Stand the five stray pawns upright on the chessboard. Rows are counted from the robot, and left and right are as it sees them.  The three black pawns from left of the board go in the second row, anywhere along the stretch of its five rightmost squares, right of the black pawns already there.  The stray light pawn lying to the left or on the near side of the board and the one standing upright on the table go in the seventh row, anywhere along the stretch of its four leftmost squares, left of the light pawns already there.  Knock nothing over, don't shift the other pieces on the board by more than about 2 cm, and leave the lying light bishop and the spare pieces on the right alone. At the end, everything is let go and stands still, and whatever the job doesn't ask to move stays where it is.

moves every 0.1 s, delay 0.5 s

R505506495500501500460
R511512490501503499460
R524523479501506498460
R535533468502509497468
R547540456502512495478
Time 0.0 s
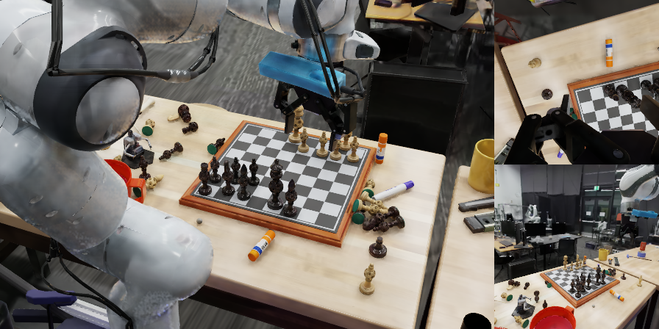C536 R529642460493599493420499560089e452562378

R554543448502513495487
R555549447503513495500
R553554449503512495500
R544560458502510496500
R536565466501507496500
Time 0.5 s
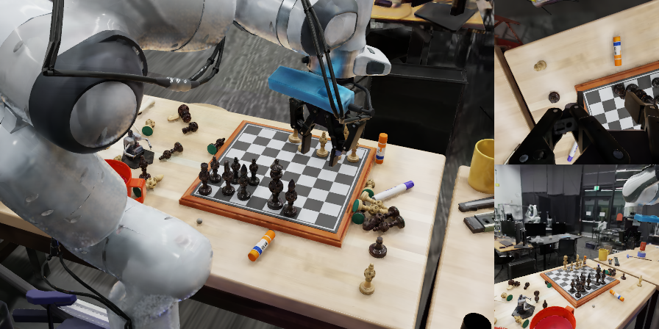C536 R535648455493600495424498565053e452562378

R524561478499503497500
R515556487
R508536494
R506519497
R505506499
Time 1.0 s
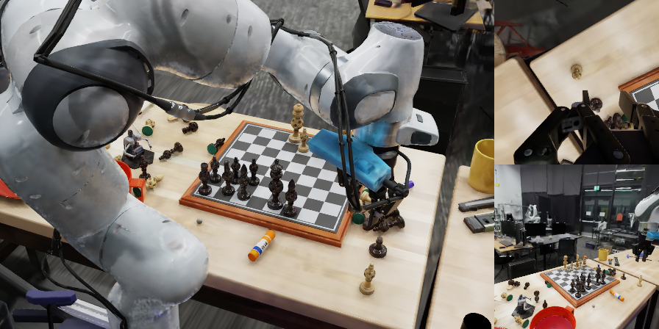C536 R554667438498600501437498578044e456561382

R504500500
R503498500
R503498500
R502498500
R501498500
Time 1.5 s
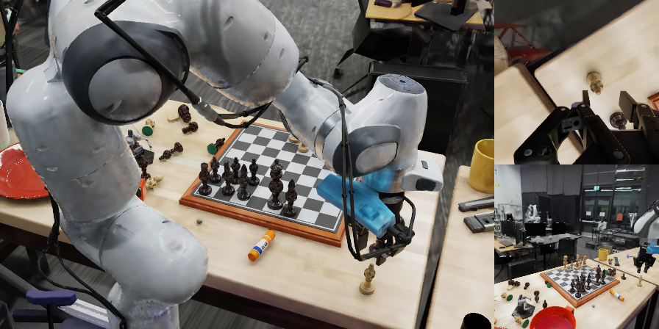C536 R557683433499600499440501580044e464559389

hold
hold
R499499501
R499499501
hold
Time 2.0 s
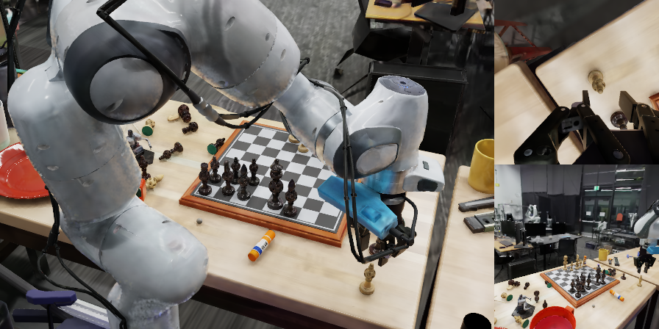C536 R558684433500600499438501579044e465559390

hold
hold
hold
R499512500
R500524500
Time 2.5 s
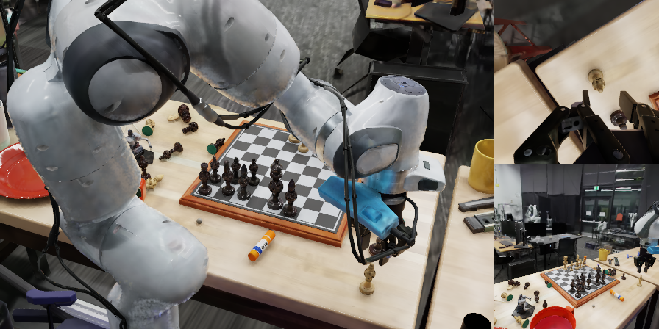C536 R559683433500600499438500579044e465559389

R500534500
R500540500
R501536500
R502530500
R503519500
R503511500
R502506500
R502504500
R502504500
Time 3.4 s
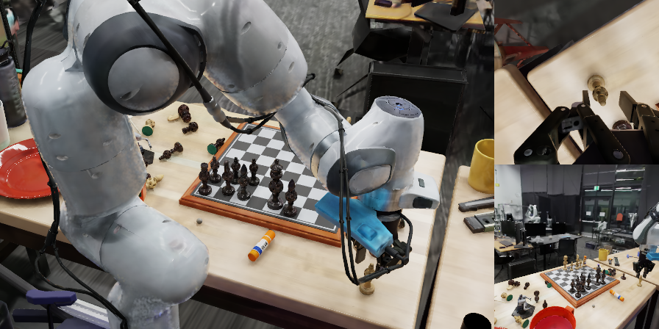C536 R558692433500600501439499579044e469559394

R502504500
R501504500500500500460
R501503500500501500460
R501501500500501500460
R501500500500500500468
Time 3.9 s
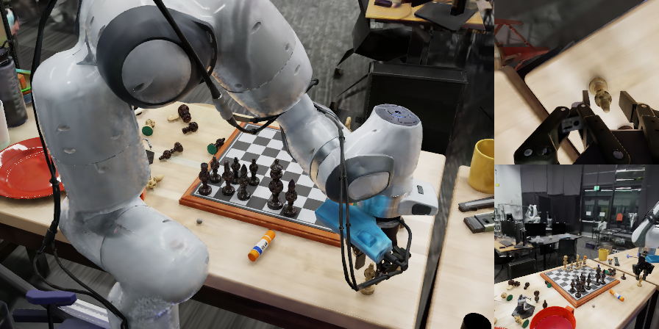C536 R558695433500600500439500579044e471560397

R500499500500500500478
R500499500500500500478
R500493500500500500478
R500487500
R501476502
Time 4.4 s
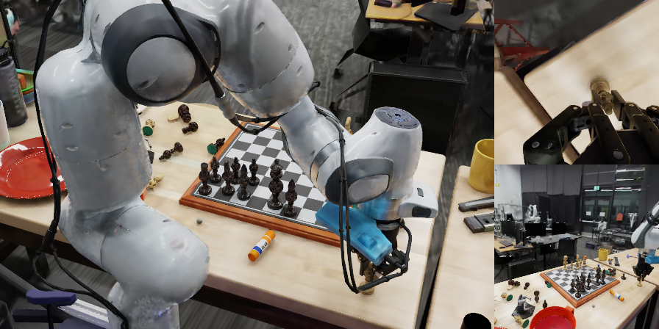C536 R558697433500600500439500579022e472560398

R500465503
R501459509
R502457513
R504464516
R504472517497502500490
R502483511496502501490
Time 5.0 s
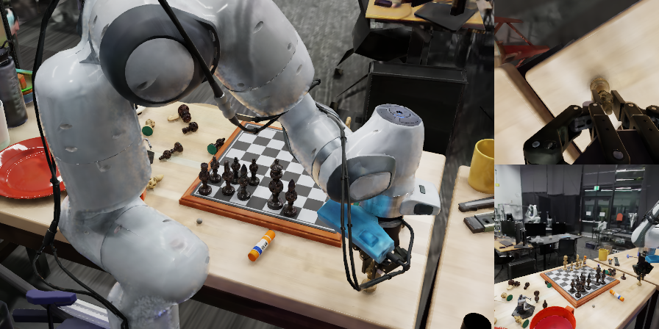C536 R559694434500600501439500579022e471560397

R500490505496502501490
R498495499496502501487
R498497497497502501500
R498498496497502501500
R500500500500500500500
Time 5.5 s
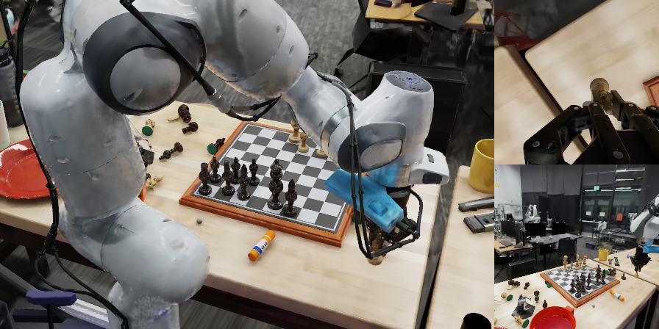C536 R562683440500600503437498578017e468559393

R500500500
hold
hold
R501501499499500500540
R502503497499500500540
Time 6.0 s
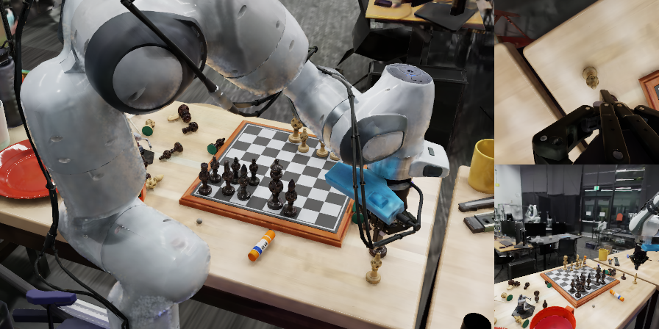C536 R562681442500600503437498578000e468559394

R503505495498501500540
R504507493497502500532
R504505494497502500523
R504503495498501499514
R504501495498501499505
R504500496
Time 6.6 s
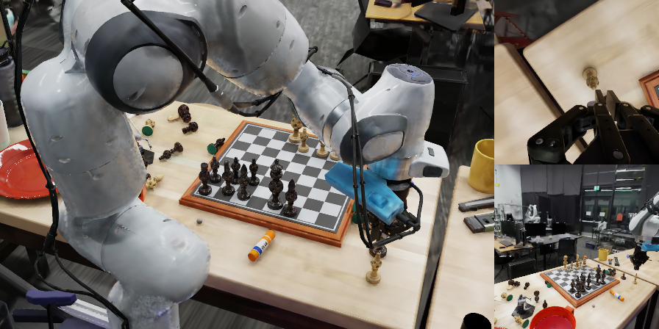C536 R562682441500600502438498578017e468559394

R504500496
R504500496
R503500496
R503500497
R502500498
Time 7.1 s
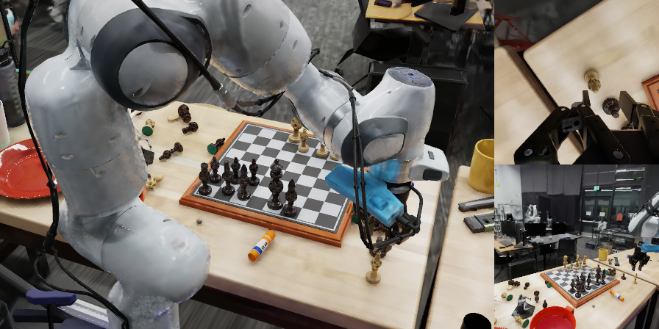C536 R562683441499600501438499579044e469559395

hold
hold
hold
hold
R500512501
R500524500
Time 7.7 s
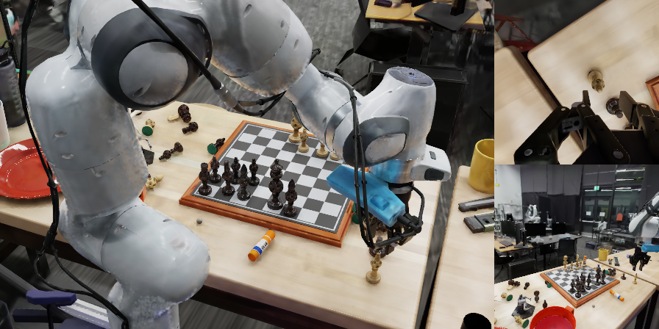C536 R563683440500600499439500579044e469559396

R498533500
R496538500
R496533502
R496525503503500501500
R496515504504499501500
R496507505504498501500
R495503505504498501500
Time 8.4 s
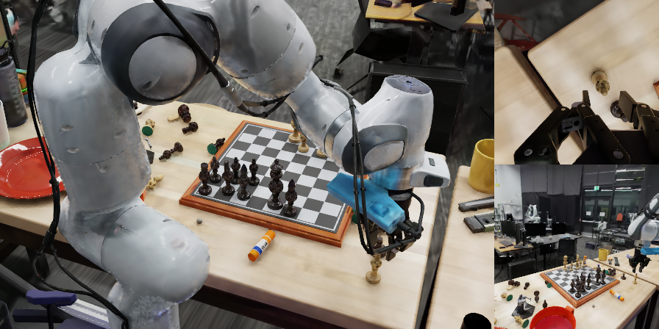C536 R564688439501600498439502579044e472560398

R495501505504498501500
R494501505504498502500
R494501504503498502500
R495501503503498501460
R496501501502499501460
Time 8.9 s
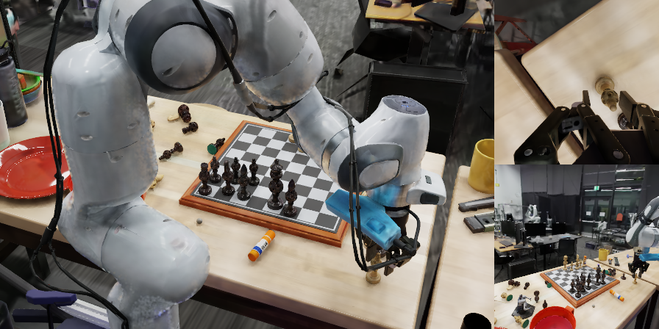C536 R564696439501600497440503580044e476561404

R497500501501500500460
R498499500501500500469
R499498501500500500478
R499498500500500500479
R499498500500500500479
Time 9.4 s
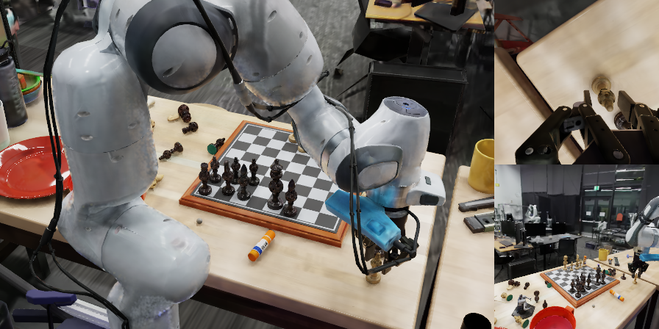C536 R563696440500600499439500579036e476561404

hold
R499493499
R499487499
R499475498
R498465497
R499459496
R501457495
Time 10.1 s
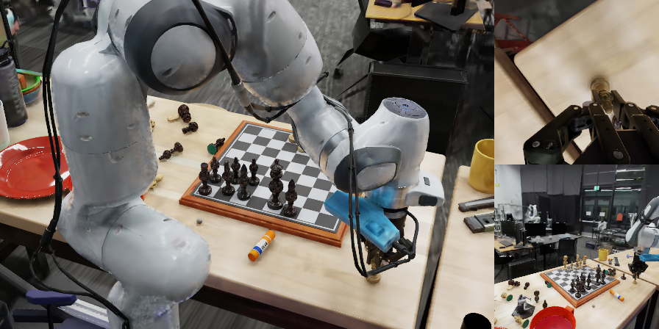C536 R563696440500600500439500579022e475560403

R502469493497502500490
R503481492497503500490
R503492492496503500490
R503497492495502500490
R503499493495502500490
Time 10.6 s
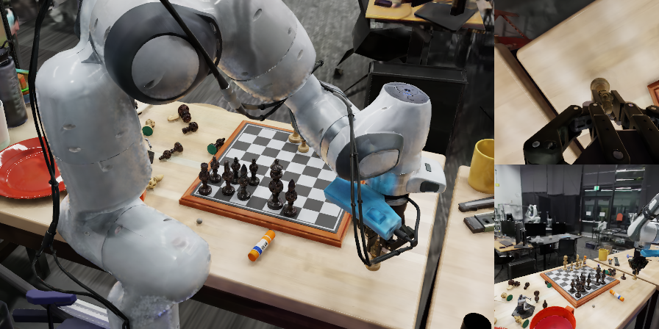C536 R562688441500600503437498578022e471560398

R503499493495502500490
R503499494496502500490
R504499496497502500490
R503499498
R503500500
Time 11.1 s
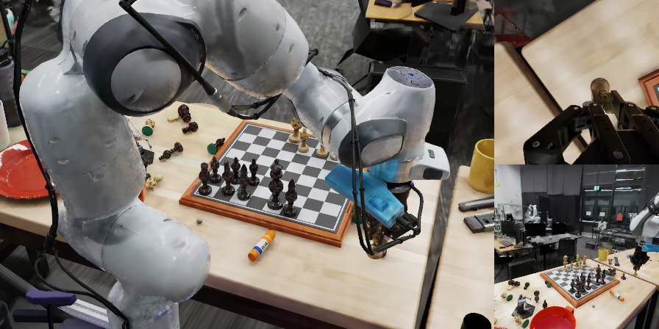C536 R562682441500600504437497578022e468559393

R502501500
R501502500
hold
hold
hold
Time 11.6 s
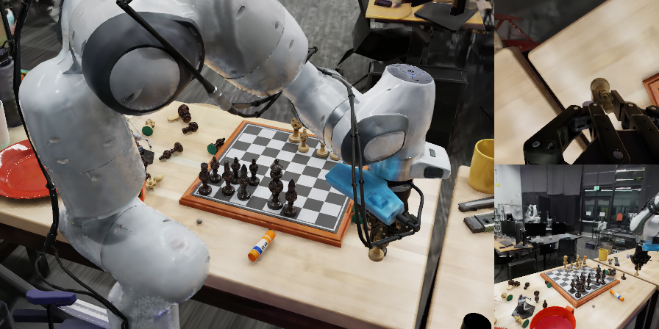C536 R562681440500600501439499579022e468559393

hold
hold
R499491503
R499482505
R492478519
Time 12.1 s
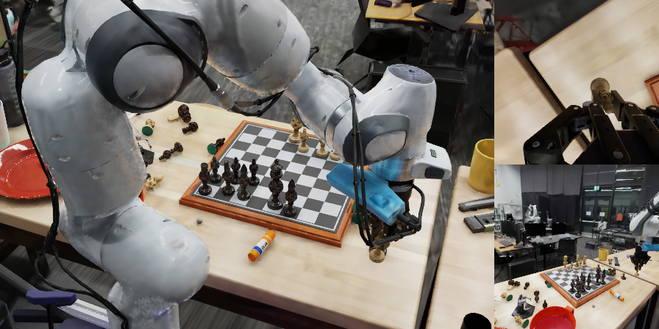C536 R563682440500600500439500579022e468559394

R486476532
R476479553
R470483569
R465487582
R463491588
R463495589
R465498589
R467501589
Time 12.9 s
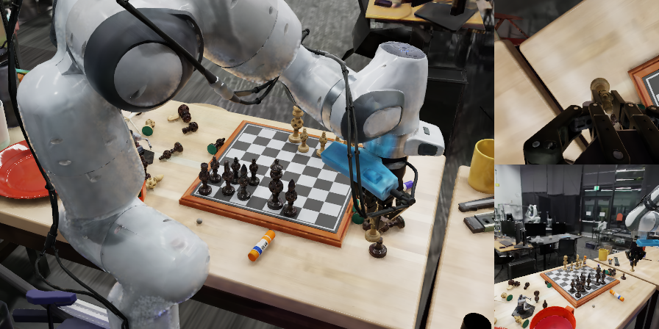C536 R561676447501600500439501580022e466559394

R468503590500501503490
R469504591500501503490
R469506592500501503490
R469508593500501503490
R468509593500501503490
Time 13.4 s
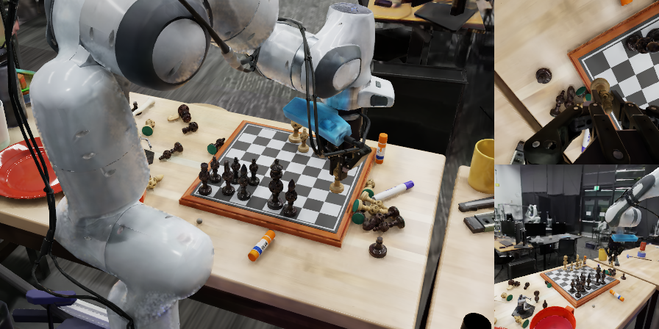C536 R546671481503600500438502579022e467559402

R468512593499501503490
R469514593499501503490
R472521585500502503490
R475526578500502503490
R483535557
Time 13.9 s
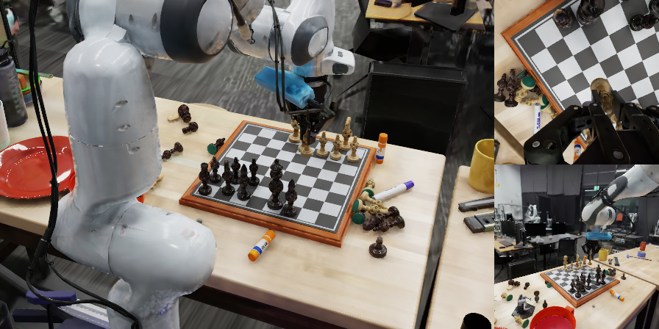C536 R534671514503600500438502578022e471563419

R488541541
R494538524
R497533516
R497524512
R497516510
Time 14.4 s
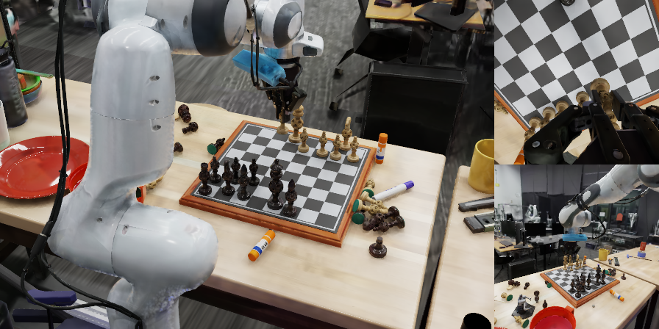C536 R523677543502600500438502579022e475571439

R496509508
R496504508
R496501507
R496501507
R496501507
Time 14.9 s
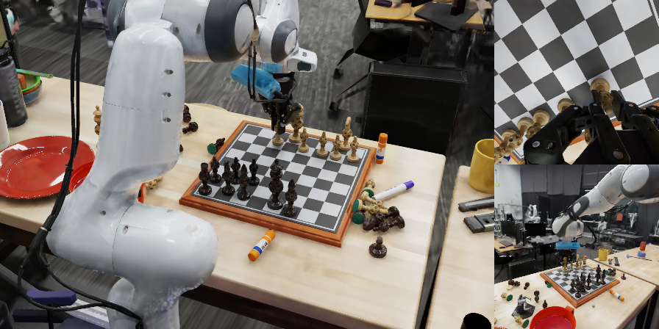C536 R522690549501600497438503579021e477579449

R496501507
R496502505
R497502504
R499502502
hold
hold
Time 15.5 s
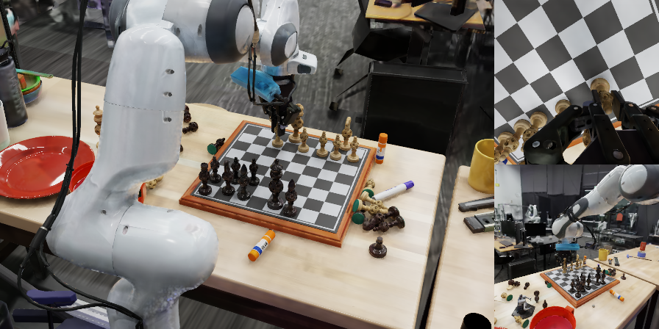C536 R521691550501600498439502579021e477579449

hold
hold
R501500499500499500515
R501500499500499500515
R500500499500499500515
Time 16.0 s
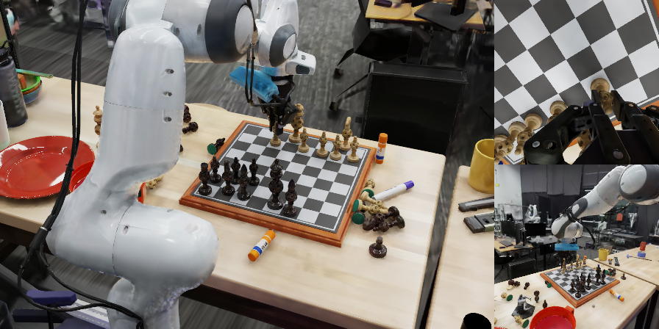C536 R520692551500600500440500580021e477580450

R500500500500499500508
hold
hold
hold
hold
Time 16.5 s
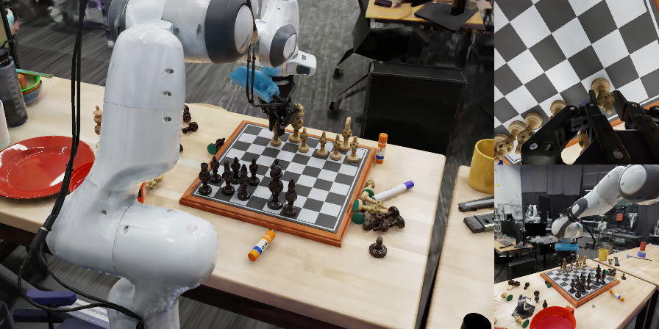C536 R521692551500600500439500579032e477580450

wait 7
R499489499
R499478499
R495459497500502500508
R490444493499503501508
R474440485499510502506
R459442479499516503500
R439454471499524504500
R426465463499528506500
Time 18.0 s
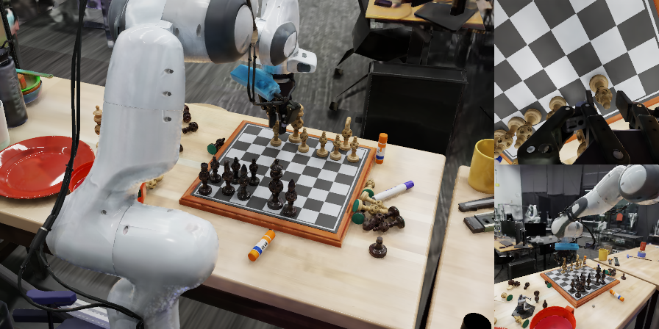C536 R521690552501600501439500579037e476579449

R417478456499532507500
R415485452498533507500
R415492451498534507500
R417497452499535507500
R418504454499535507500
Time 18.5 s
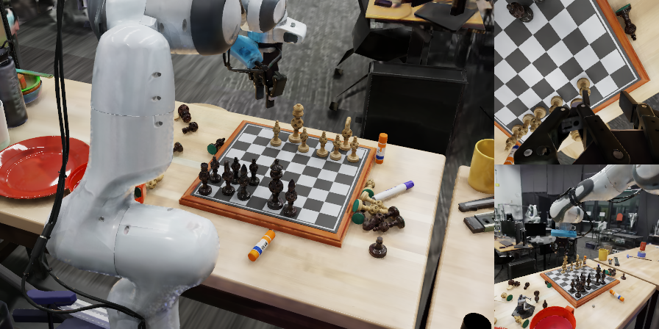C536 R510670551498600503450497587045e472572440

R420509454499536507500
R422517455498535507500
R424522457498535507500
R435529462498530506500
R446533467498526504500
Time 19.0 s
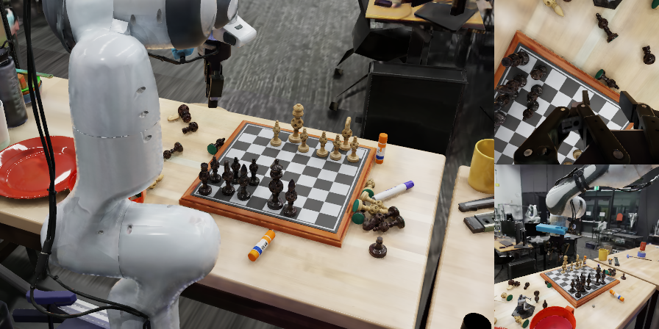C536 R478664540489599503486495599045e464563425

R467539476498519503500
R482542483499513501500
R495531490499509501500
R500520495499506500500
R500509498500505500500
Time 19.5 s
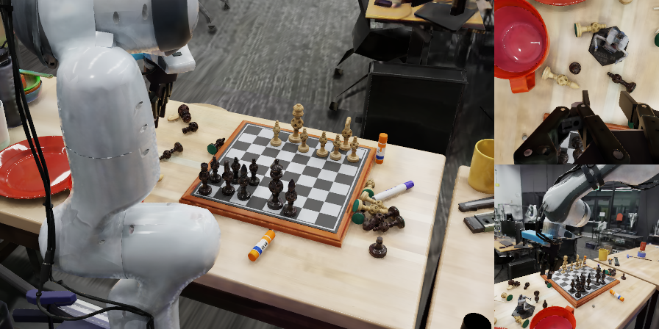C536 R447671527481598506524498597045e459560414

R500503499500504500500
R499502498500504500500
R499502497500504500500
R499502497
R499501497
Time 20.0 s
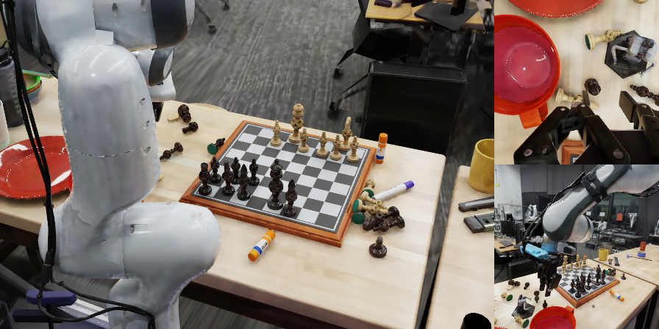C536 R441682523480598507535500594045e458561415

R499500498
hold
R500498499
R501498499
R501498499
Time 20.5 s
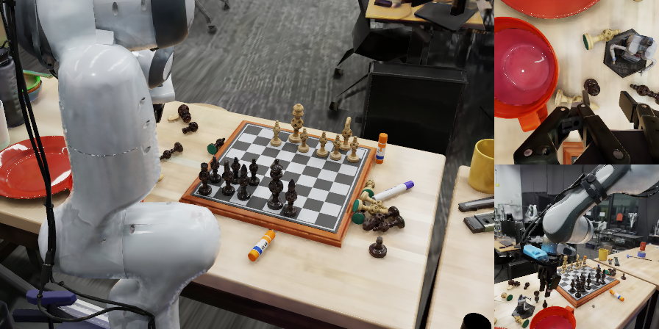C536 R441683523481598508538500593045e458561415

hold
hold
hold
hold
hold
hold
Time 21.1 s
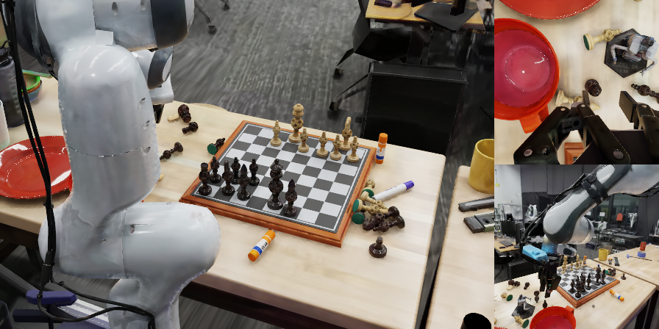C536 R441683523481598508538500592045e458561415

R500502500499495500500
R500503499499490500500
R500505499499480499500
R500507498499471499500
R500511499498466500500
R500514501498463500500
R500521503498469501500
R501528505498475501500
R501530505498483501500
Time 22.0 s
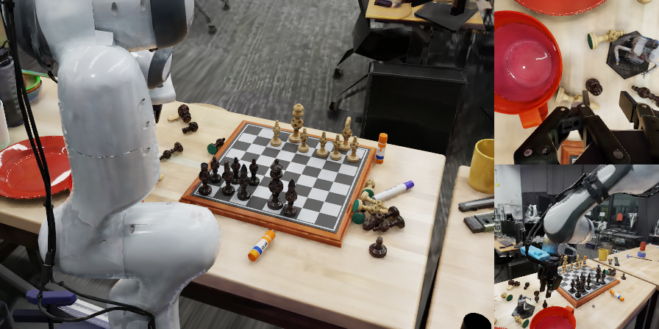C536 R441683522481598507529499596045e458561415

R500530507498489501500
R500524509499494501500
R500520510500496501500
R500513510500497501500
R500508509500497501500
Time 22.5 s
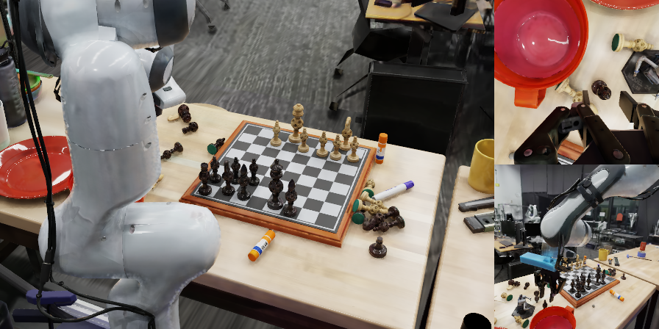C536 R440687520480598501496499600045e458561418

R500504509500497501500
R500503509501497501500
R500503508
R500504508
R500504507500498500460
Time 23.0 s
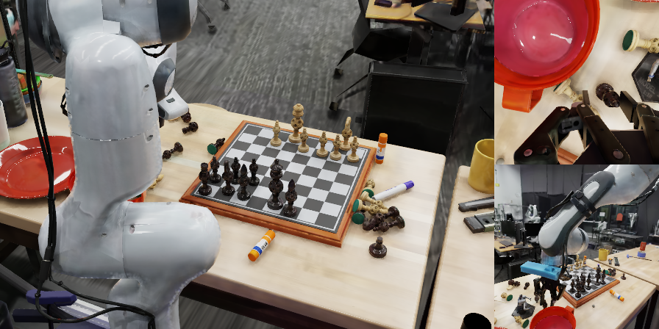C536 R440695519480598497489501599045e458563424

R501504506500499500460
R501503503500499500460
R501501501500499500468
R500500500500500500478
R499500499500500500479
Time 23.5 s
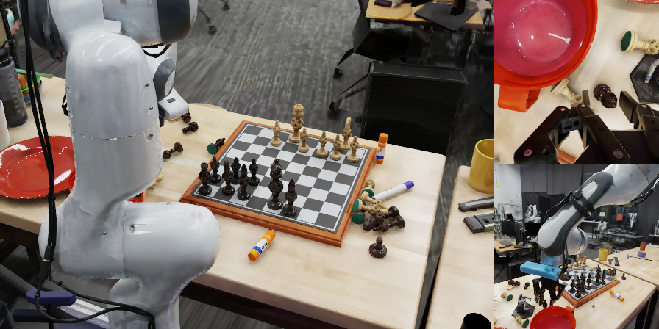C536 R440696520479598498487500599043e458563425

R499500499500500500479
R499500498500500500479
hold
hold
hold
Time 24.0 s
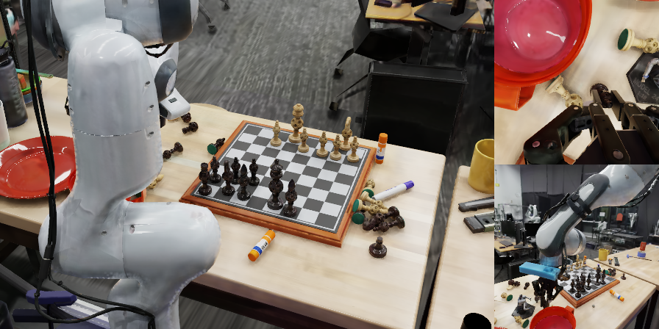C536 R440697522479598497486500599021e458564427

hold
R500494499
R501488499
R501475499
R502462499
R503455497
R504453496
R504465495
R505478495
R505489495497502498490
R505495495497502498490
R505497495497502498490
R505496496498502498490
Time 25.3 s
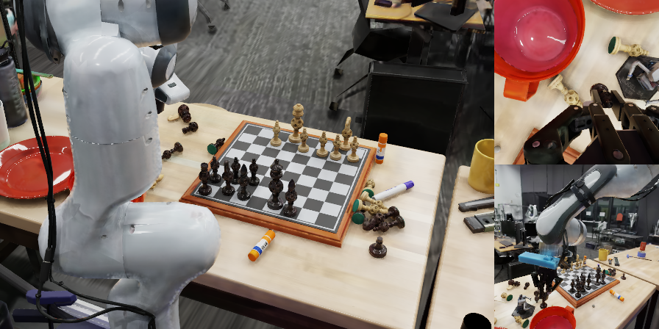C536 R440686523478597499485498599021e458562422

R505496497498501498490
R504496498
R503497499
R503498500
hold
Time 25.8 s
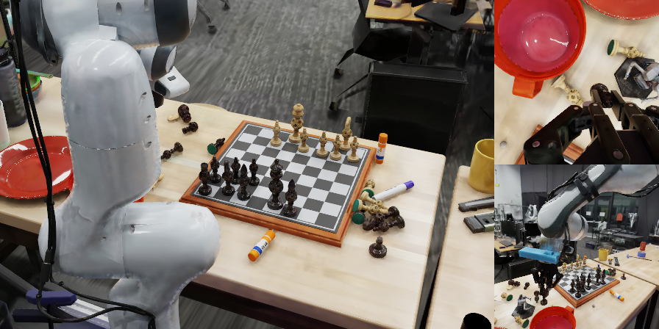C536 R440683522477597498486499599021e458561419

hold
hold
hold
hold
hold
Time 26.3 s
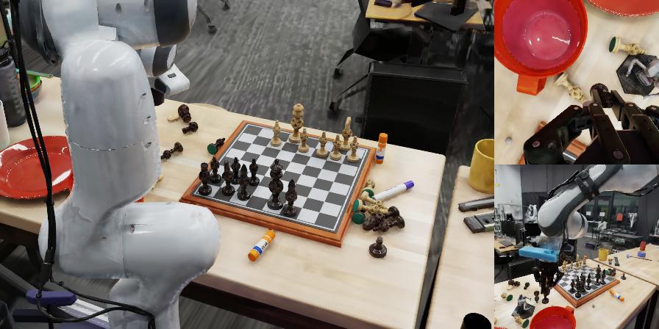C536 R441682521479598497487500599021e458561418

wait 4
R501490501
R503480501
R517464507
R531452513
R550445517501499500490
R564445519501497500490
R576455512500493500490
R583466504500489500490
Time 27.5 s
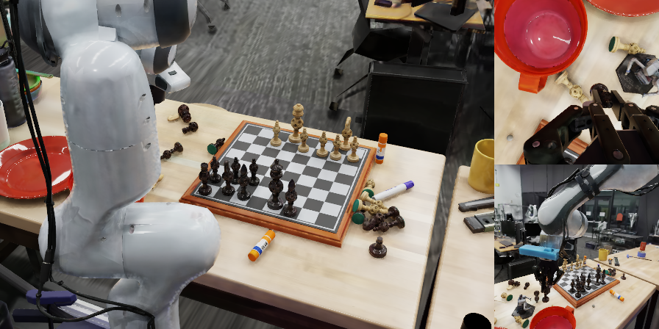C536 R442680522479598496486501599021e458561418

R587479494500486501490
R588489488500484501490
R587498483500483501490
R586504480500482501490
R583512475499483501490
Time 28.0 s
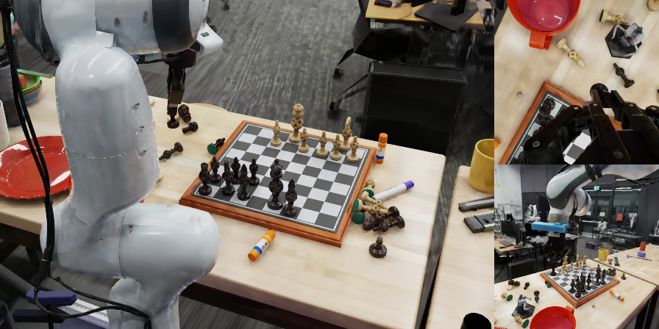C536 R463660526480598497485500599021e461560414

R581518472499483501490
R573530465499486501490
R565539461500488501490
R551553457500491501490
R541564456501493501490
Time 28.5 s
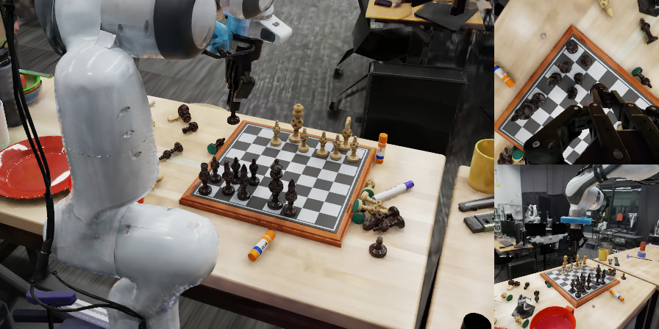C536 R497655518481598494469500595021e466561414

R526568467502494500490
R516566478502495499490
R507554491502496499490
R502543500502497499490
R501531504503498500490
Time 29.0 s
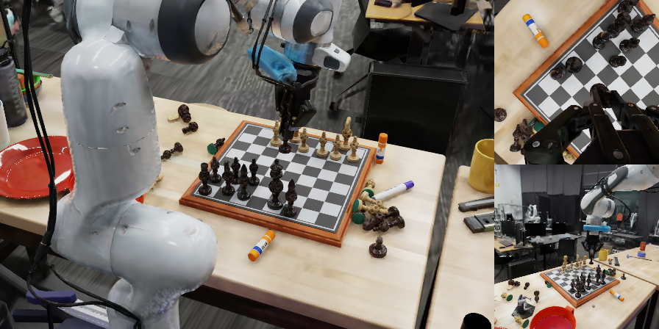C536 R524666502481597489457502590021e471562417

R500523506504498500490
R499515507504498500490
R498510507504499500490
R498507507504499501490
R498506507504499501490
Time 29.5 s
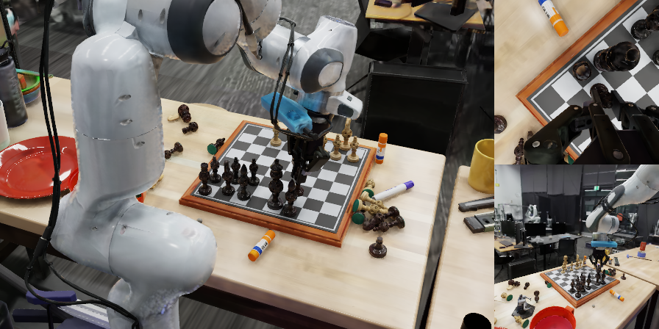C536 R529686493481597487455503589021e474563421

R498506507504499501490
R498506507504499501490
R498505505503499501490
R498504503
R499502502
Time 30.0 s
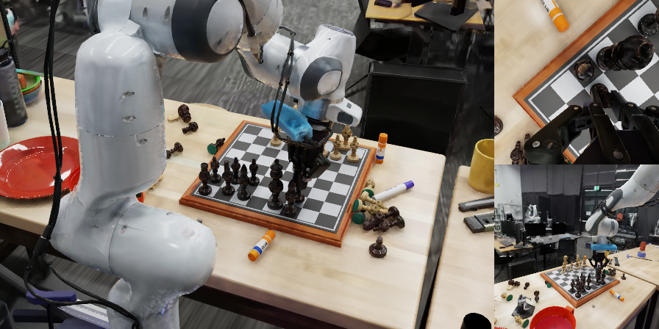C536 R530690493482597487454504589021e475564423

hold
hold
hold
hold
R500499500500500500515
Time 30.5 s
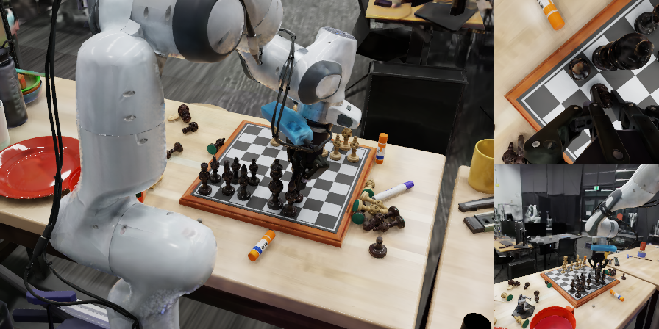C536 R529691495481598490453500588021e475564423

R500499500500500500515
R500499500500500500515
R500499500500500500514
R500499500500500500505
hold
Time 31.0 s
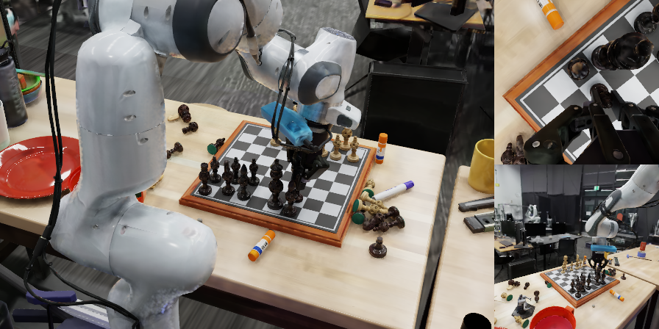C536 R529691495481598490453500588021e475564423

hold
R501489500
R501479501
R499458502500500500508
R496439503499500500508
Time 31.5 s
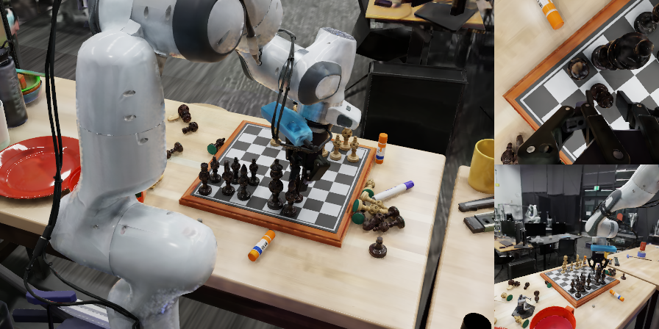C536 R529691495481598490453500588036e475564423

R483426509499501499506
R472420514499501498500
R455430521499502494500
R443441526499503492500
R433460531501505488500
R429473533503506485500
R427486534505507482500
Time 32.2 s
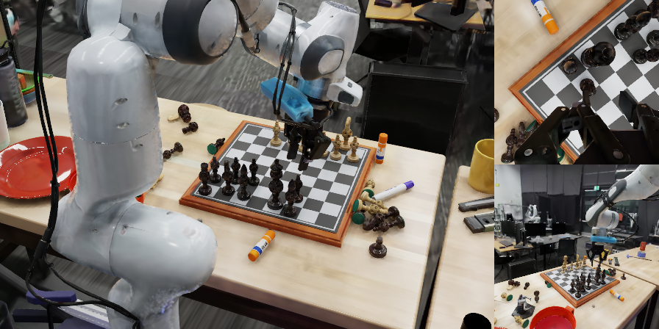C536 R527676499480598493453497588044e472562417

R428494535507507481500
R428502535509507480500
R430507536510507481500
R432516537510507482500
R434524538509507484500
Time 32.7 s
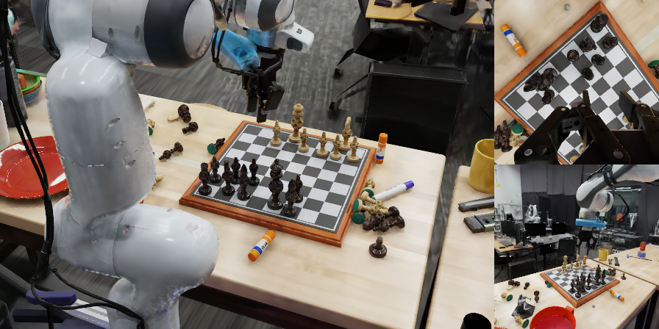C536 R503656513488599498454496589044e465560408

R441541537507506487500
R447555536505505490500
R458569533503504494500
R466577532502504496500
R480571526501503497500
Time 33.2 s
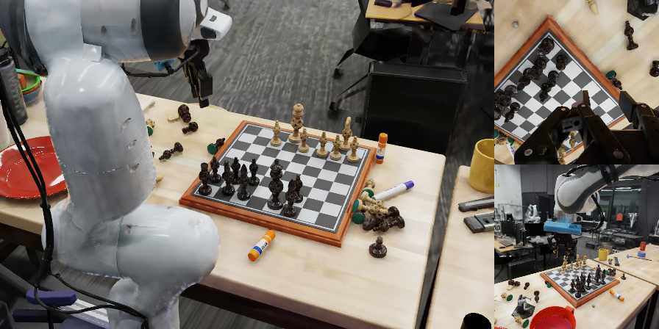C536 R473657528510599510458495591044e459559407

R490563521501503498500
R497539516501502498500
R500519513
R502504511502502498500
R502498509502502498500
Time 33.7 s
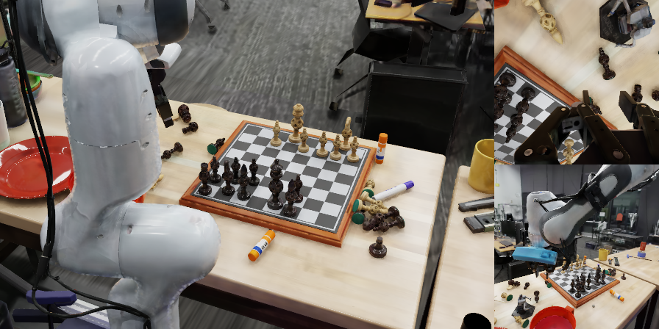C536 R453677538519597515460494592044e457562421

R502497507502502498500
R502499505
R502500504
R501501502
R500502501
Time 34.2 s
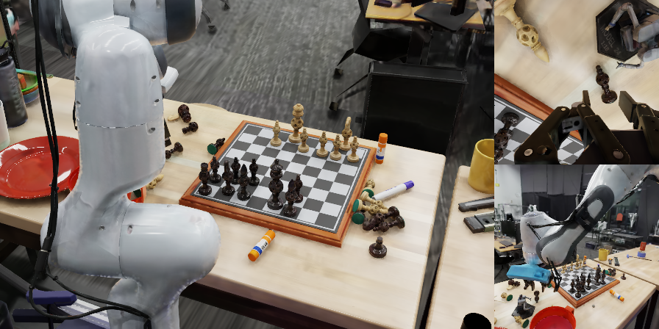C536 R451691541520597514461494592044e459566433

hold
hold
hold
hold
hold
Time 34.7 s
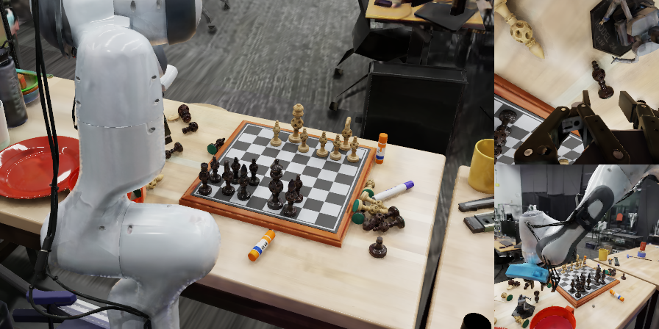C536 R452690542521596516462493592044e459567433

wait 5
R501507501500500500487
R501515502500501500487
R501526503500501500490
R502534504
R501534506
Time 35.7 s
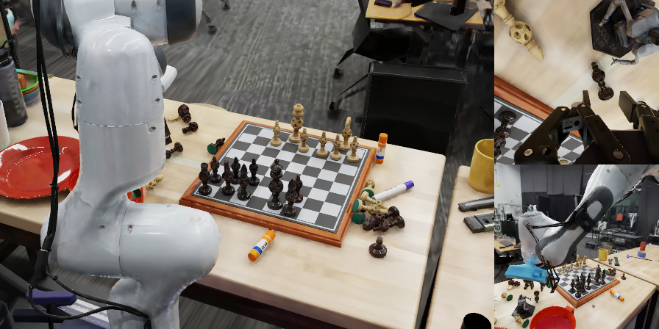C536 R452690543522596516463493592044e459567434

R501530507
R500522507
R500516507
R499509506
R499505505
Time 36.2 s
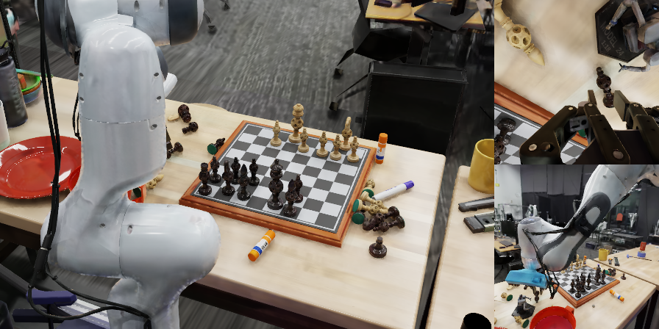C536 R452695542523596514463495593031e459568436

R498502505
R498502504
R498502504
R498502504
R499502502502499501470
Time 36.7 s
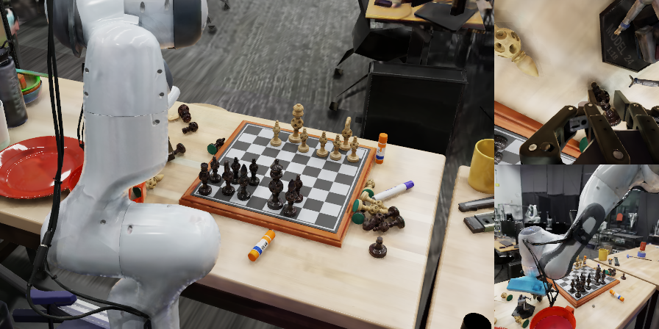C536 R453703542523596513464496593031e460571442

R499502501501500501470
R500502499501500501472
R500501498500500500479
R500501498500500500479
R500501497500500500479
R500501497
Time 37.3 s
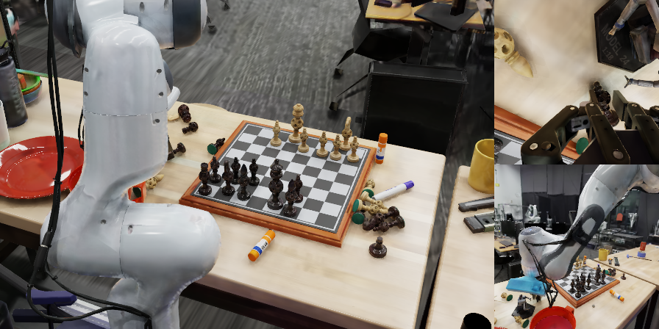C536 R452704544522596515463494593025e460572442

R500501497
R500501497
R500501497
R500501497
R500501497
R500501497
R500501497
R500501497
R500496497
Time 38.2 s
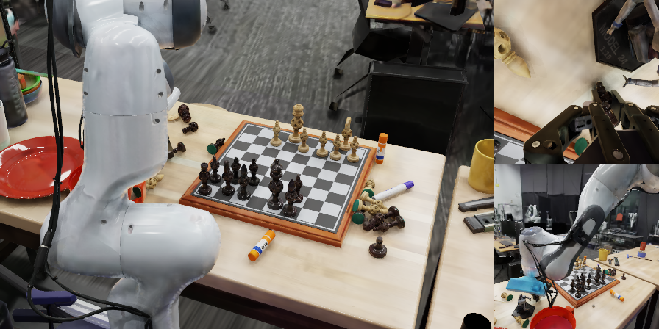C536 R452704544522596516463493593021e460572442

R500490497
R499477497
R498464498
R497455499
R497450499
R498460499
R499472499
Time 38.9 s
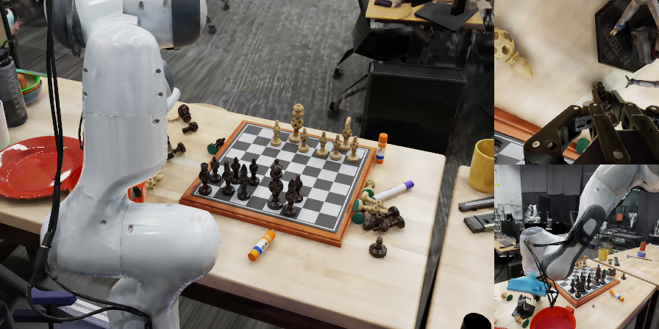C536 R453704543522596516463493593021e459571441

R499483499498498501490
R499489500497498501490
R500492502
R501493503
R501495505
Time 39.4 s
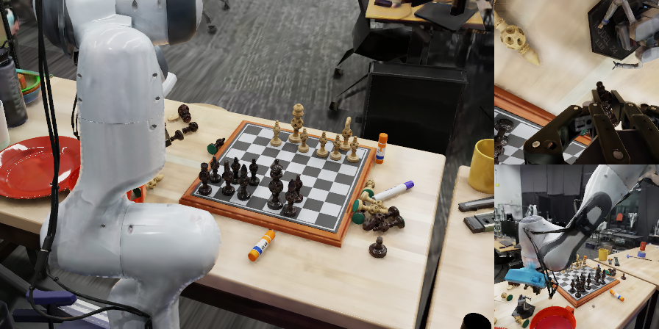C536 R452693543523596517465492593021e459568435

R501497504
R500499503
R499501502
R499502502
R499502501
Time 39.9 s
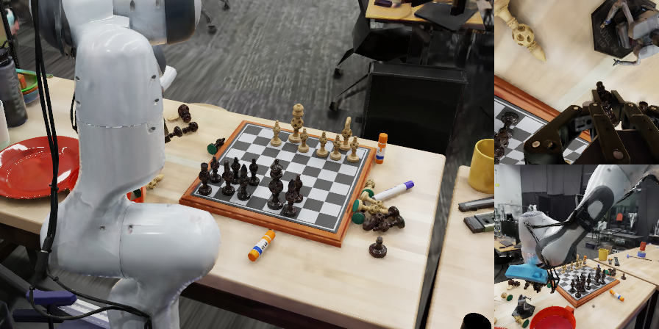C536 R452690542522596515463494593021e458567433

R500502501
R500502501
R500502501
R500502501
R500502501
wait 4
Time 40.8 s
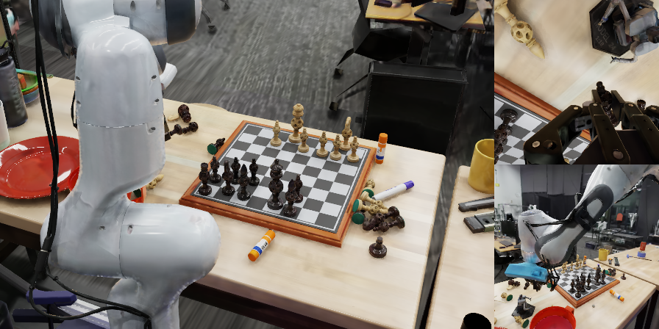C536 R452689542522596515463494593021e458567433

hold
R500489500501501500490
R500478500
R500456500505506503490
R500437498509509506490
R505431492512513508490
R512433485514515510490
R529448471517519513490
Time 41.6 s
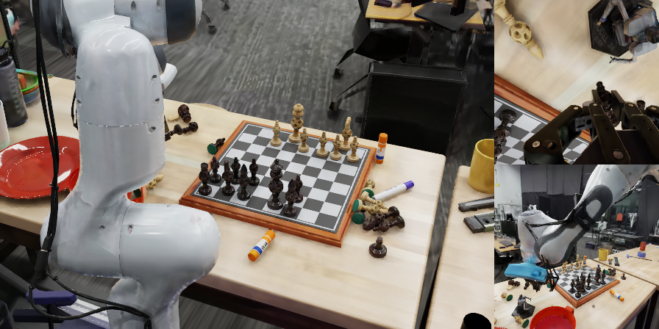C536 R452689543521597515463494593021e458566433

R543461462520524517490
R556474453522527521490
R563481447522528523490
R566487444522527525490
R565489443522526526490
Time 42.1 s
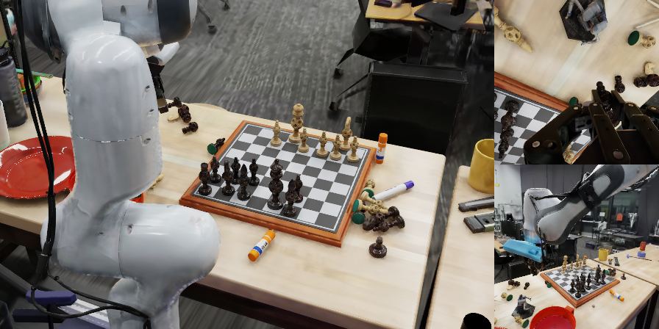C536 R452669546514596524479479595021e458562421

R561492444521525527490
R558494445519524529490
R555496447518522531490
R553496449518521533490
R552497451517519535490
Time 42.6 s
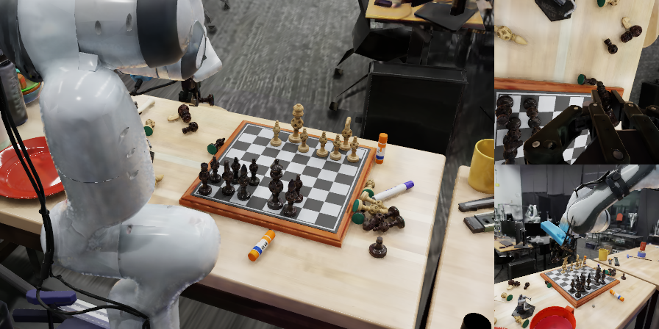C536 R472660536501590543517457589021e459559401

R550498453517518536490
R547499455517516538490
R546499458517514540490
R545501462516513542490e527528462
R549502465516512543490e527523476
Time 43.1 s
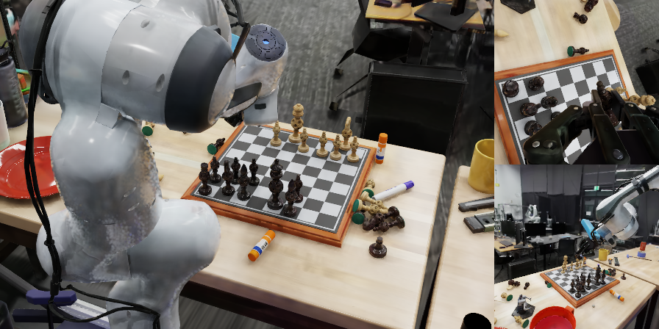C536 R503658516488574566564455562021e473562379

R546509471513511540490
R541516477511509537490
R524534489508506533490
R510549499506504531490
R499559506504502524490
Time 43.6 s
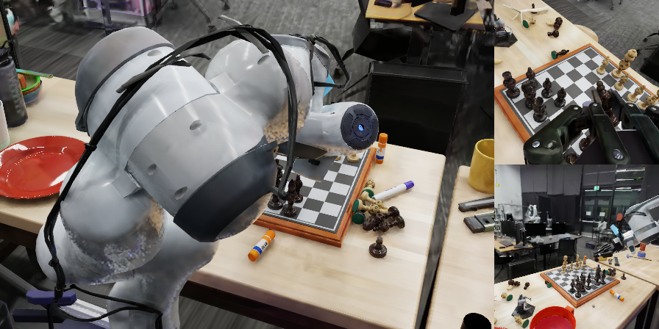C536 R526660498474551582591485538021e485572362

R494562509503501518490
R494552509503500512490
R496542507503500507490
R497532506502500504490
R497526505
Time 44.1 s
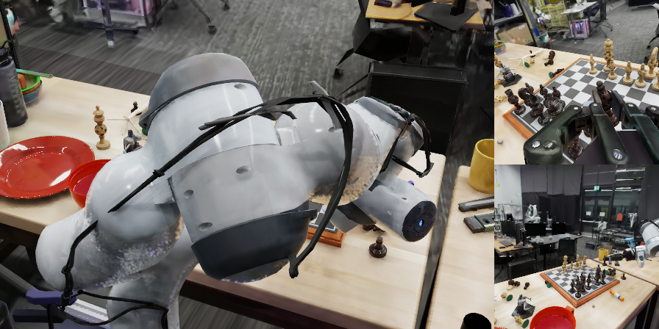C536 R540670488468528591594520527021e497580359

R496520504
R495515503
R494513503
R493512502
R493512502
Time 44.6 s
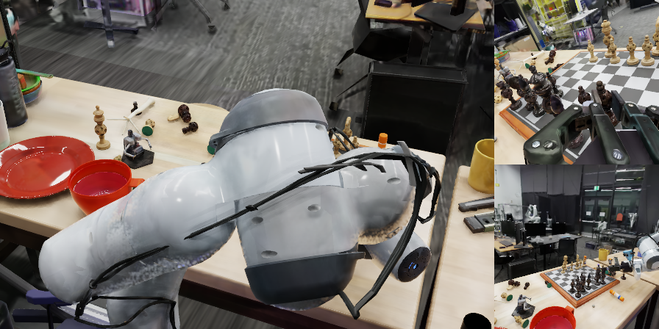C536 R539685490466521592591530527021e511590360

R493512502
R493511502
R495507502
R497504501
hold
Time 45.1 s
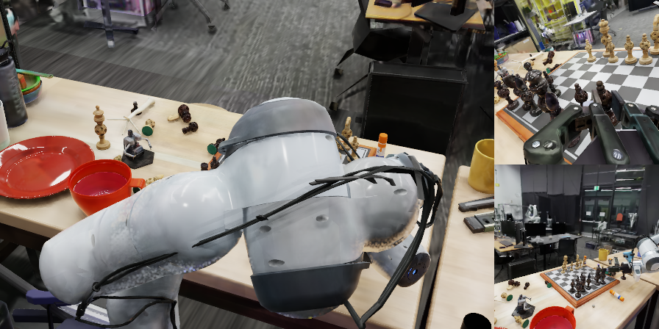C536 R540687490467520592591530527021e513592360

hold
R501499499
R501498499
R501498499
R501498499
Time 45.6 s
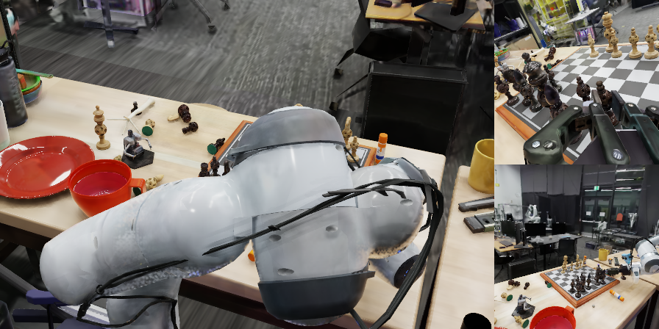C536 R538690491465520591591531528021e515594360

hold
hold
hold
hold
hold
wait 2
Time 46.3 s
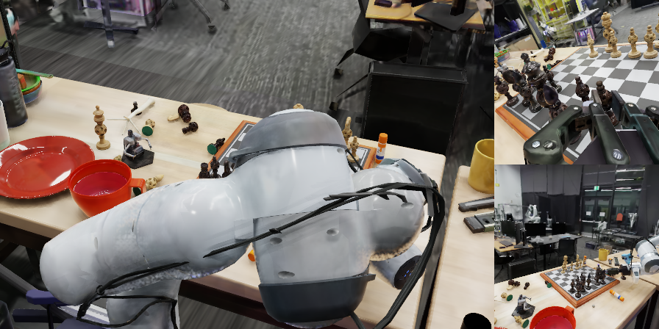C536 R538690491465520592591531528022e515595359

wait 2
R498500499
R498500499
R498500500
R498500500500500501515
R498500500500500501515
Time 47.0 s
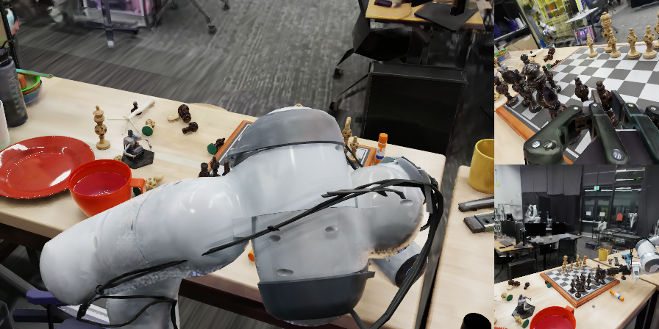C536 R539689491465521591591531527022e515594359

R499500500500500500515
R499500500500500500508
R500499500
hold
R502489496
R503479493
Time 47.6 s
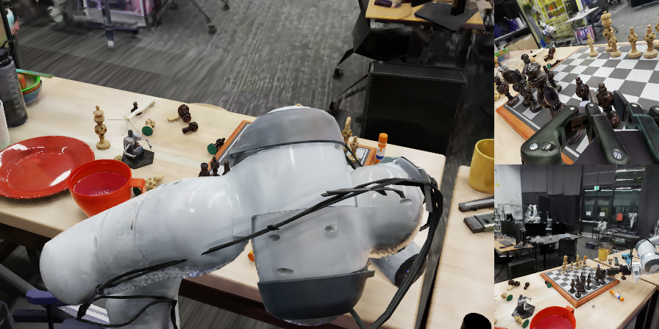C536 R538690491465521591591532527032e515594359

R503460491500499497508
R502447489499499493508
R495443501497496483506
R488445513496494473500
R477454527495491465500
R471464536494489459500
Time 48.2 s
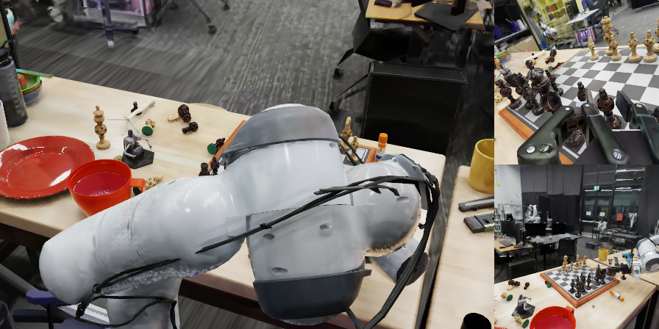C536 R538687490465520592591532528036e513593359

R463476538495486456500
R457483536496484455500
R452489531497482455500
R450491527498481455500
R447493525499479457500
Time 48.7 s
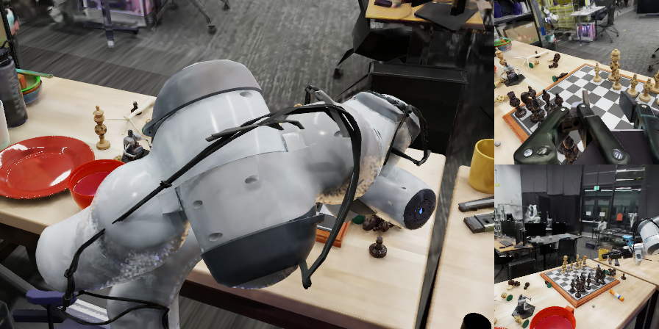C536 R537664492465527590594511533045e497580358

R446493524499477458500
R444495523498475459500
R444495524498474460500
R443497524498472462500
R443497525497471463500
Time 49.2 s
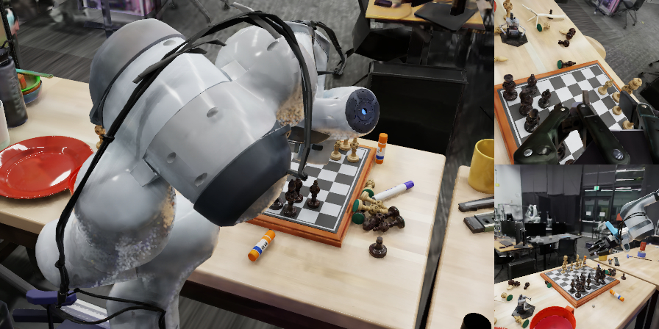C536 R516655508468554578575464556045e486570366

R443498525497470465500e467485532
R444497527496470467500
R444496529496469469500
R442496530495467470500
R441497530494465472500
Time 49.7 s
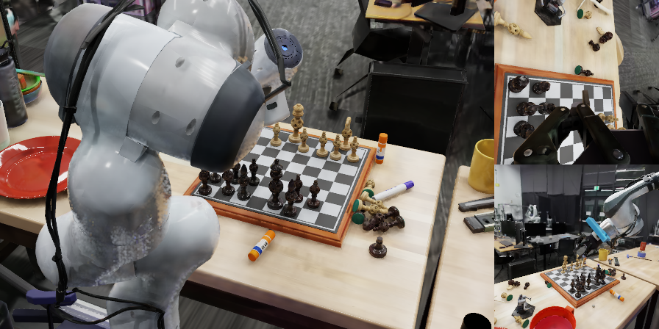C536 R490655517473572564527442577045e478565374

R440497530493464474500
R440499529492463476500
R440501528491461477500
R440507525491459479500
R439511522490457481500
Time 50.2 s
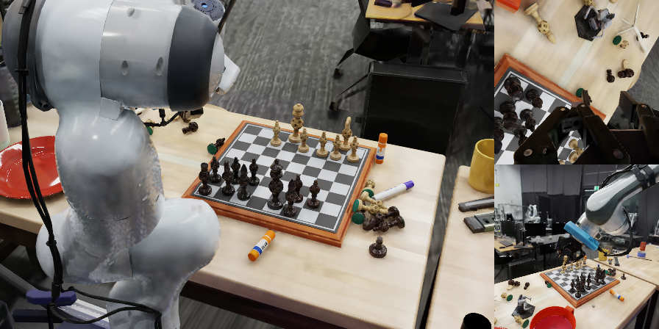C536 R465657523482586548470449580045e467560385

R442522514489456483500
R445531507489455485500
R451541502489457488500
R455547499490459490500
R467547503493470493500
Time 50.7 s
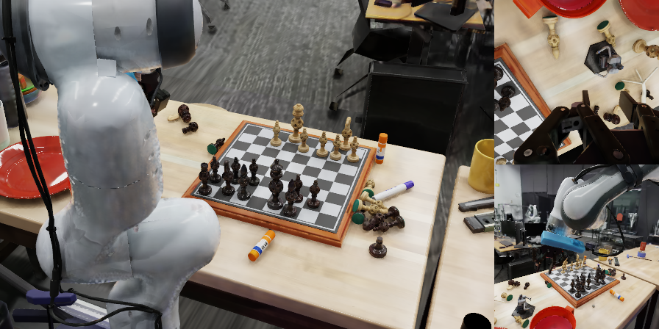C536 R443663527491596528425475561045e461559400

R477544508497479496500
R485525513500487499500
R489507516503491500500
R490493516504493501500
R491485516505494501500
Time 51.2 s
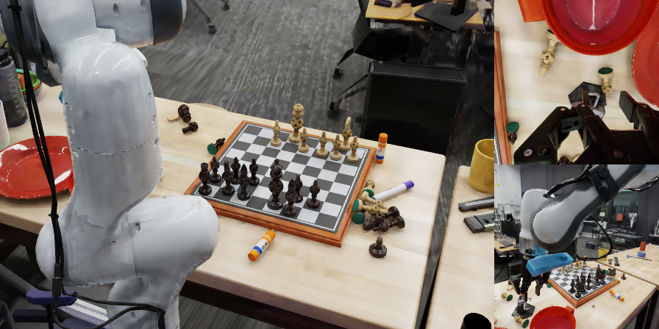C536 R425681524499600508402498521045e455561417

R491484515505494502500
R491485514505494501500
R492487510504495501500
R494491505503497501500
R498495502
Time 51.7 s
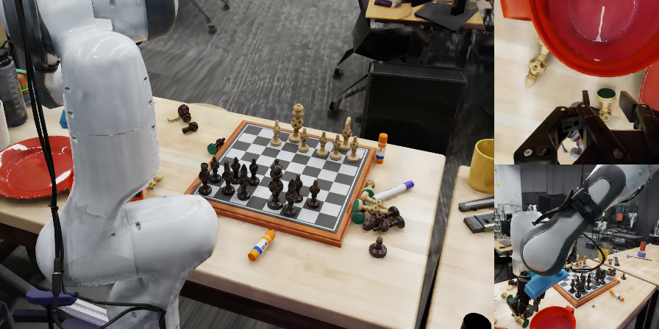C536 R423693523502600502401502511045e452564426

R501498499
R502500498
R502501498
R501501497
R500501497
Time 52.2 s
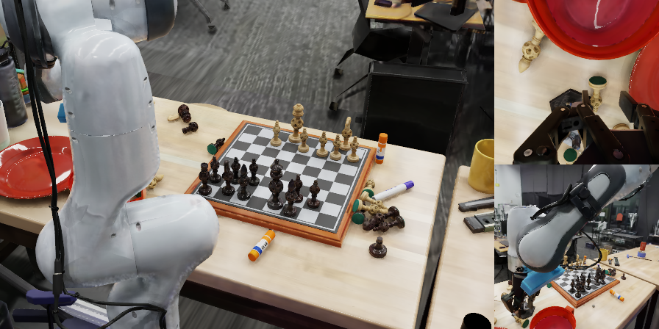C536 R420690527501600506400500506045e451564426

R500501497
R500500498
hold
hold
hold
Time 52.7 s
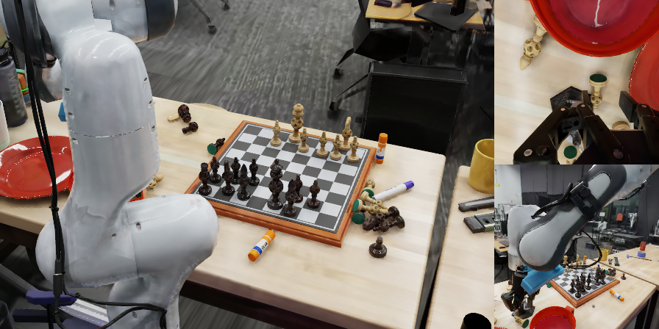C536 R420689527501600507400500505045e452564426

hold
hold
hold
R499509500
R499517500499499500500
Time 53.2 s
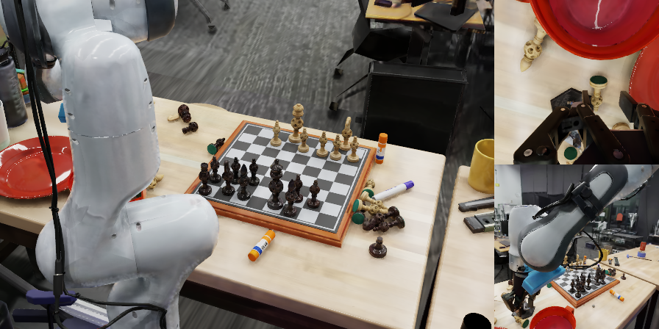C536 R421689526501600507400500505045e452564426

R499528501
R498537502
R498537504
R498534504
R499526505
R499519505
R499512505
R499507505
R499505505
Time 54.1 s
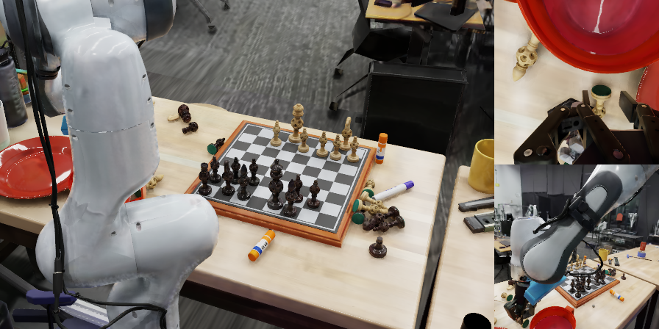C536 R421698525500600507400500505045e450565429

R499504504
R499504504
R498504504
R498504504500499500460
R499504504500500500460
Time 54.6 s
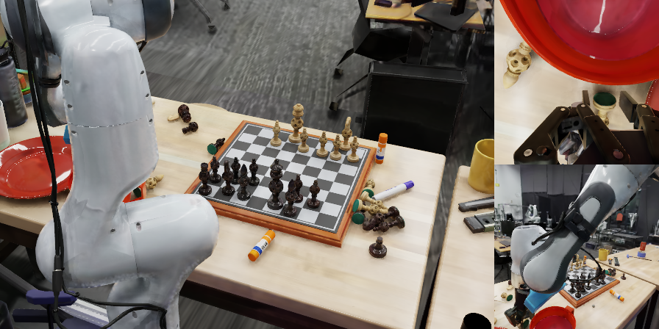C536 R421703526500600506400500505045e449567433

R499503504500500500460
R499501503500500500468
R500501502500500500472
R500501501500500500472
R500501500500500500472
R501495499
R501489499
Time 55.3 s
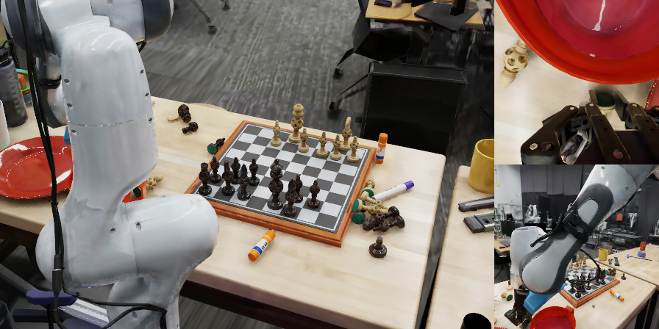C536 R420703526500600507400500505028e449568434

R500476499
R500464498
R500454495
R500449492
R500453491
R501460490
R501473490
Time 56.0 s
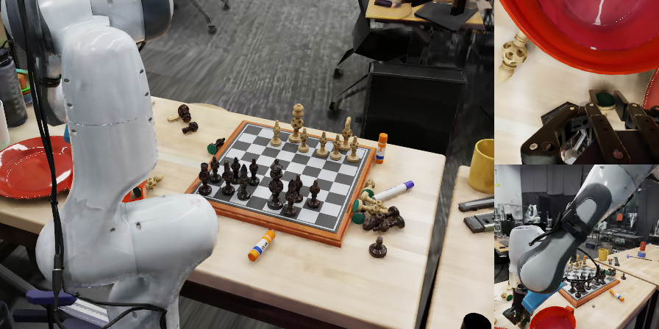C536 R420702528500600507400500505028e449567433

R502484490
R501491491
R501494491
R501494491
R501494491
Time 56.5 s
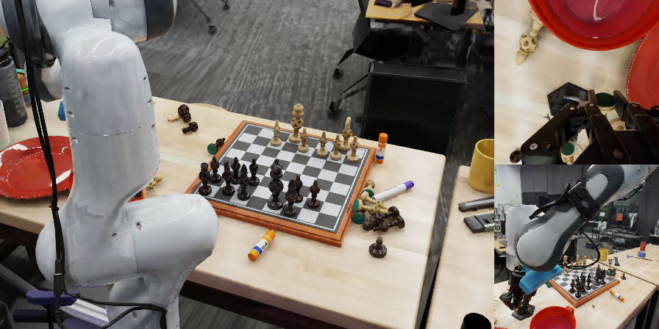C536 R419688529500600508400500505028e451564426

R501493493
R500494494
R500496495
R500499496
R500501497
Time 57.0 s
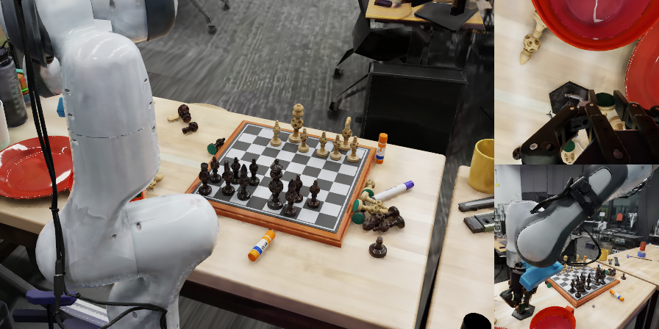C536 R420687528501600508400500505028e452564425

R500502499
hold
hold
hold
hold
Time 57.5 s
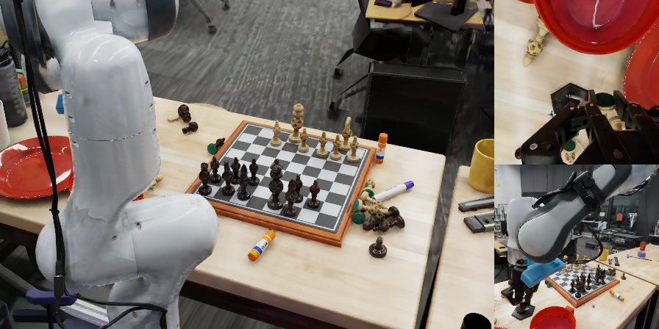C536 R420685527500600507400500505028e452563423

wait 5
R504494503
R508487504500501500490
R529481509500504500490
R549478513500506500490
R569484516499508499490
R579491517499510499490
R577513516498509499490
R570533515498509500490
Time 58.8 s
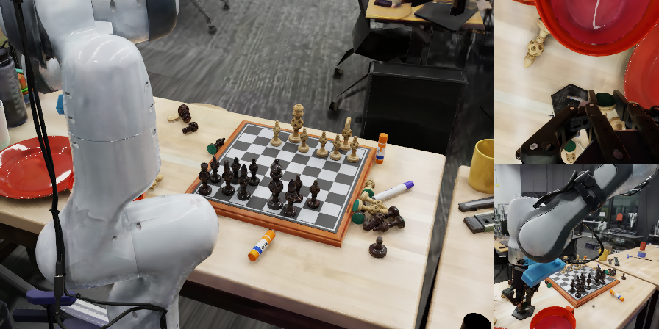C536 R421684527500600507400500505028e453563422

R553550513498507500490
R539561513499505500490
R522557509499503499490
R511549507
R504534505
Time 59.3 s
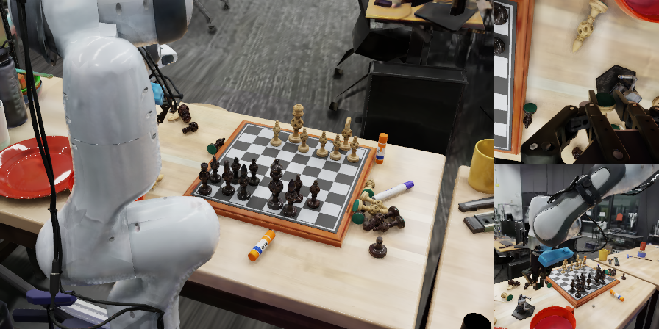C536 R445681532501600508401500516028e457563422

R502523504
R501512504
R501505504
R501502504
R501502504
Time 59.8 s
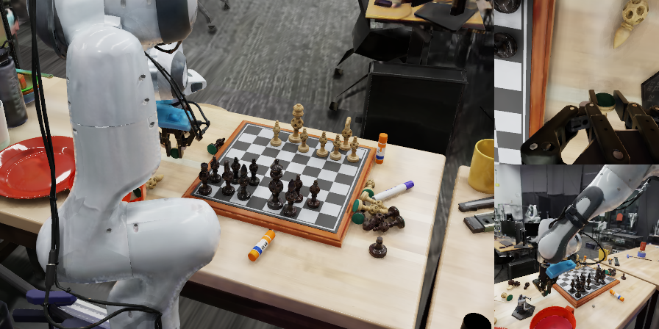C536 R458699535502600506402500521028e457567434

R501502503
R501502503
R501502503
R501502503
R501502503
R501501502
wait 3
R500500499500500500516
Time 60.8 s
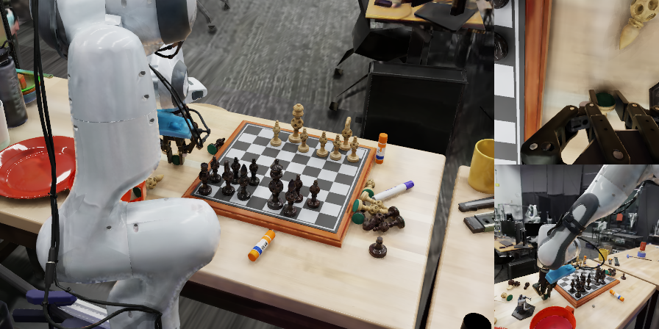C536 R458703535502600506402500521028e456569437

R500500499500500500516
R500500499500500500516
R500500499500500500509
hold
hold
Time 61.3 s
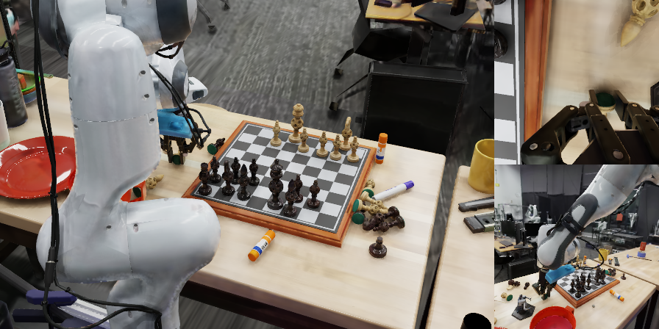C536 R458703536502600506402500521028e456569438

hold
R500497501495500501500
R500495503490500503500
R501492508478500505500
R503490513470500507500
R504492521462500508500
R504498527462500508500
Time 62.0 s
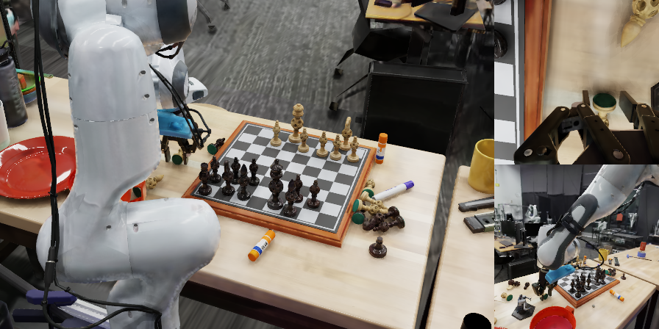C536 R458704536502600506402500521045e457569438

R503505525468500506500
R503510526471499505500
R503510524472499505500
R502508521476500504500
R503508520480500503500
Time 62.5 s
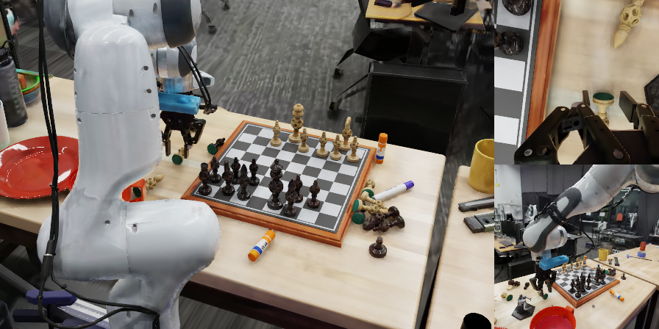C536 R459699536494597476402499522045e458576447

R503509517487500501500
R502509513492500499500
R501505509496500498500
R500500506497500498500
R500496503498501498500
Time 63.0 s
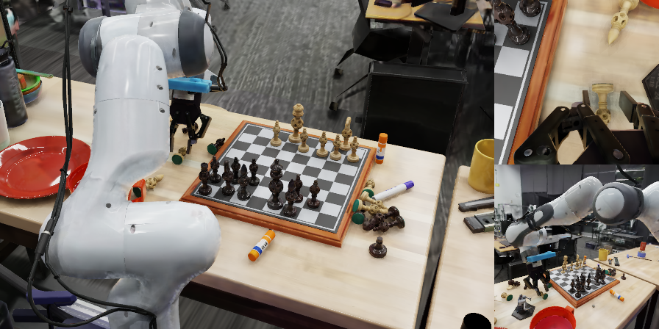C536 R459701541486582444402498521045e460598468

R500496502498501497500
R501496500498501497500
R501496499498501497500
R501497499498501497460
R501499499498501497460
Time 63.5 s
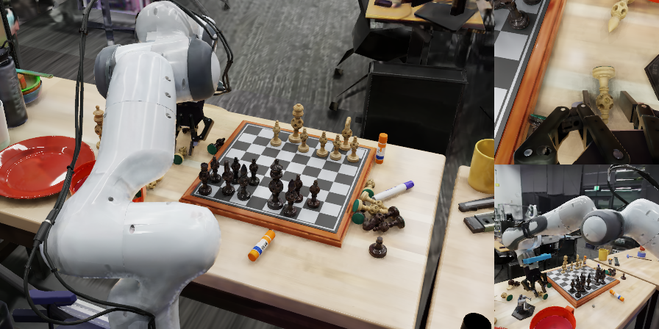C536 R460705544485577438402498521045e462612475

R502500499499501497460
R502501500500501497468
R502501500500500498478
R502501500500500498479
R502501500500499499479
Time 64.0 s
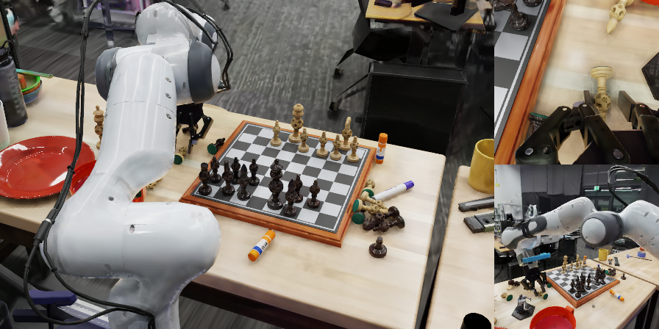C536 R460703545485576437402498520037e462614475

R502501499500499499479
hold
R502495500
R502489502
R502476504
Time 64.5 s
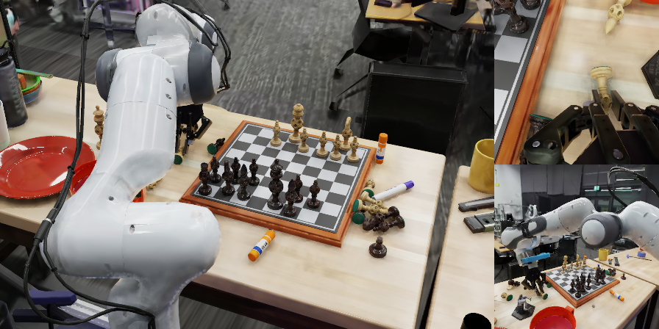C536 R460703545485576437402499522021e462614476

R502465506
R502461507
R502461508
R501473506
R501485504
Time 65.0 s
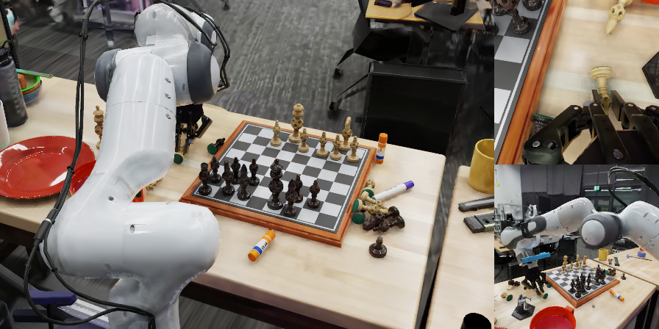C536 R460702545486576437402500522021e462614476

R501496502
hold
R502501500
hold
R502498501
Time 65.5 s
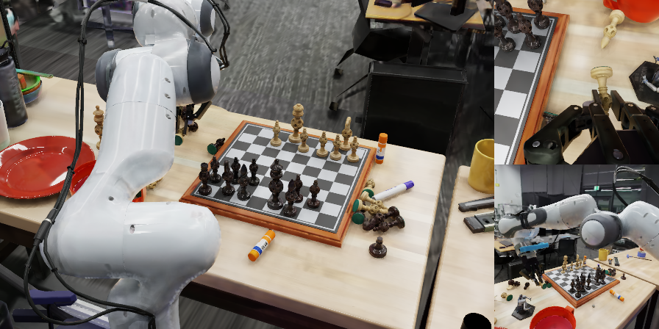C536 R460690547487576437402501521021e462615476

R501498501
hold
R498499500
R497500500
R498500499
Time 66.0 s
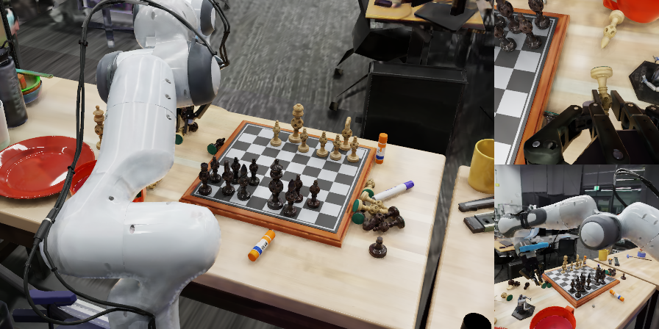C536 R461690547487576437402501521021e462616476

hold
hold
hold
hold
hold
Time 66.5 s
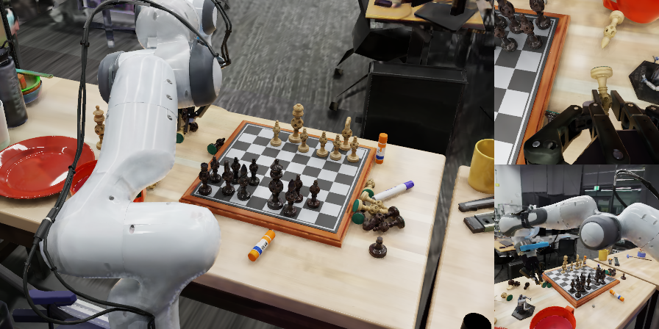C536 R461689548486576437402500521021e463616476

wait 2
R501490500501501498490
R502479500501501497490
R513466501506505487490
R523456502510508477490
R534451503516513467490
R539451501521516461490
R542459497524518458490
R544469492527520458490
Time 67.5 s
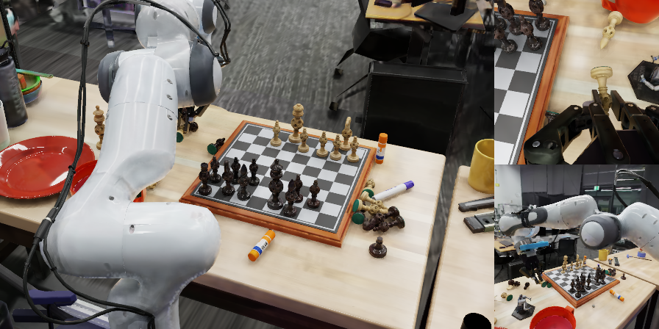C536 R461689548486576437402501522021e463616476

R546482489529521460490
R547492487532521462490
R547501487535520465490
R546506487537519467490
R544511488539518470490
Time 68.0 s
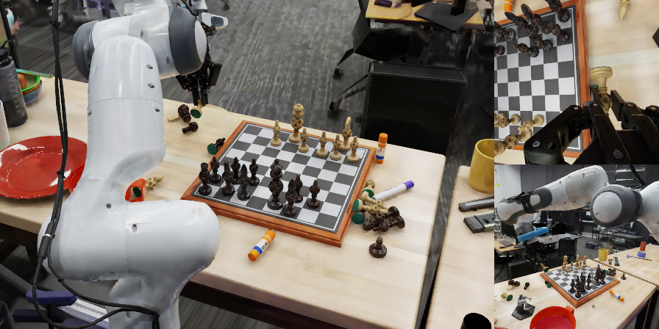C536 R475672554515589457418535544021e457595466

R543515489541516472490
R541523491542514475490
R538529492541512478490
R528539492532508485490
R520545494524505490490
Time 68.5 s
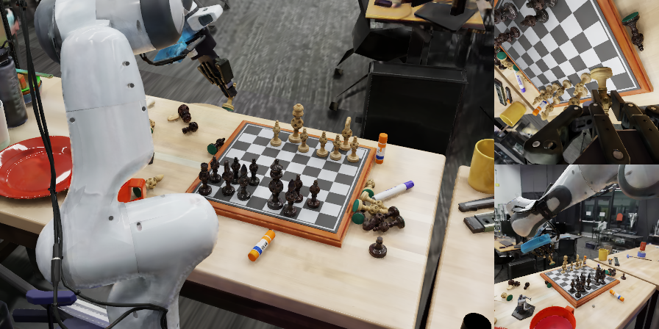C536 R494668556554583486458542580021e450579451

R511542498514502495490e491515517
R506536501507500497490e493516517
R503525503503499499490
R503518504
R503509505
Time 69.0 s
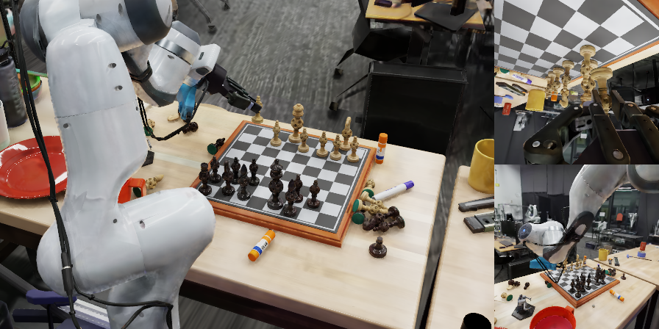C536 R510678555578561510483506598021e447577447

R504503505
R504500506
R504499506
R504499506
R503499505
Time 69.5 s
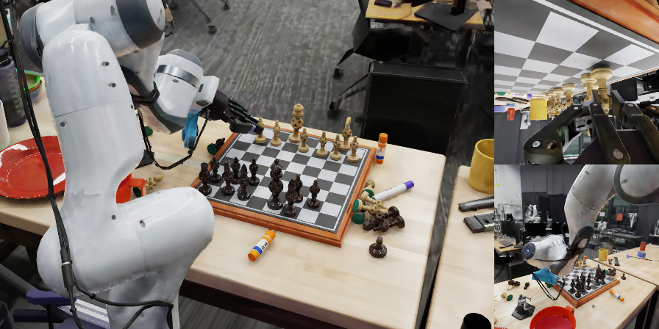C536 R511691553581557513485498599021e444581452

R503499504
R502499503
hold
hold
hold
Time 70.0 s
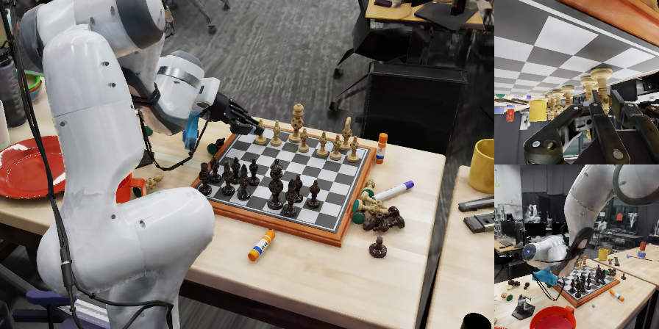C536 R511691554581557514485498599021e444582453

hold
hold
hold
hold
R500500500499500499515
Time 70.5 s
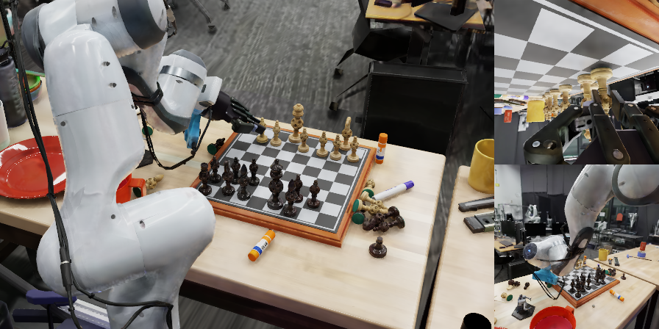C536 R512691555581557515484497599021e444582453

R500500500500500499515
R500500500500500500515
R500499499500500500514
R500499499500500500505
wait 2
R497488499
R495478498
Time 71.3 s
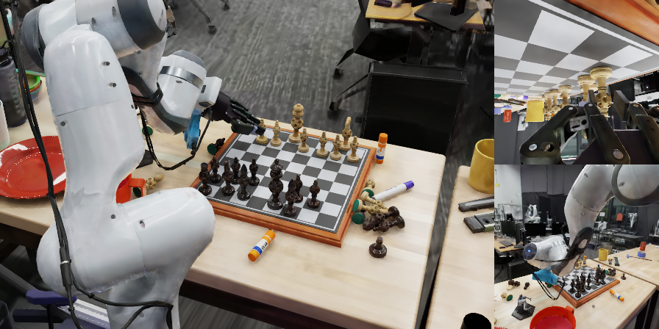C536 R512691555581557515483498599031e444582453

R488457498497500502508
R482440495494499504508
R475437496485495512506
R471443496476492520500
R470457498469487528500
R473470501467484531500
R480484501474486525500
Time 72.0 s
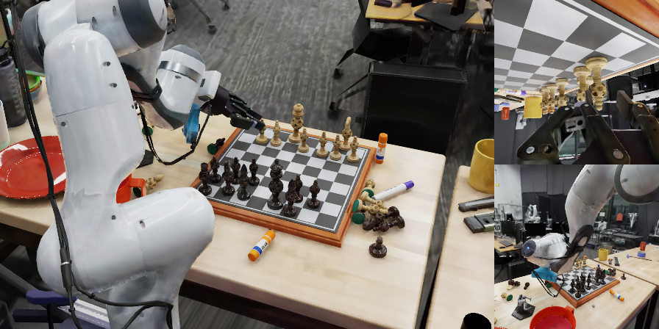C536 R511686556581557516482499598041e445580451

R479494504474483527500
R474501506472481530500
R469509509471477535500
R469514515472474538500
R470527518475473540500
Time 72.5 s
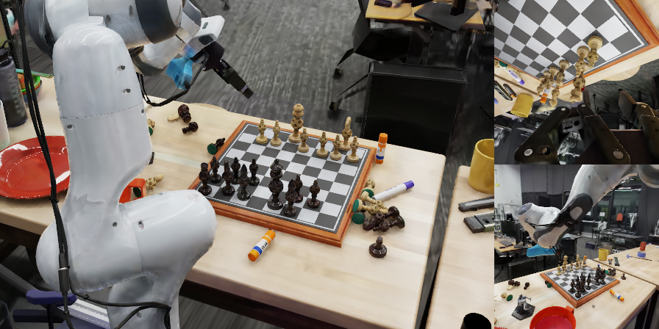C536 R502666558562578505466521592044e452573443

R470538520477472542500
R471551521481474540500
R473560521485476537500
R478562516490484527500
R482560511494490517500
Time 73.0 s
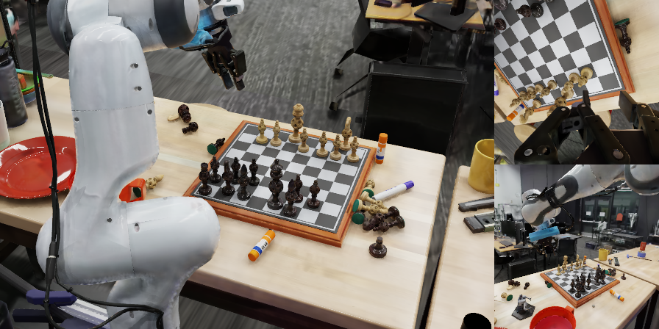C536 R495664558532594490437529572044e457576448

R485540507496495510500
R485519505498498506500
R486503505500500504500
R488496504500501504500
R490496502500502503500
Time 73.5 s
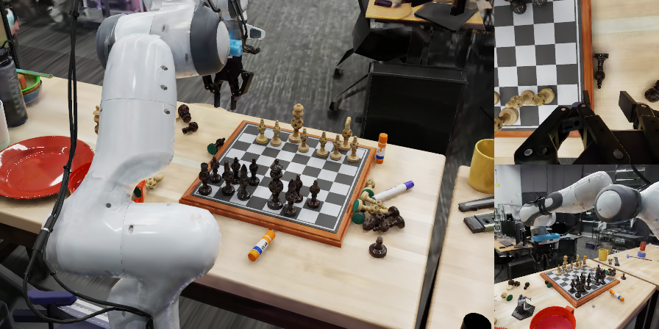C536 R488683562493595470409505541044e467596466

R490498500499502503500
R492500499499501503500
R495501499
R497502499
R499502500
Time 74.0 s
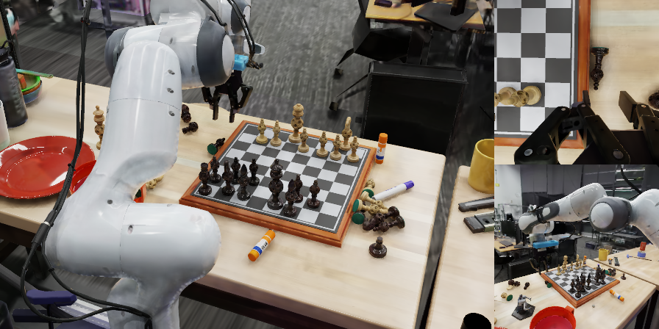C536 R486691564490594469407502537044e469602470

hold
hold
hold
hold
hold
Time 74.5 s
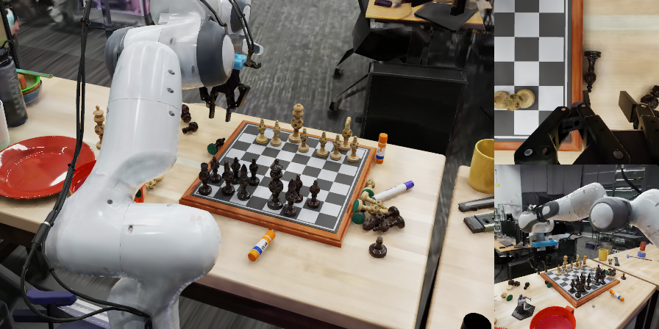C536 R484690564487594468407500538044e469602470

R499505500504500497500
R498510501509500495500
R497521500513500494500
R495529494514500493500
R496528488510500494500
R498526484506500495500
R501518484503500496500
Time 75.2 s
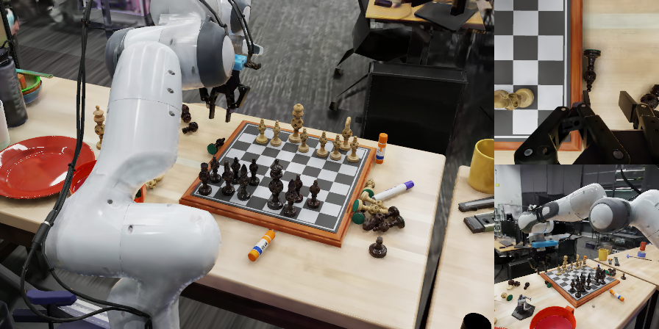C536 R484692565487594470407499538044e469602470

R502513487502500497500
R503505489501500497500
R502500491501500497500
R501498492501499497500
R500498493501499497500
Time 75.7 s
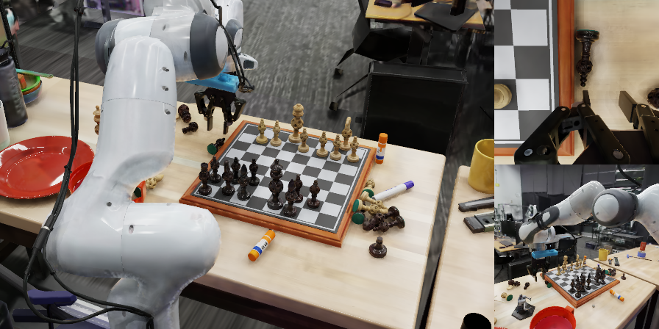C536 R482703567491598482408498538044e466598467

R497498494501499497500
R494498495501499497500
R491498496501500497500
R490498498501500497500
R489499498501500497500
R489499499501501497500
R491499500501501497500
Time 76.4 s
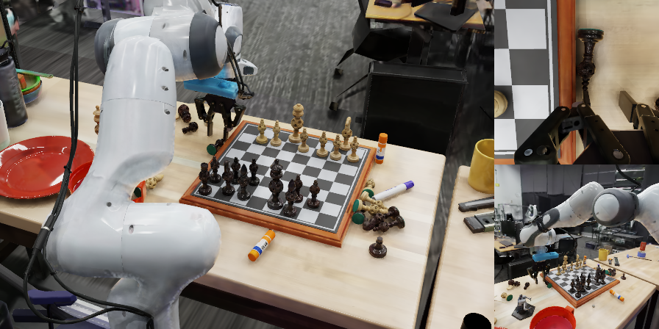C536 R482706566491598482408498538044e466597467

R494498500501501497500
R497498499501501497500
R499498499501501497500
R500498499501501497500
R500498499501501497500
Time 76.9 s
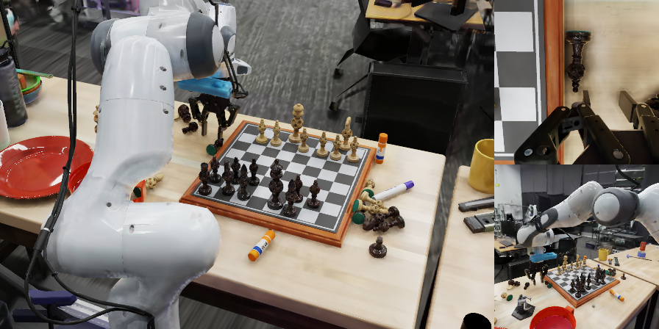C536 R478705567491598482407498537044e464597467

R500498499501501497500
R501498499501501497500
R501499498
R501499497
R501499496
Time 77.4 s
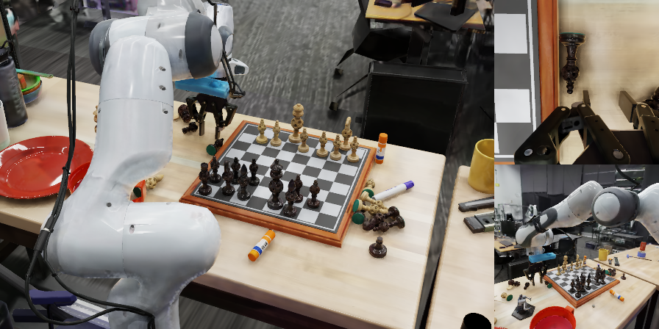C536 R477706567491598482407499537044e464597468

R501499496
R501500497
R500500498
hold
hold
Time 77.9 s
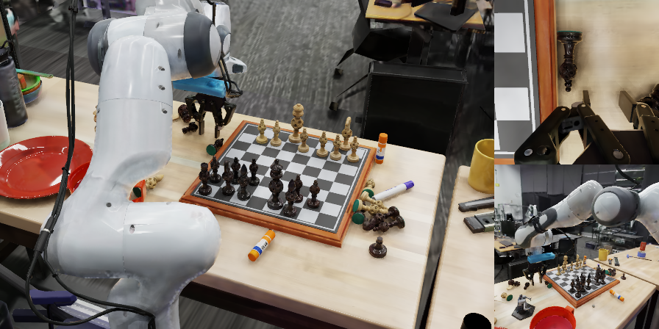C536 R477705568494598483408500538044e463597467

hold
hold
R500491501501502500500
R500481501501505499500
R501474498501514498540
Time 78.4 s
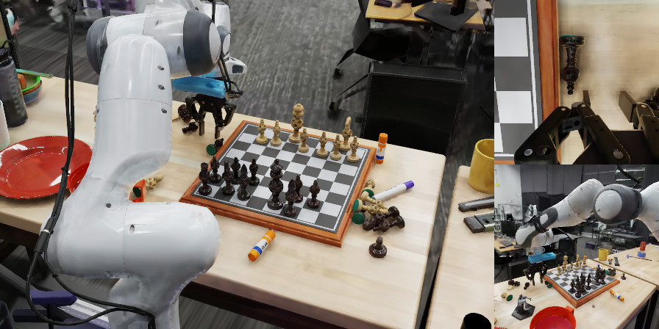C536 R477705567494598483408501538044e463596466

R502470494501522496540
R504475487500532494540
R504481483501540493533
R504488481501545493524
R503493480502548494515
R503496480503549495506
R502498481504550496500
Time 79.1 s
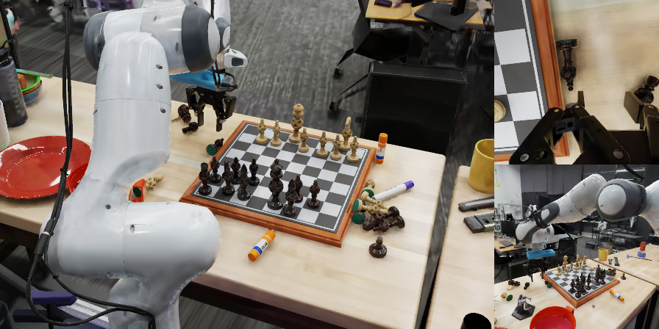C536 R477698567494599486414502552060e463593464

R501499482504550497500
R501500482505550498500
R500501483505549499500
R500501484505549499500
R499501486505542500500
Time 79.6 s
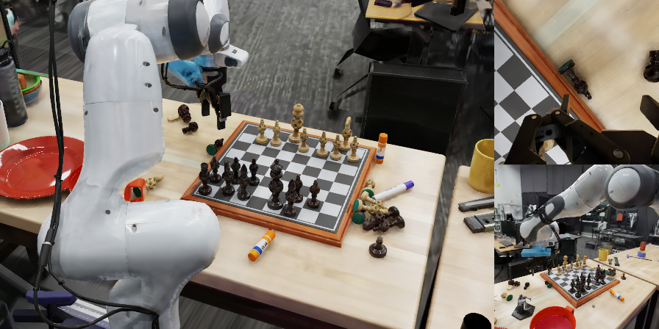C536 R480694562499600491457508590089e459585458

R499500489505536501500
R497499493503523502500
R497498497502513502500
R497497500502507503500
R497497502501504503500
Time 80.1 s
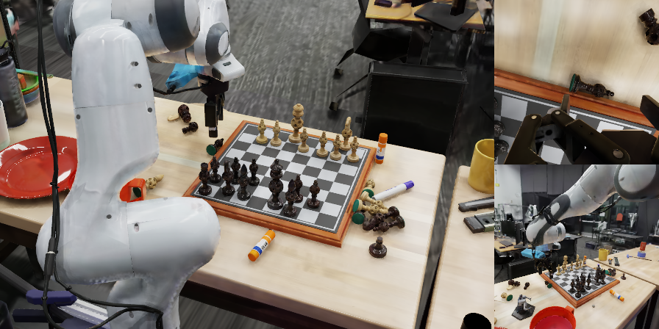C536 R483695556502600497517503598089e457580453

R497498503501503503500
R497498503501502502500
R497498503
R498498502
R499499502
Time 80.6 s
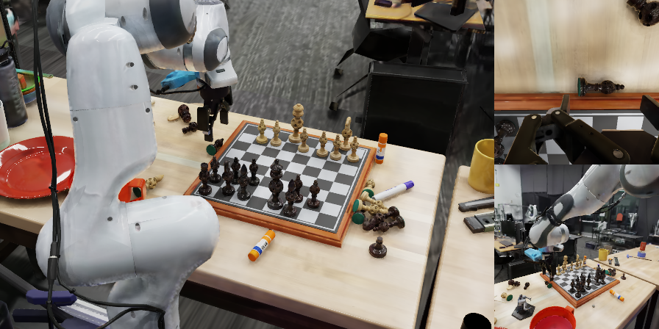C536 R483696553502600499539500592089e455577450

hold
hold
hold
hold
hold
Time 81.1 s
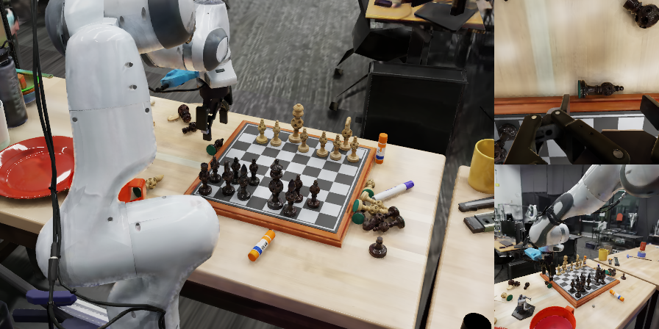C536 R482695553500600500542500591089e455577450

R501510501
R501520501
R501529501
R502535501
R501533501
R501527501
R501518502
R501511502
R501506502
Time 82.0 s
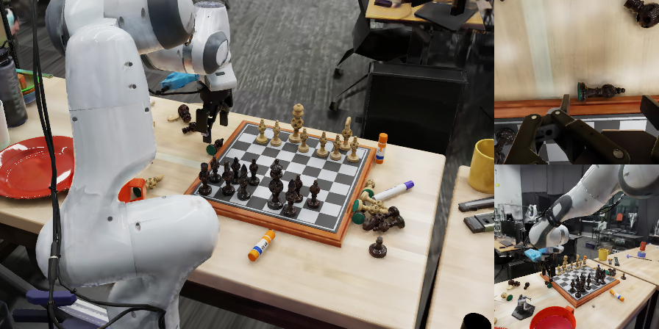C536 R482698553500600500542500591089e455578451

R501505502
R501505501
R501504501
R501504501500500501460
R500503500500500501460
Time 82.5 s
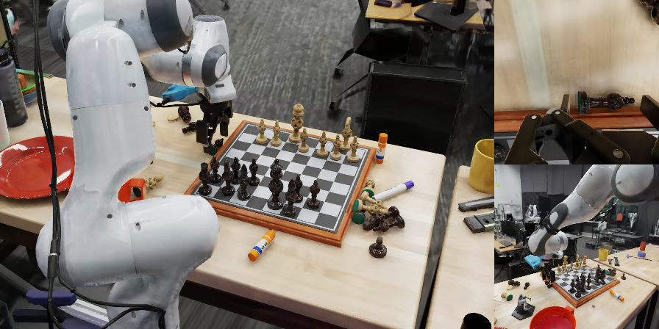C536 R482705553501600499543500591089e454581454

R500502501500500500460
R500501501500500500460
R500501500500500500460
R500500500500500500460
R498499501500499500460
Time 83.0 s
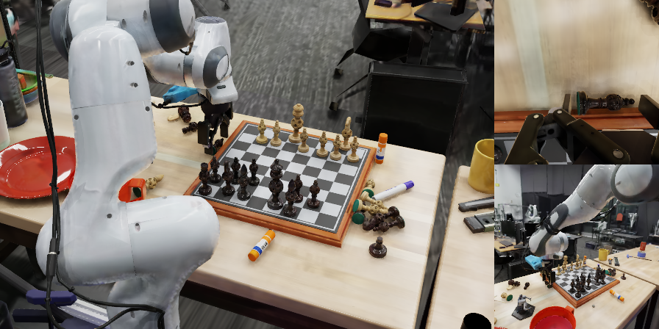C536 R482706554500600500542500591081e455581454

R496498502500498500490
R491498504500495500490
R487497506500493500490
R485498507500492500490
R485499507500492499490
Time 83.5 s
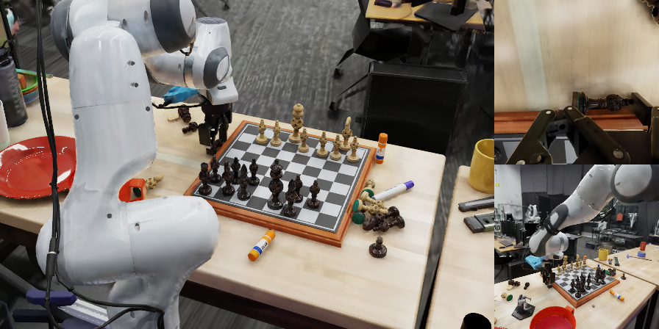C536 R483706554500600500542500591068e455582455

R490500506499493499490
R494501504499495498490
R499500503499497498490
R501500501499498498490
hold
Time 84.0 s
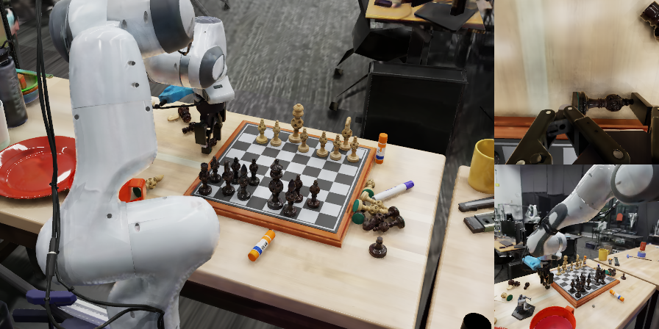C536 R478706555499600500535500594068e454582455

hold
hold
R501500500499499498521
R501500499499499498521
R501500499499500498521
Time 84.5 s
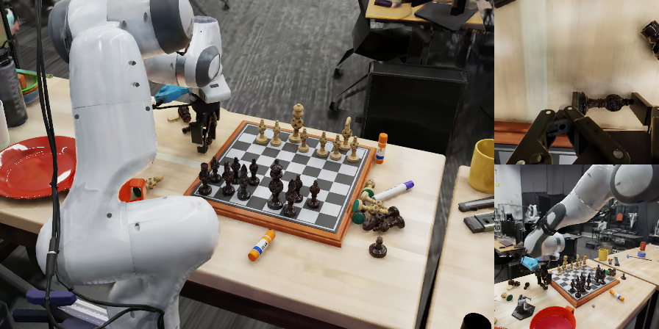C536 R476706556498600501531500595068e454582455

R501499499499500499514
R502498499499501499505
R502497499
R501497498
R500498499
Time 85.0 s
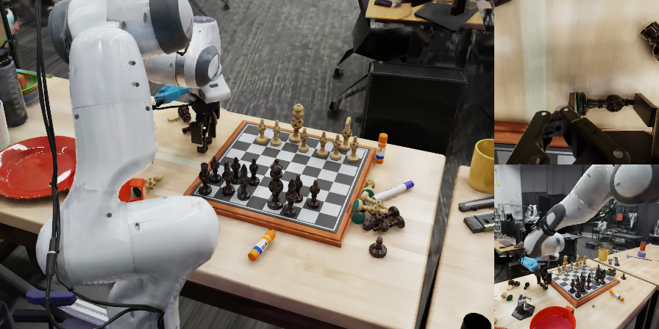C536 R476707557499600500530500595080e454583456

R499499499
hold
hold
hold
hold
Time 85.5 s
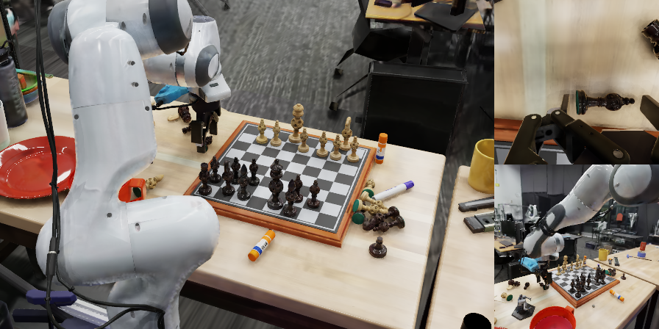C536 R476707557500600500529500596089e453583456

R500489499500498501500
R500478499499496501500
R500470500497488502460
R499464500495480503460
R500468501493468506460
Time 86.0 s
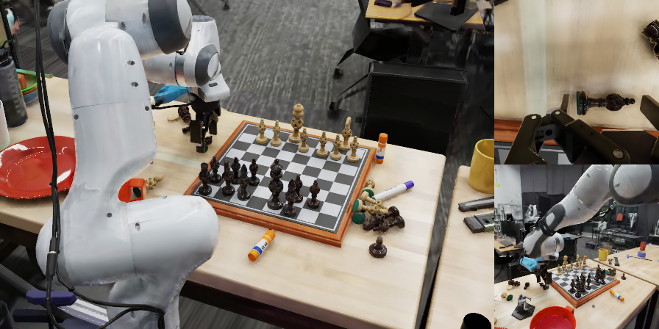C536 R476706557500600499530500595089e453583456

R501475502490459509468
R502483503489454512478
R503490506489451514487
R503498509490450516500
R502503512490449517500
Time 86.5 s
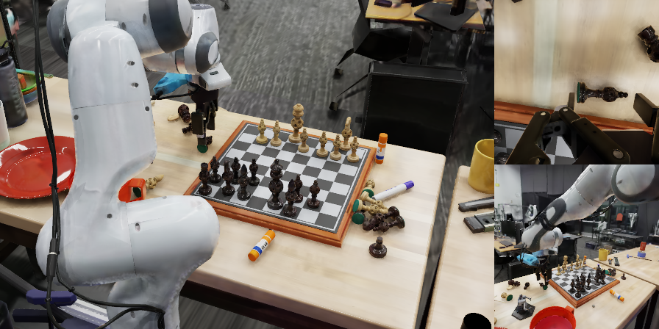C536 R476699557500600495520505598072e454582455

R502506513491450519500
R501507514491450521500
R502507515492452523500
R502508515493453524500
R502508516495460523500
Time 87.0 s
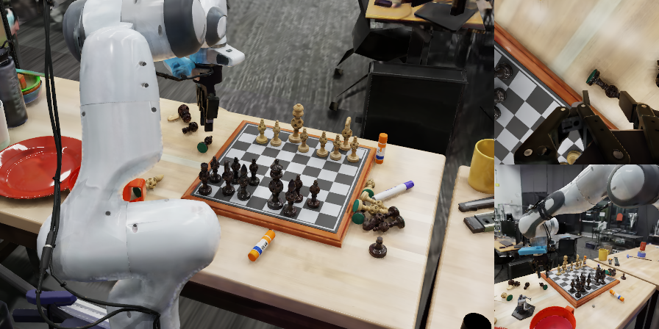C536 R476691555494598480470518594044e458584457

R502508516497466521500
R501507515499477515500
R501506514501486510500
R500505512502492507500
R500503510503494505500
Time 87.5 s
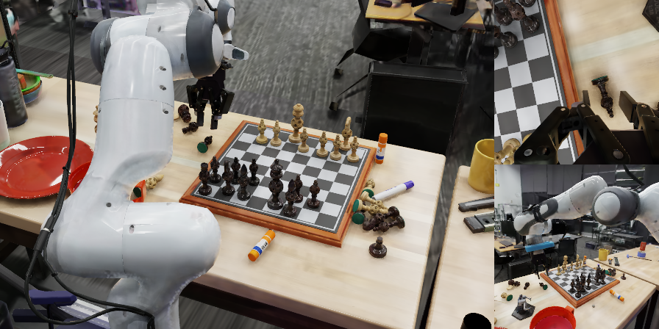C536 R476691555489591461420515557044e464597467

R500502508503496505500
R500502506502496504500
R500502505502497504500
R500503503501498502500
R500502501
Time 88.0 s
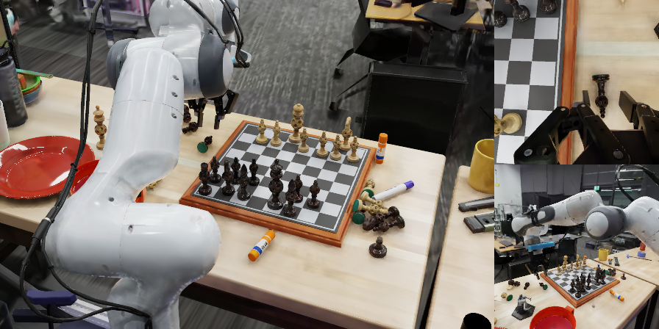C536 R477693557487588453406505534044e468609473

hold
hold
hold
hold
hold
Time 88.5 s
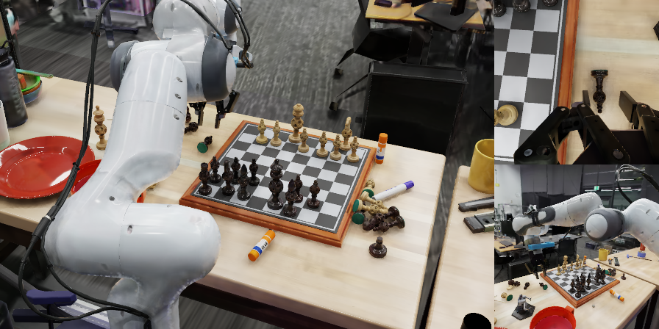C536 R477693559486588455405500531044e469611474

R499501500496501501500
R499502500492501503500
R499514500491501503500
R499527501493502503500
R499535503496503502500e507570511
R498533504499503501500
R496523503
R494514503
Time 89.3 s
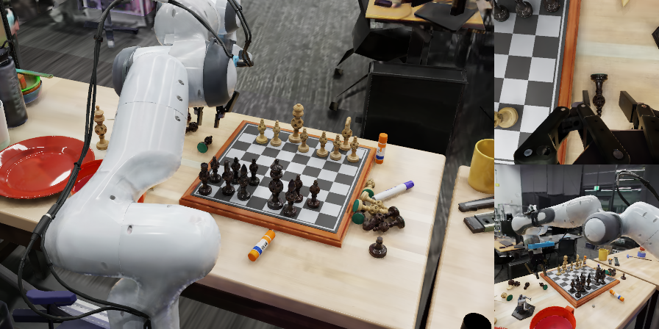C536 R476692558485586452405500530044e470614475

R494505503
R494500503501503500500
R494499503
R494499502
R494499502
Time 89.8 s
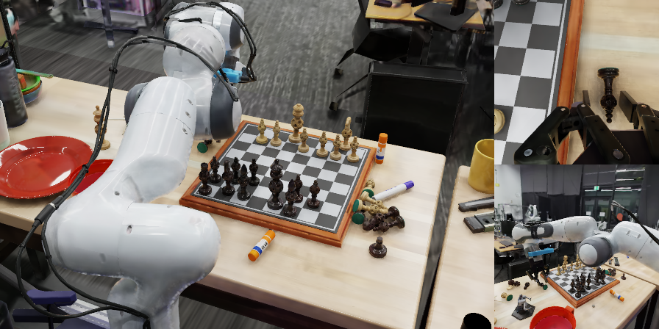C536 R477703557484582445404501529044e472634479

R494499502e499485499
R495499501500502500460e499485499
R496499500500502500460e499485499
R500499499500501500460e500487499
R503500498500500499468
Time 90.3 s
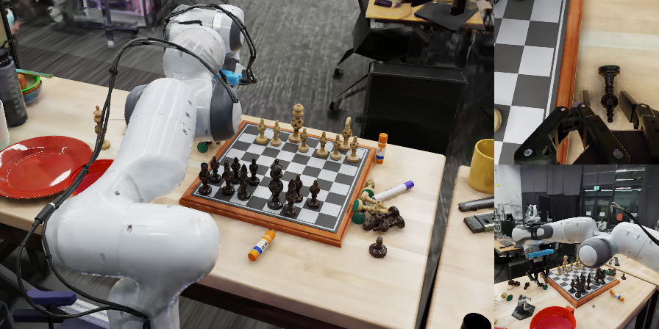C536 R477704557484582446404500529044e472635479

R503499497499500500478
R502499498499500500479
R502500499500500500479e500499500
R501500499500500500479e500499500
hold
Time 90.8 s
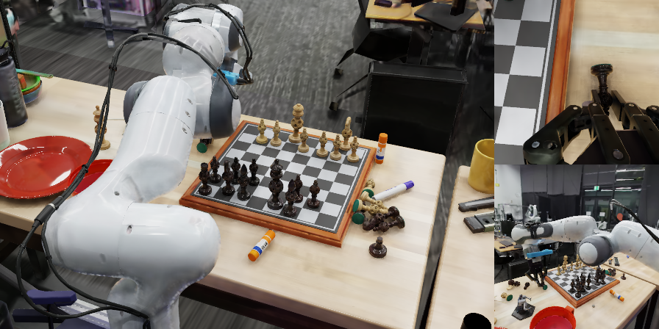C536 R475704558482583447405500531022e471633479

hold
hold
R499501502
R498501502
R497501501
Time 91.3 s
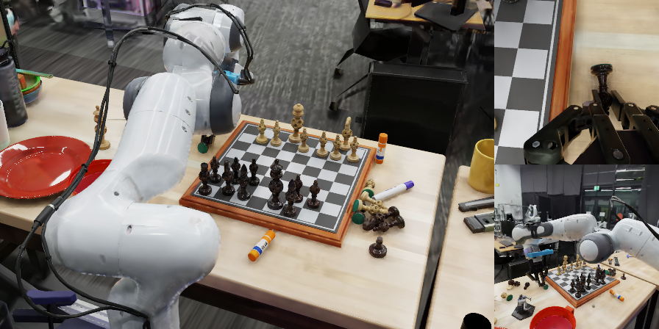C536 R476704557482582446405500532021e471631478

R497501501
Re500504500
hold
hold
hold
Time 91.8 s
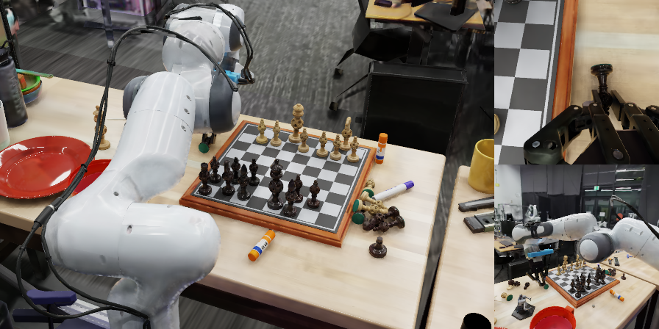C536 R476704557483583446405501532021e471630478

hold
hold
hold
R500494500502500499490
R500488499504500498490
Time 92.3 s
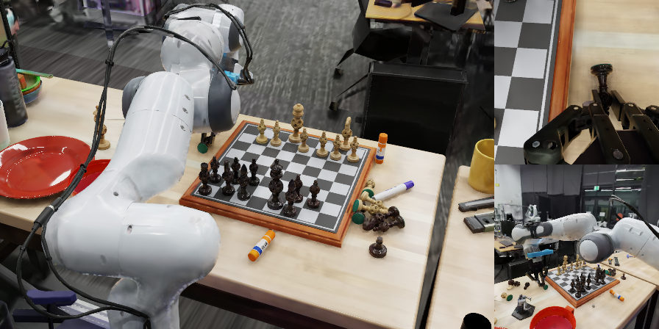C536 R476704557482583447405500532021e471630478

R499478497509500497490
R498476493508499497490
R496467486512499495490
R495462481515499494490
R494460476519499493490
R494473468511499494490
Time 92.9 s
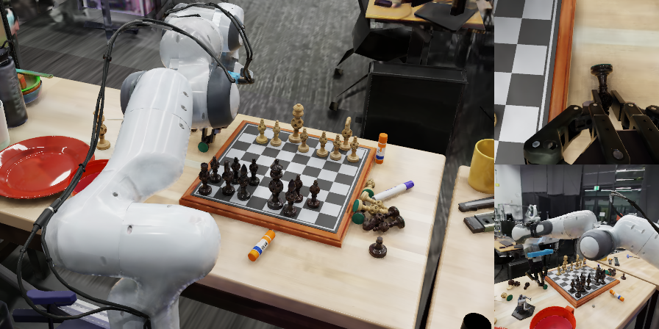C536 R476703559483585450405500532021e470625477

R495495457501499496490
R497516461496498497490
R500518480498498497490
R501511492499498497490
R501503498500498497490
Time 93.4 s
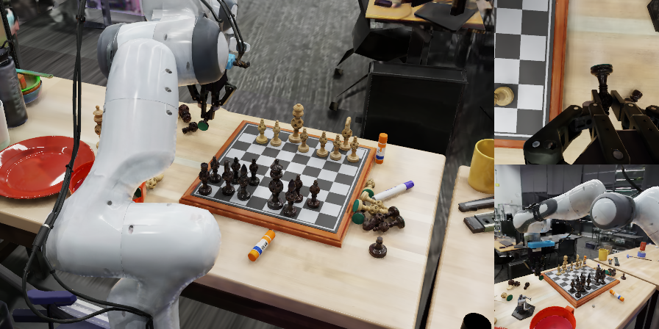C536 R476687565488595473405497532021e466599468

R500498501501498497490
R499496503
R499497503
hold
hold
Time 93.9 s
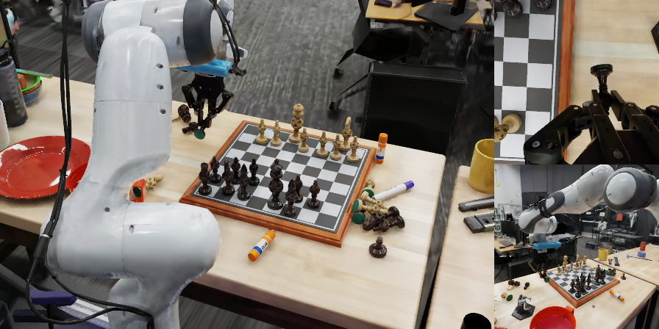C536 R475689554488595471406498533021e464588460

R501502501
R501502501
R500502501
R500502501
R500502501
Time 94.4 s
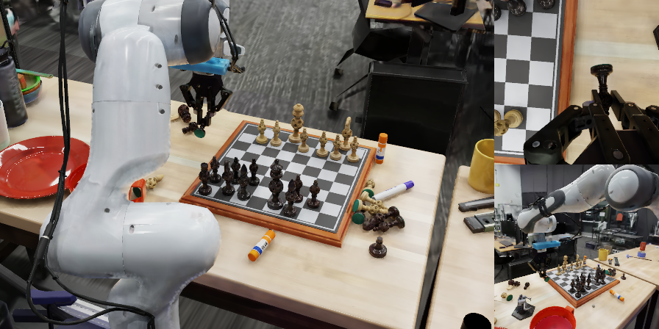C536 R474688554491596472405500531021e464587459

R502492502500500501490
R504481502
R520470504507496504490
R533460505512492508490
R550459498519488511490
R558464489523485514490
R561473470527483516490
R561481455529482516490
R558487443530482514490
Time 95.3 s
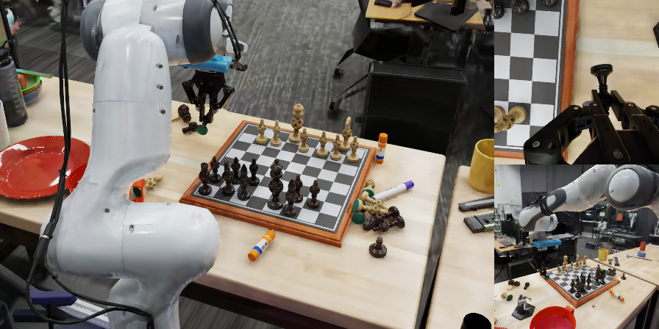C536 R477685556491596475405499530021e465585458

R555490436531482512490
R552491433532483510490
R552492432533483509490
R552493433534484507490
R554493435535485505490
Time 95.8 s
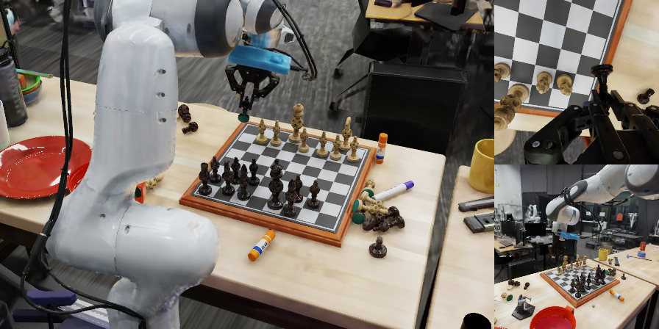C536 R504675552479598501403479510021e474575444

R551493436536486504490
R548492436537486503490
R541493437538486502490
R536493438539487501490
R522501444538489500490
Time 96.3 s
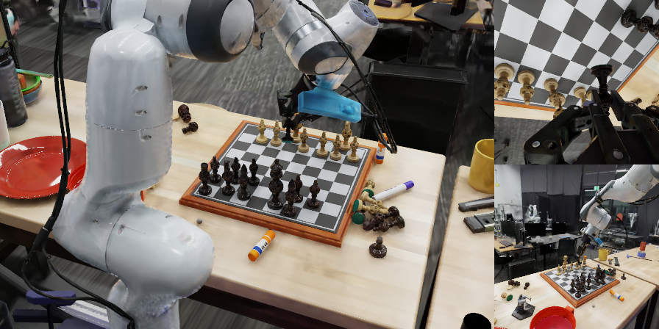C536 R528674527464588531407469480021e479566427

R511508450536491499490
R503522466529494498490
R501532480522496498490
R502532495515497498490
R503529504511498498490
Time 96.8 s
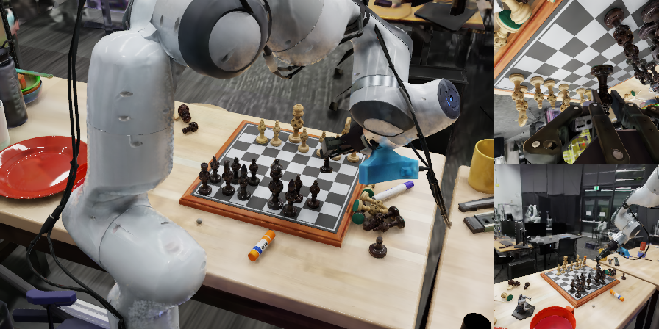C536 R545674502454570555413476457021e485565419

R506519508508499498490
R508511509507500498490
R511502510506500497490
R512499509506500497490
R512499508505500497490
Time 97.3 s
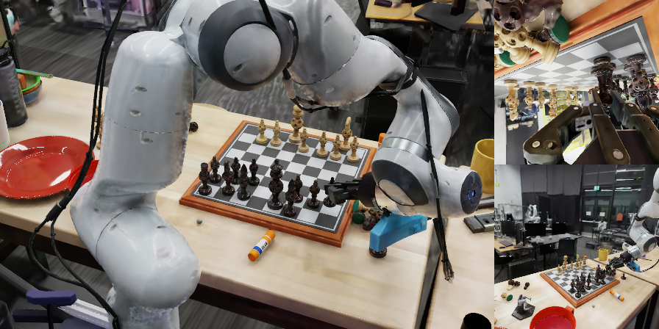C536 R545686484449551569417490445021e494569418

R512499508505501497490
R511499508505501497490
R511499508505501497490
R510499507504500498490
R507499504
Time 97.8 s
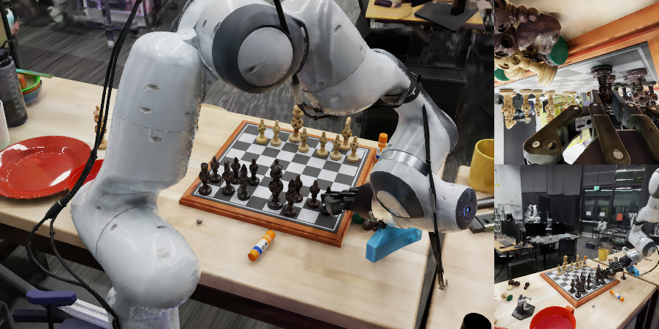C536 R544691484448549569418491444021e498572421

R504499502
R502499500
hold
hold
R499499499
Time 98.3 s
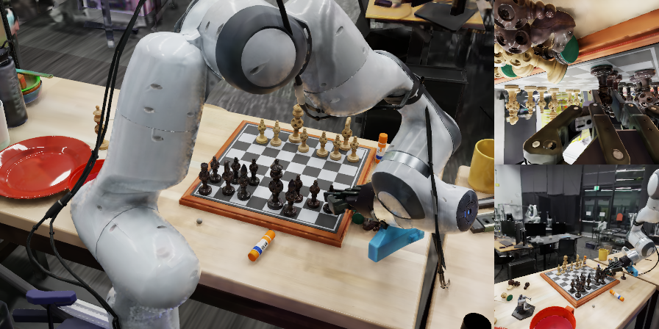C536 R546691486449548571417495444021e499573422

R498499499
R498499500
R498499500
R498499500
R498499500
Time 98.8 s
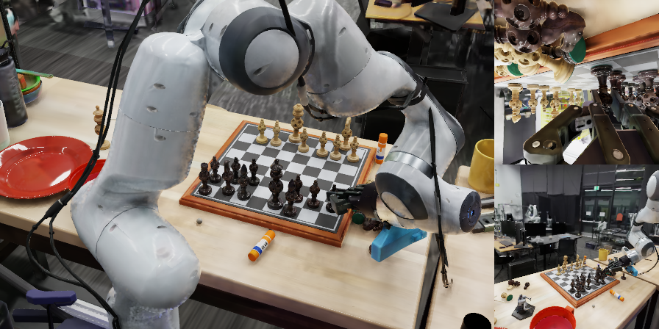C536 R548691487449548572417496444021e500574422

R498499500
R498499499
hold
R499499499500500500515
R499499499500500500515
R499499499500500500515
R499499499500500500508
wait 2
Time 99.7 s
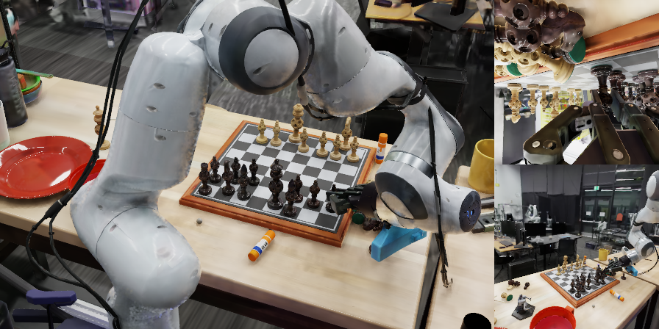C536 R547691487449548572417495444021e500573422

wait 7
R501489497
R503480495
R506461490
R508445486498500500500
R507433487493501497540
R505427491488501494540
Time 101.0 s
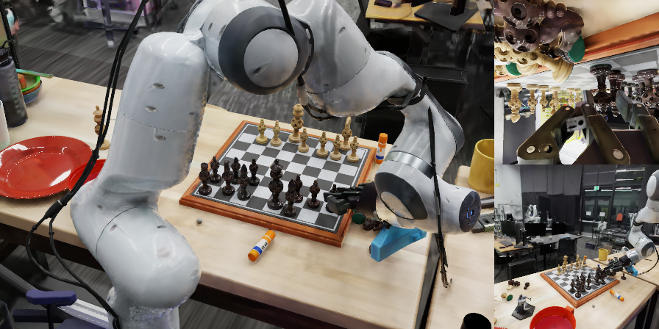C536 R547690487449547572417496444036e499573422

R501435496480501488540
R499448501474501483540
R498464505473502482532
R496474506475502483523
R498488504483503488514
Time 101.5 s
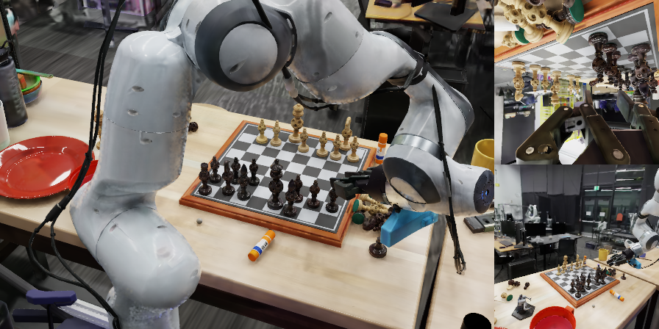C536 R550675483450549571418497444044e492568416

R501498502490503493505
R504505500494503497500
R505508499496503498500
R506507500496503499500
R506505501497503499500
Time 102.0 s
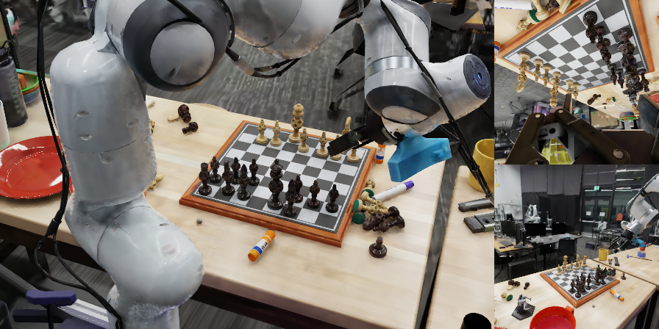C536 R549656483460575553418497443086e475560404

R505503502497502499500
R503502503
R502502503
R502501502
R502501501
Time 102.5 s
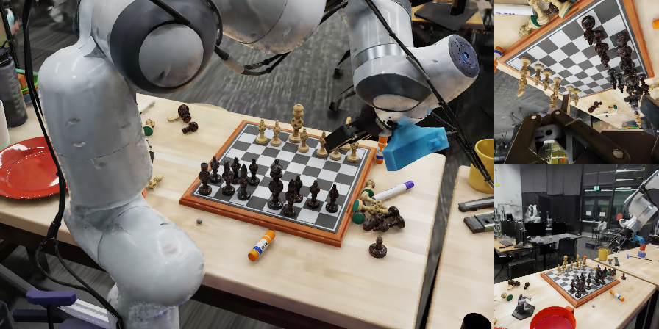C536 R548656483464579550417497444089e471560402

hold
hold
R502499501
R502499501
R501499500
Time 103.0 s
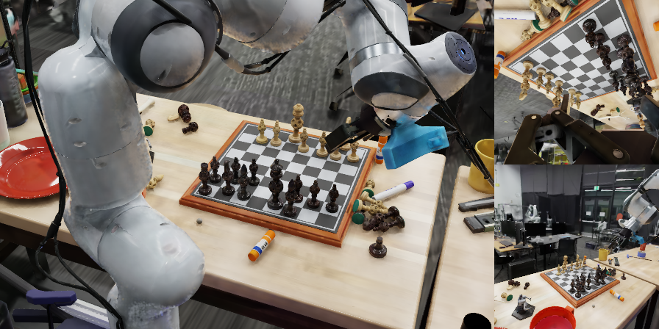C536 R549656483465580549416497446089e471560403

hold
hold
hold
hold
hold
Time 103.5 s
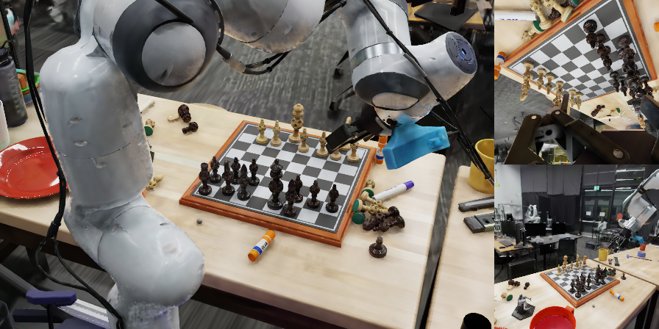C536 R549657483466580549416497446089e472560403

hold
hold
hold
hold
hold
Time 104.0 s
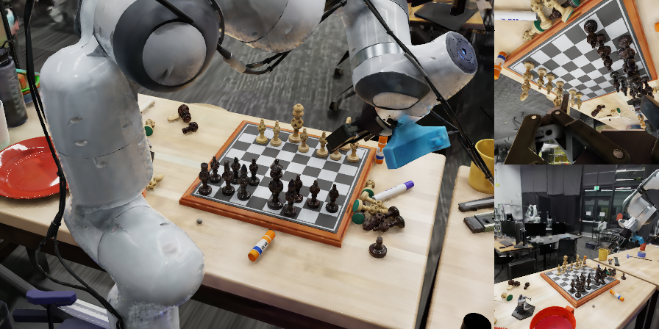C536 R550657483466580549416497446089e472560403

hold
hold
hold
hold
hold
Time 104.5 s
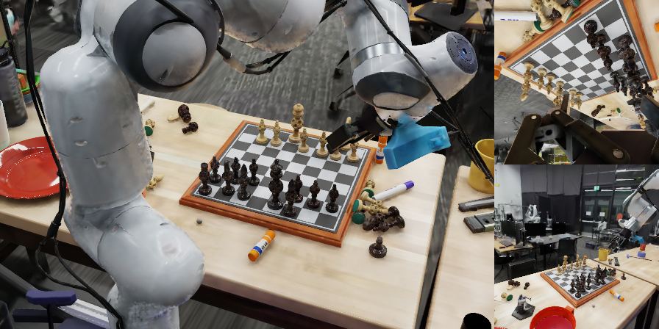C536 R550657483466580549416497446089e472560403

done
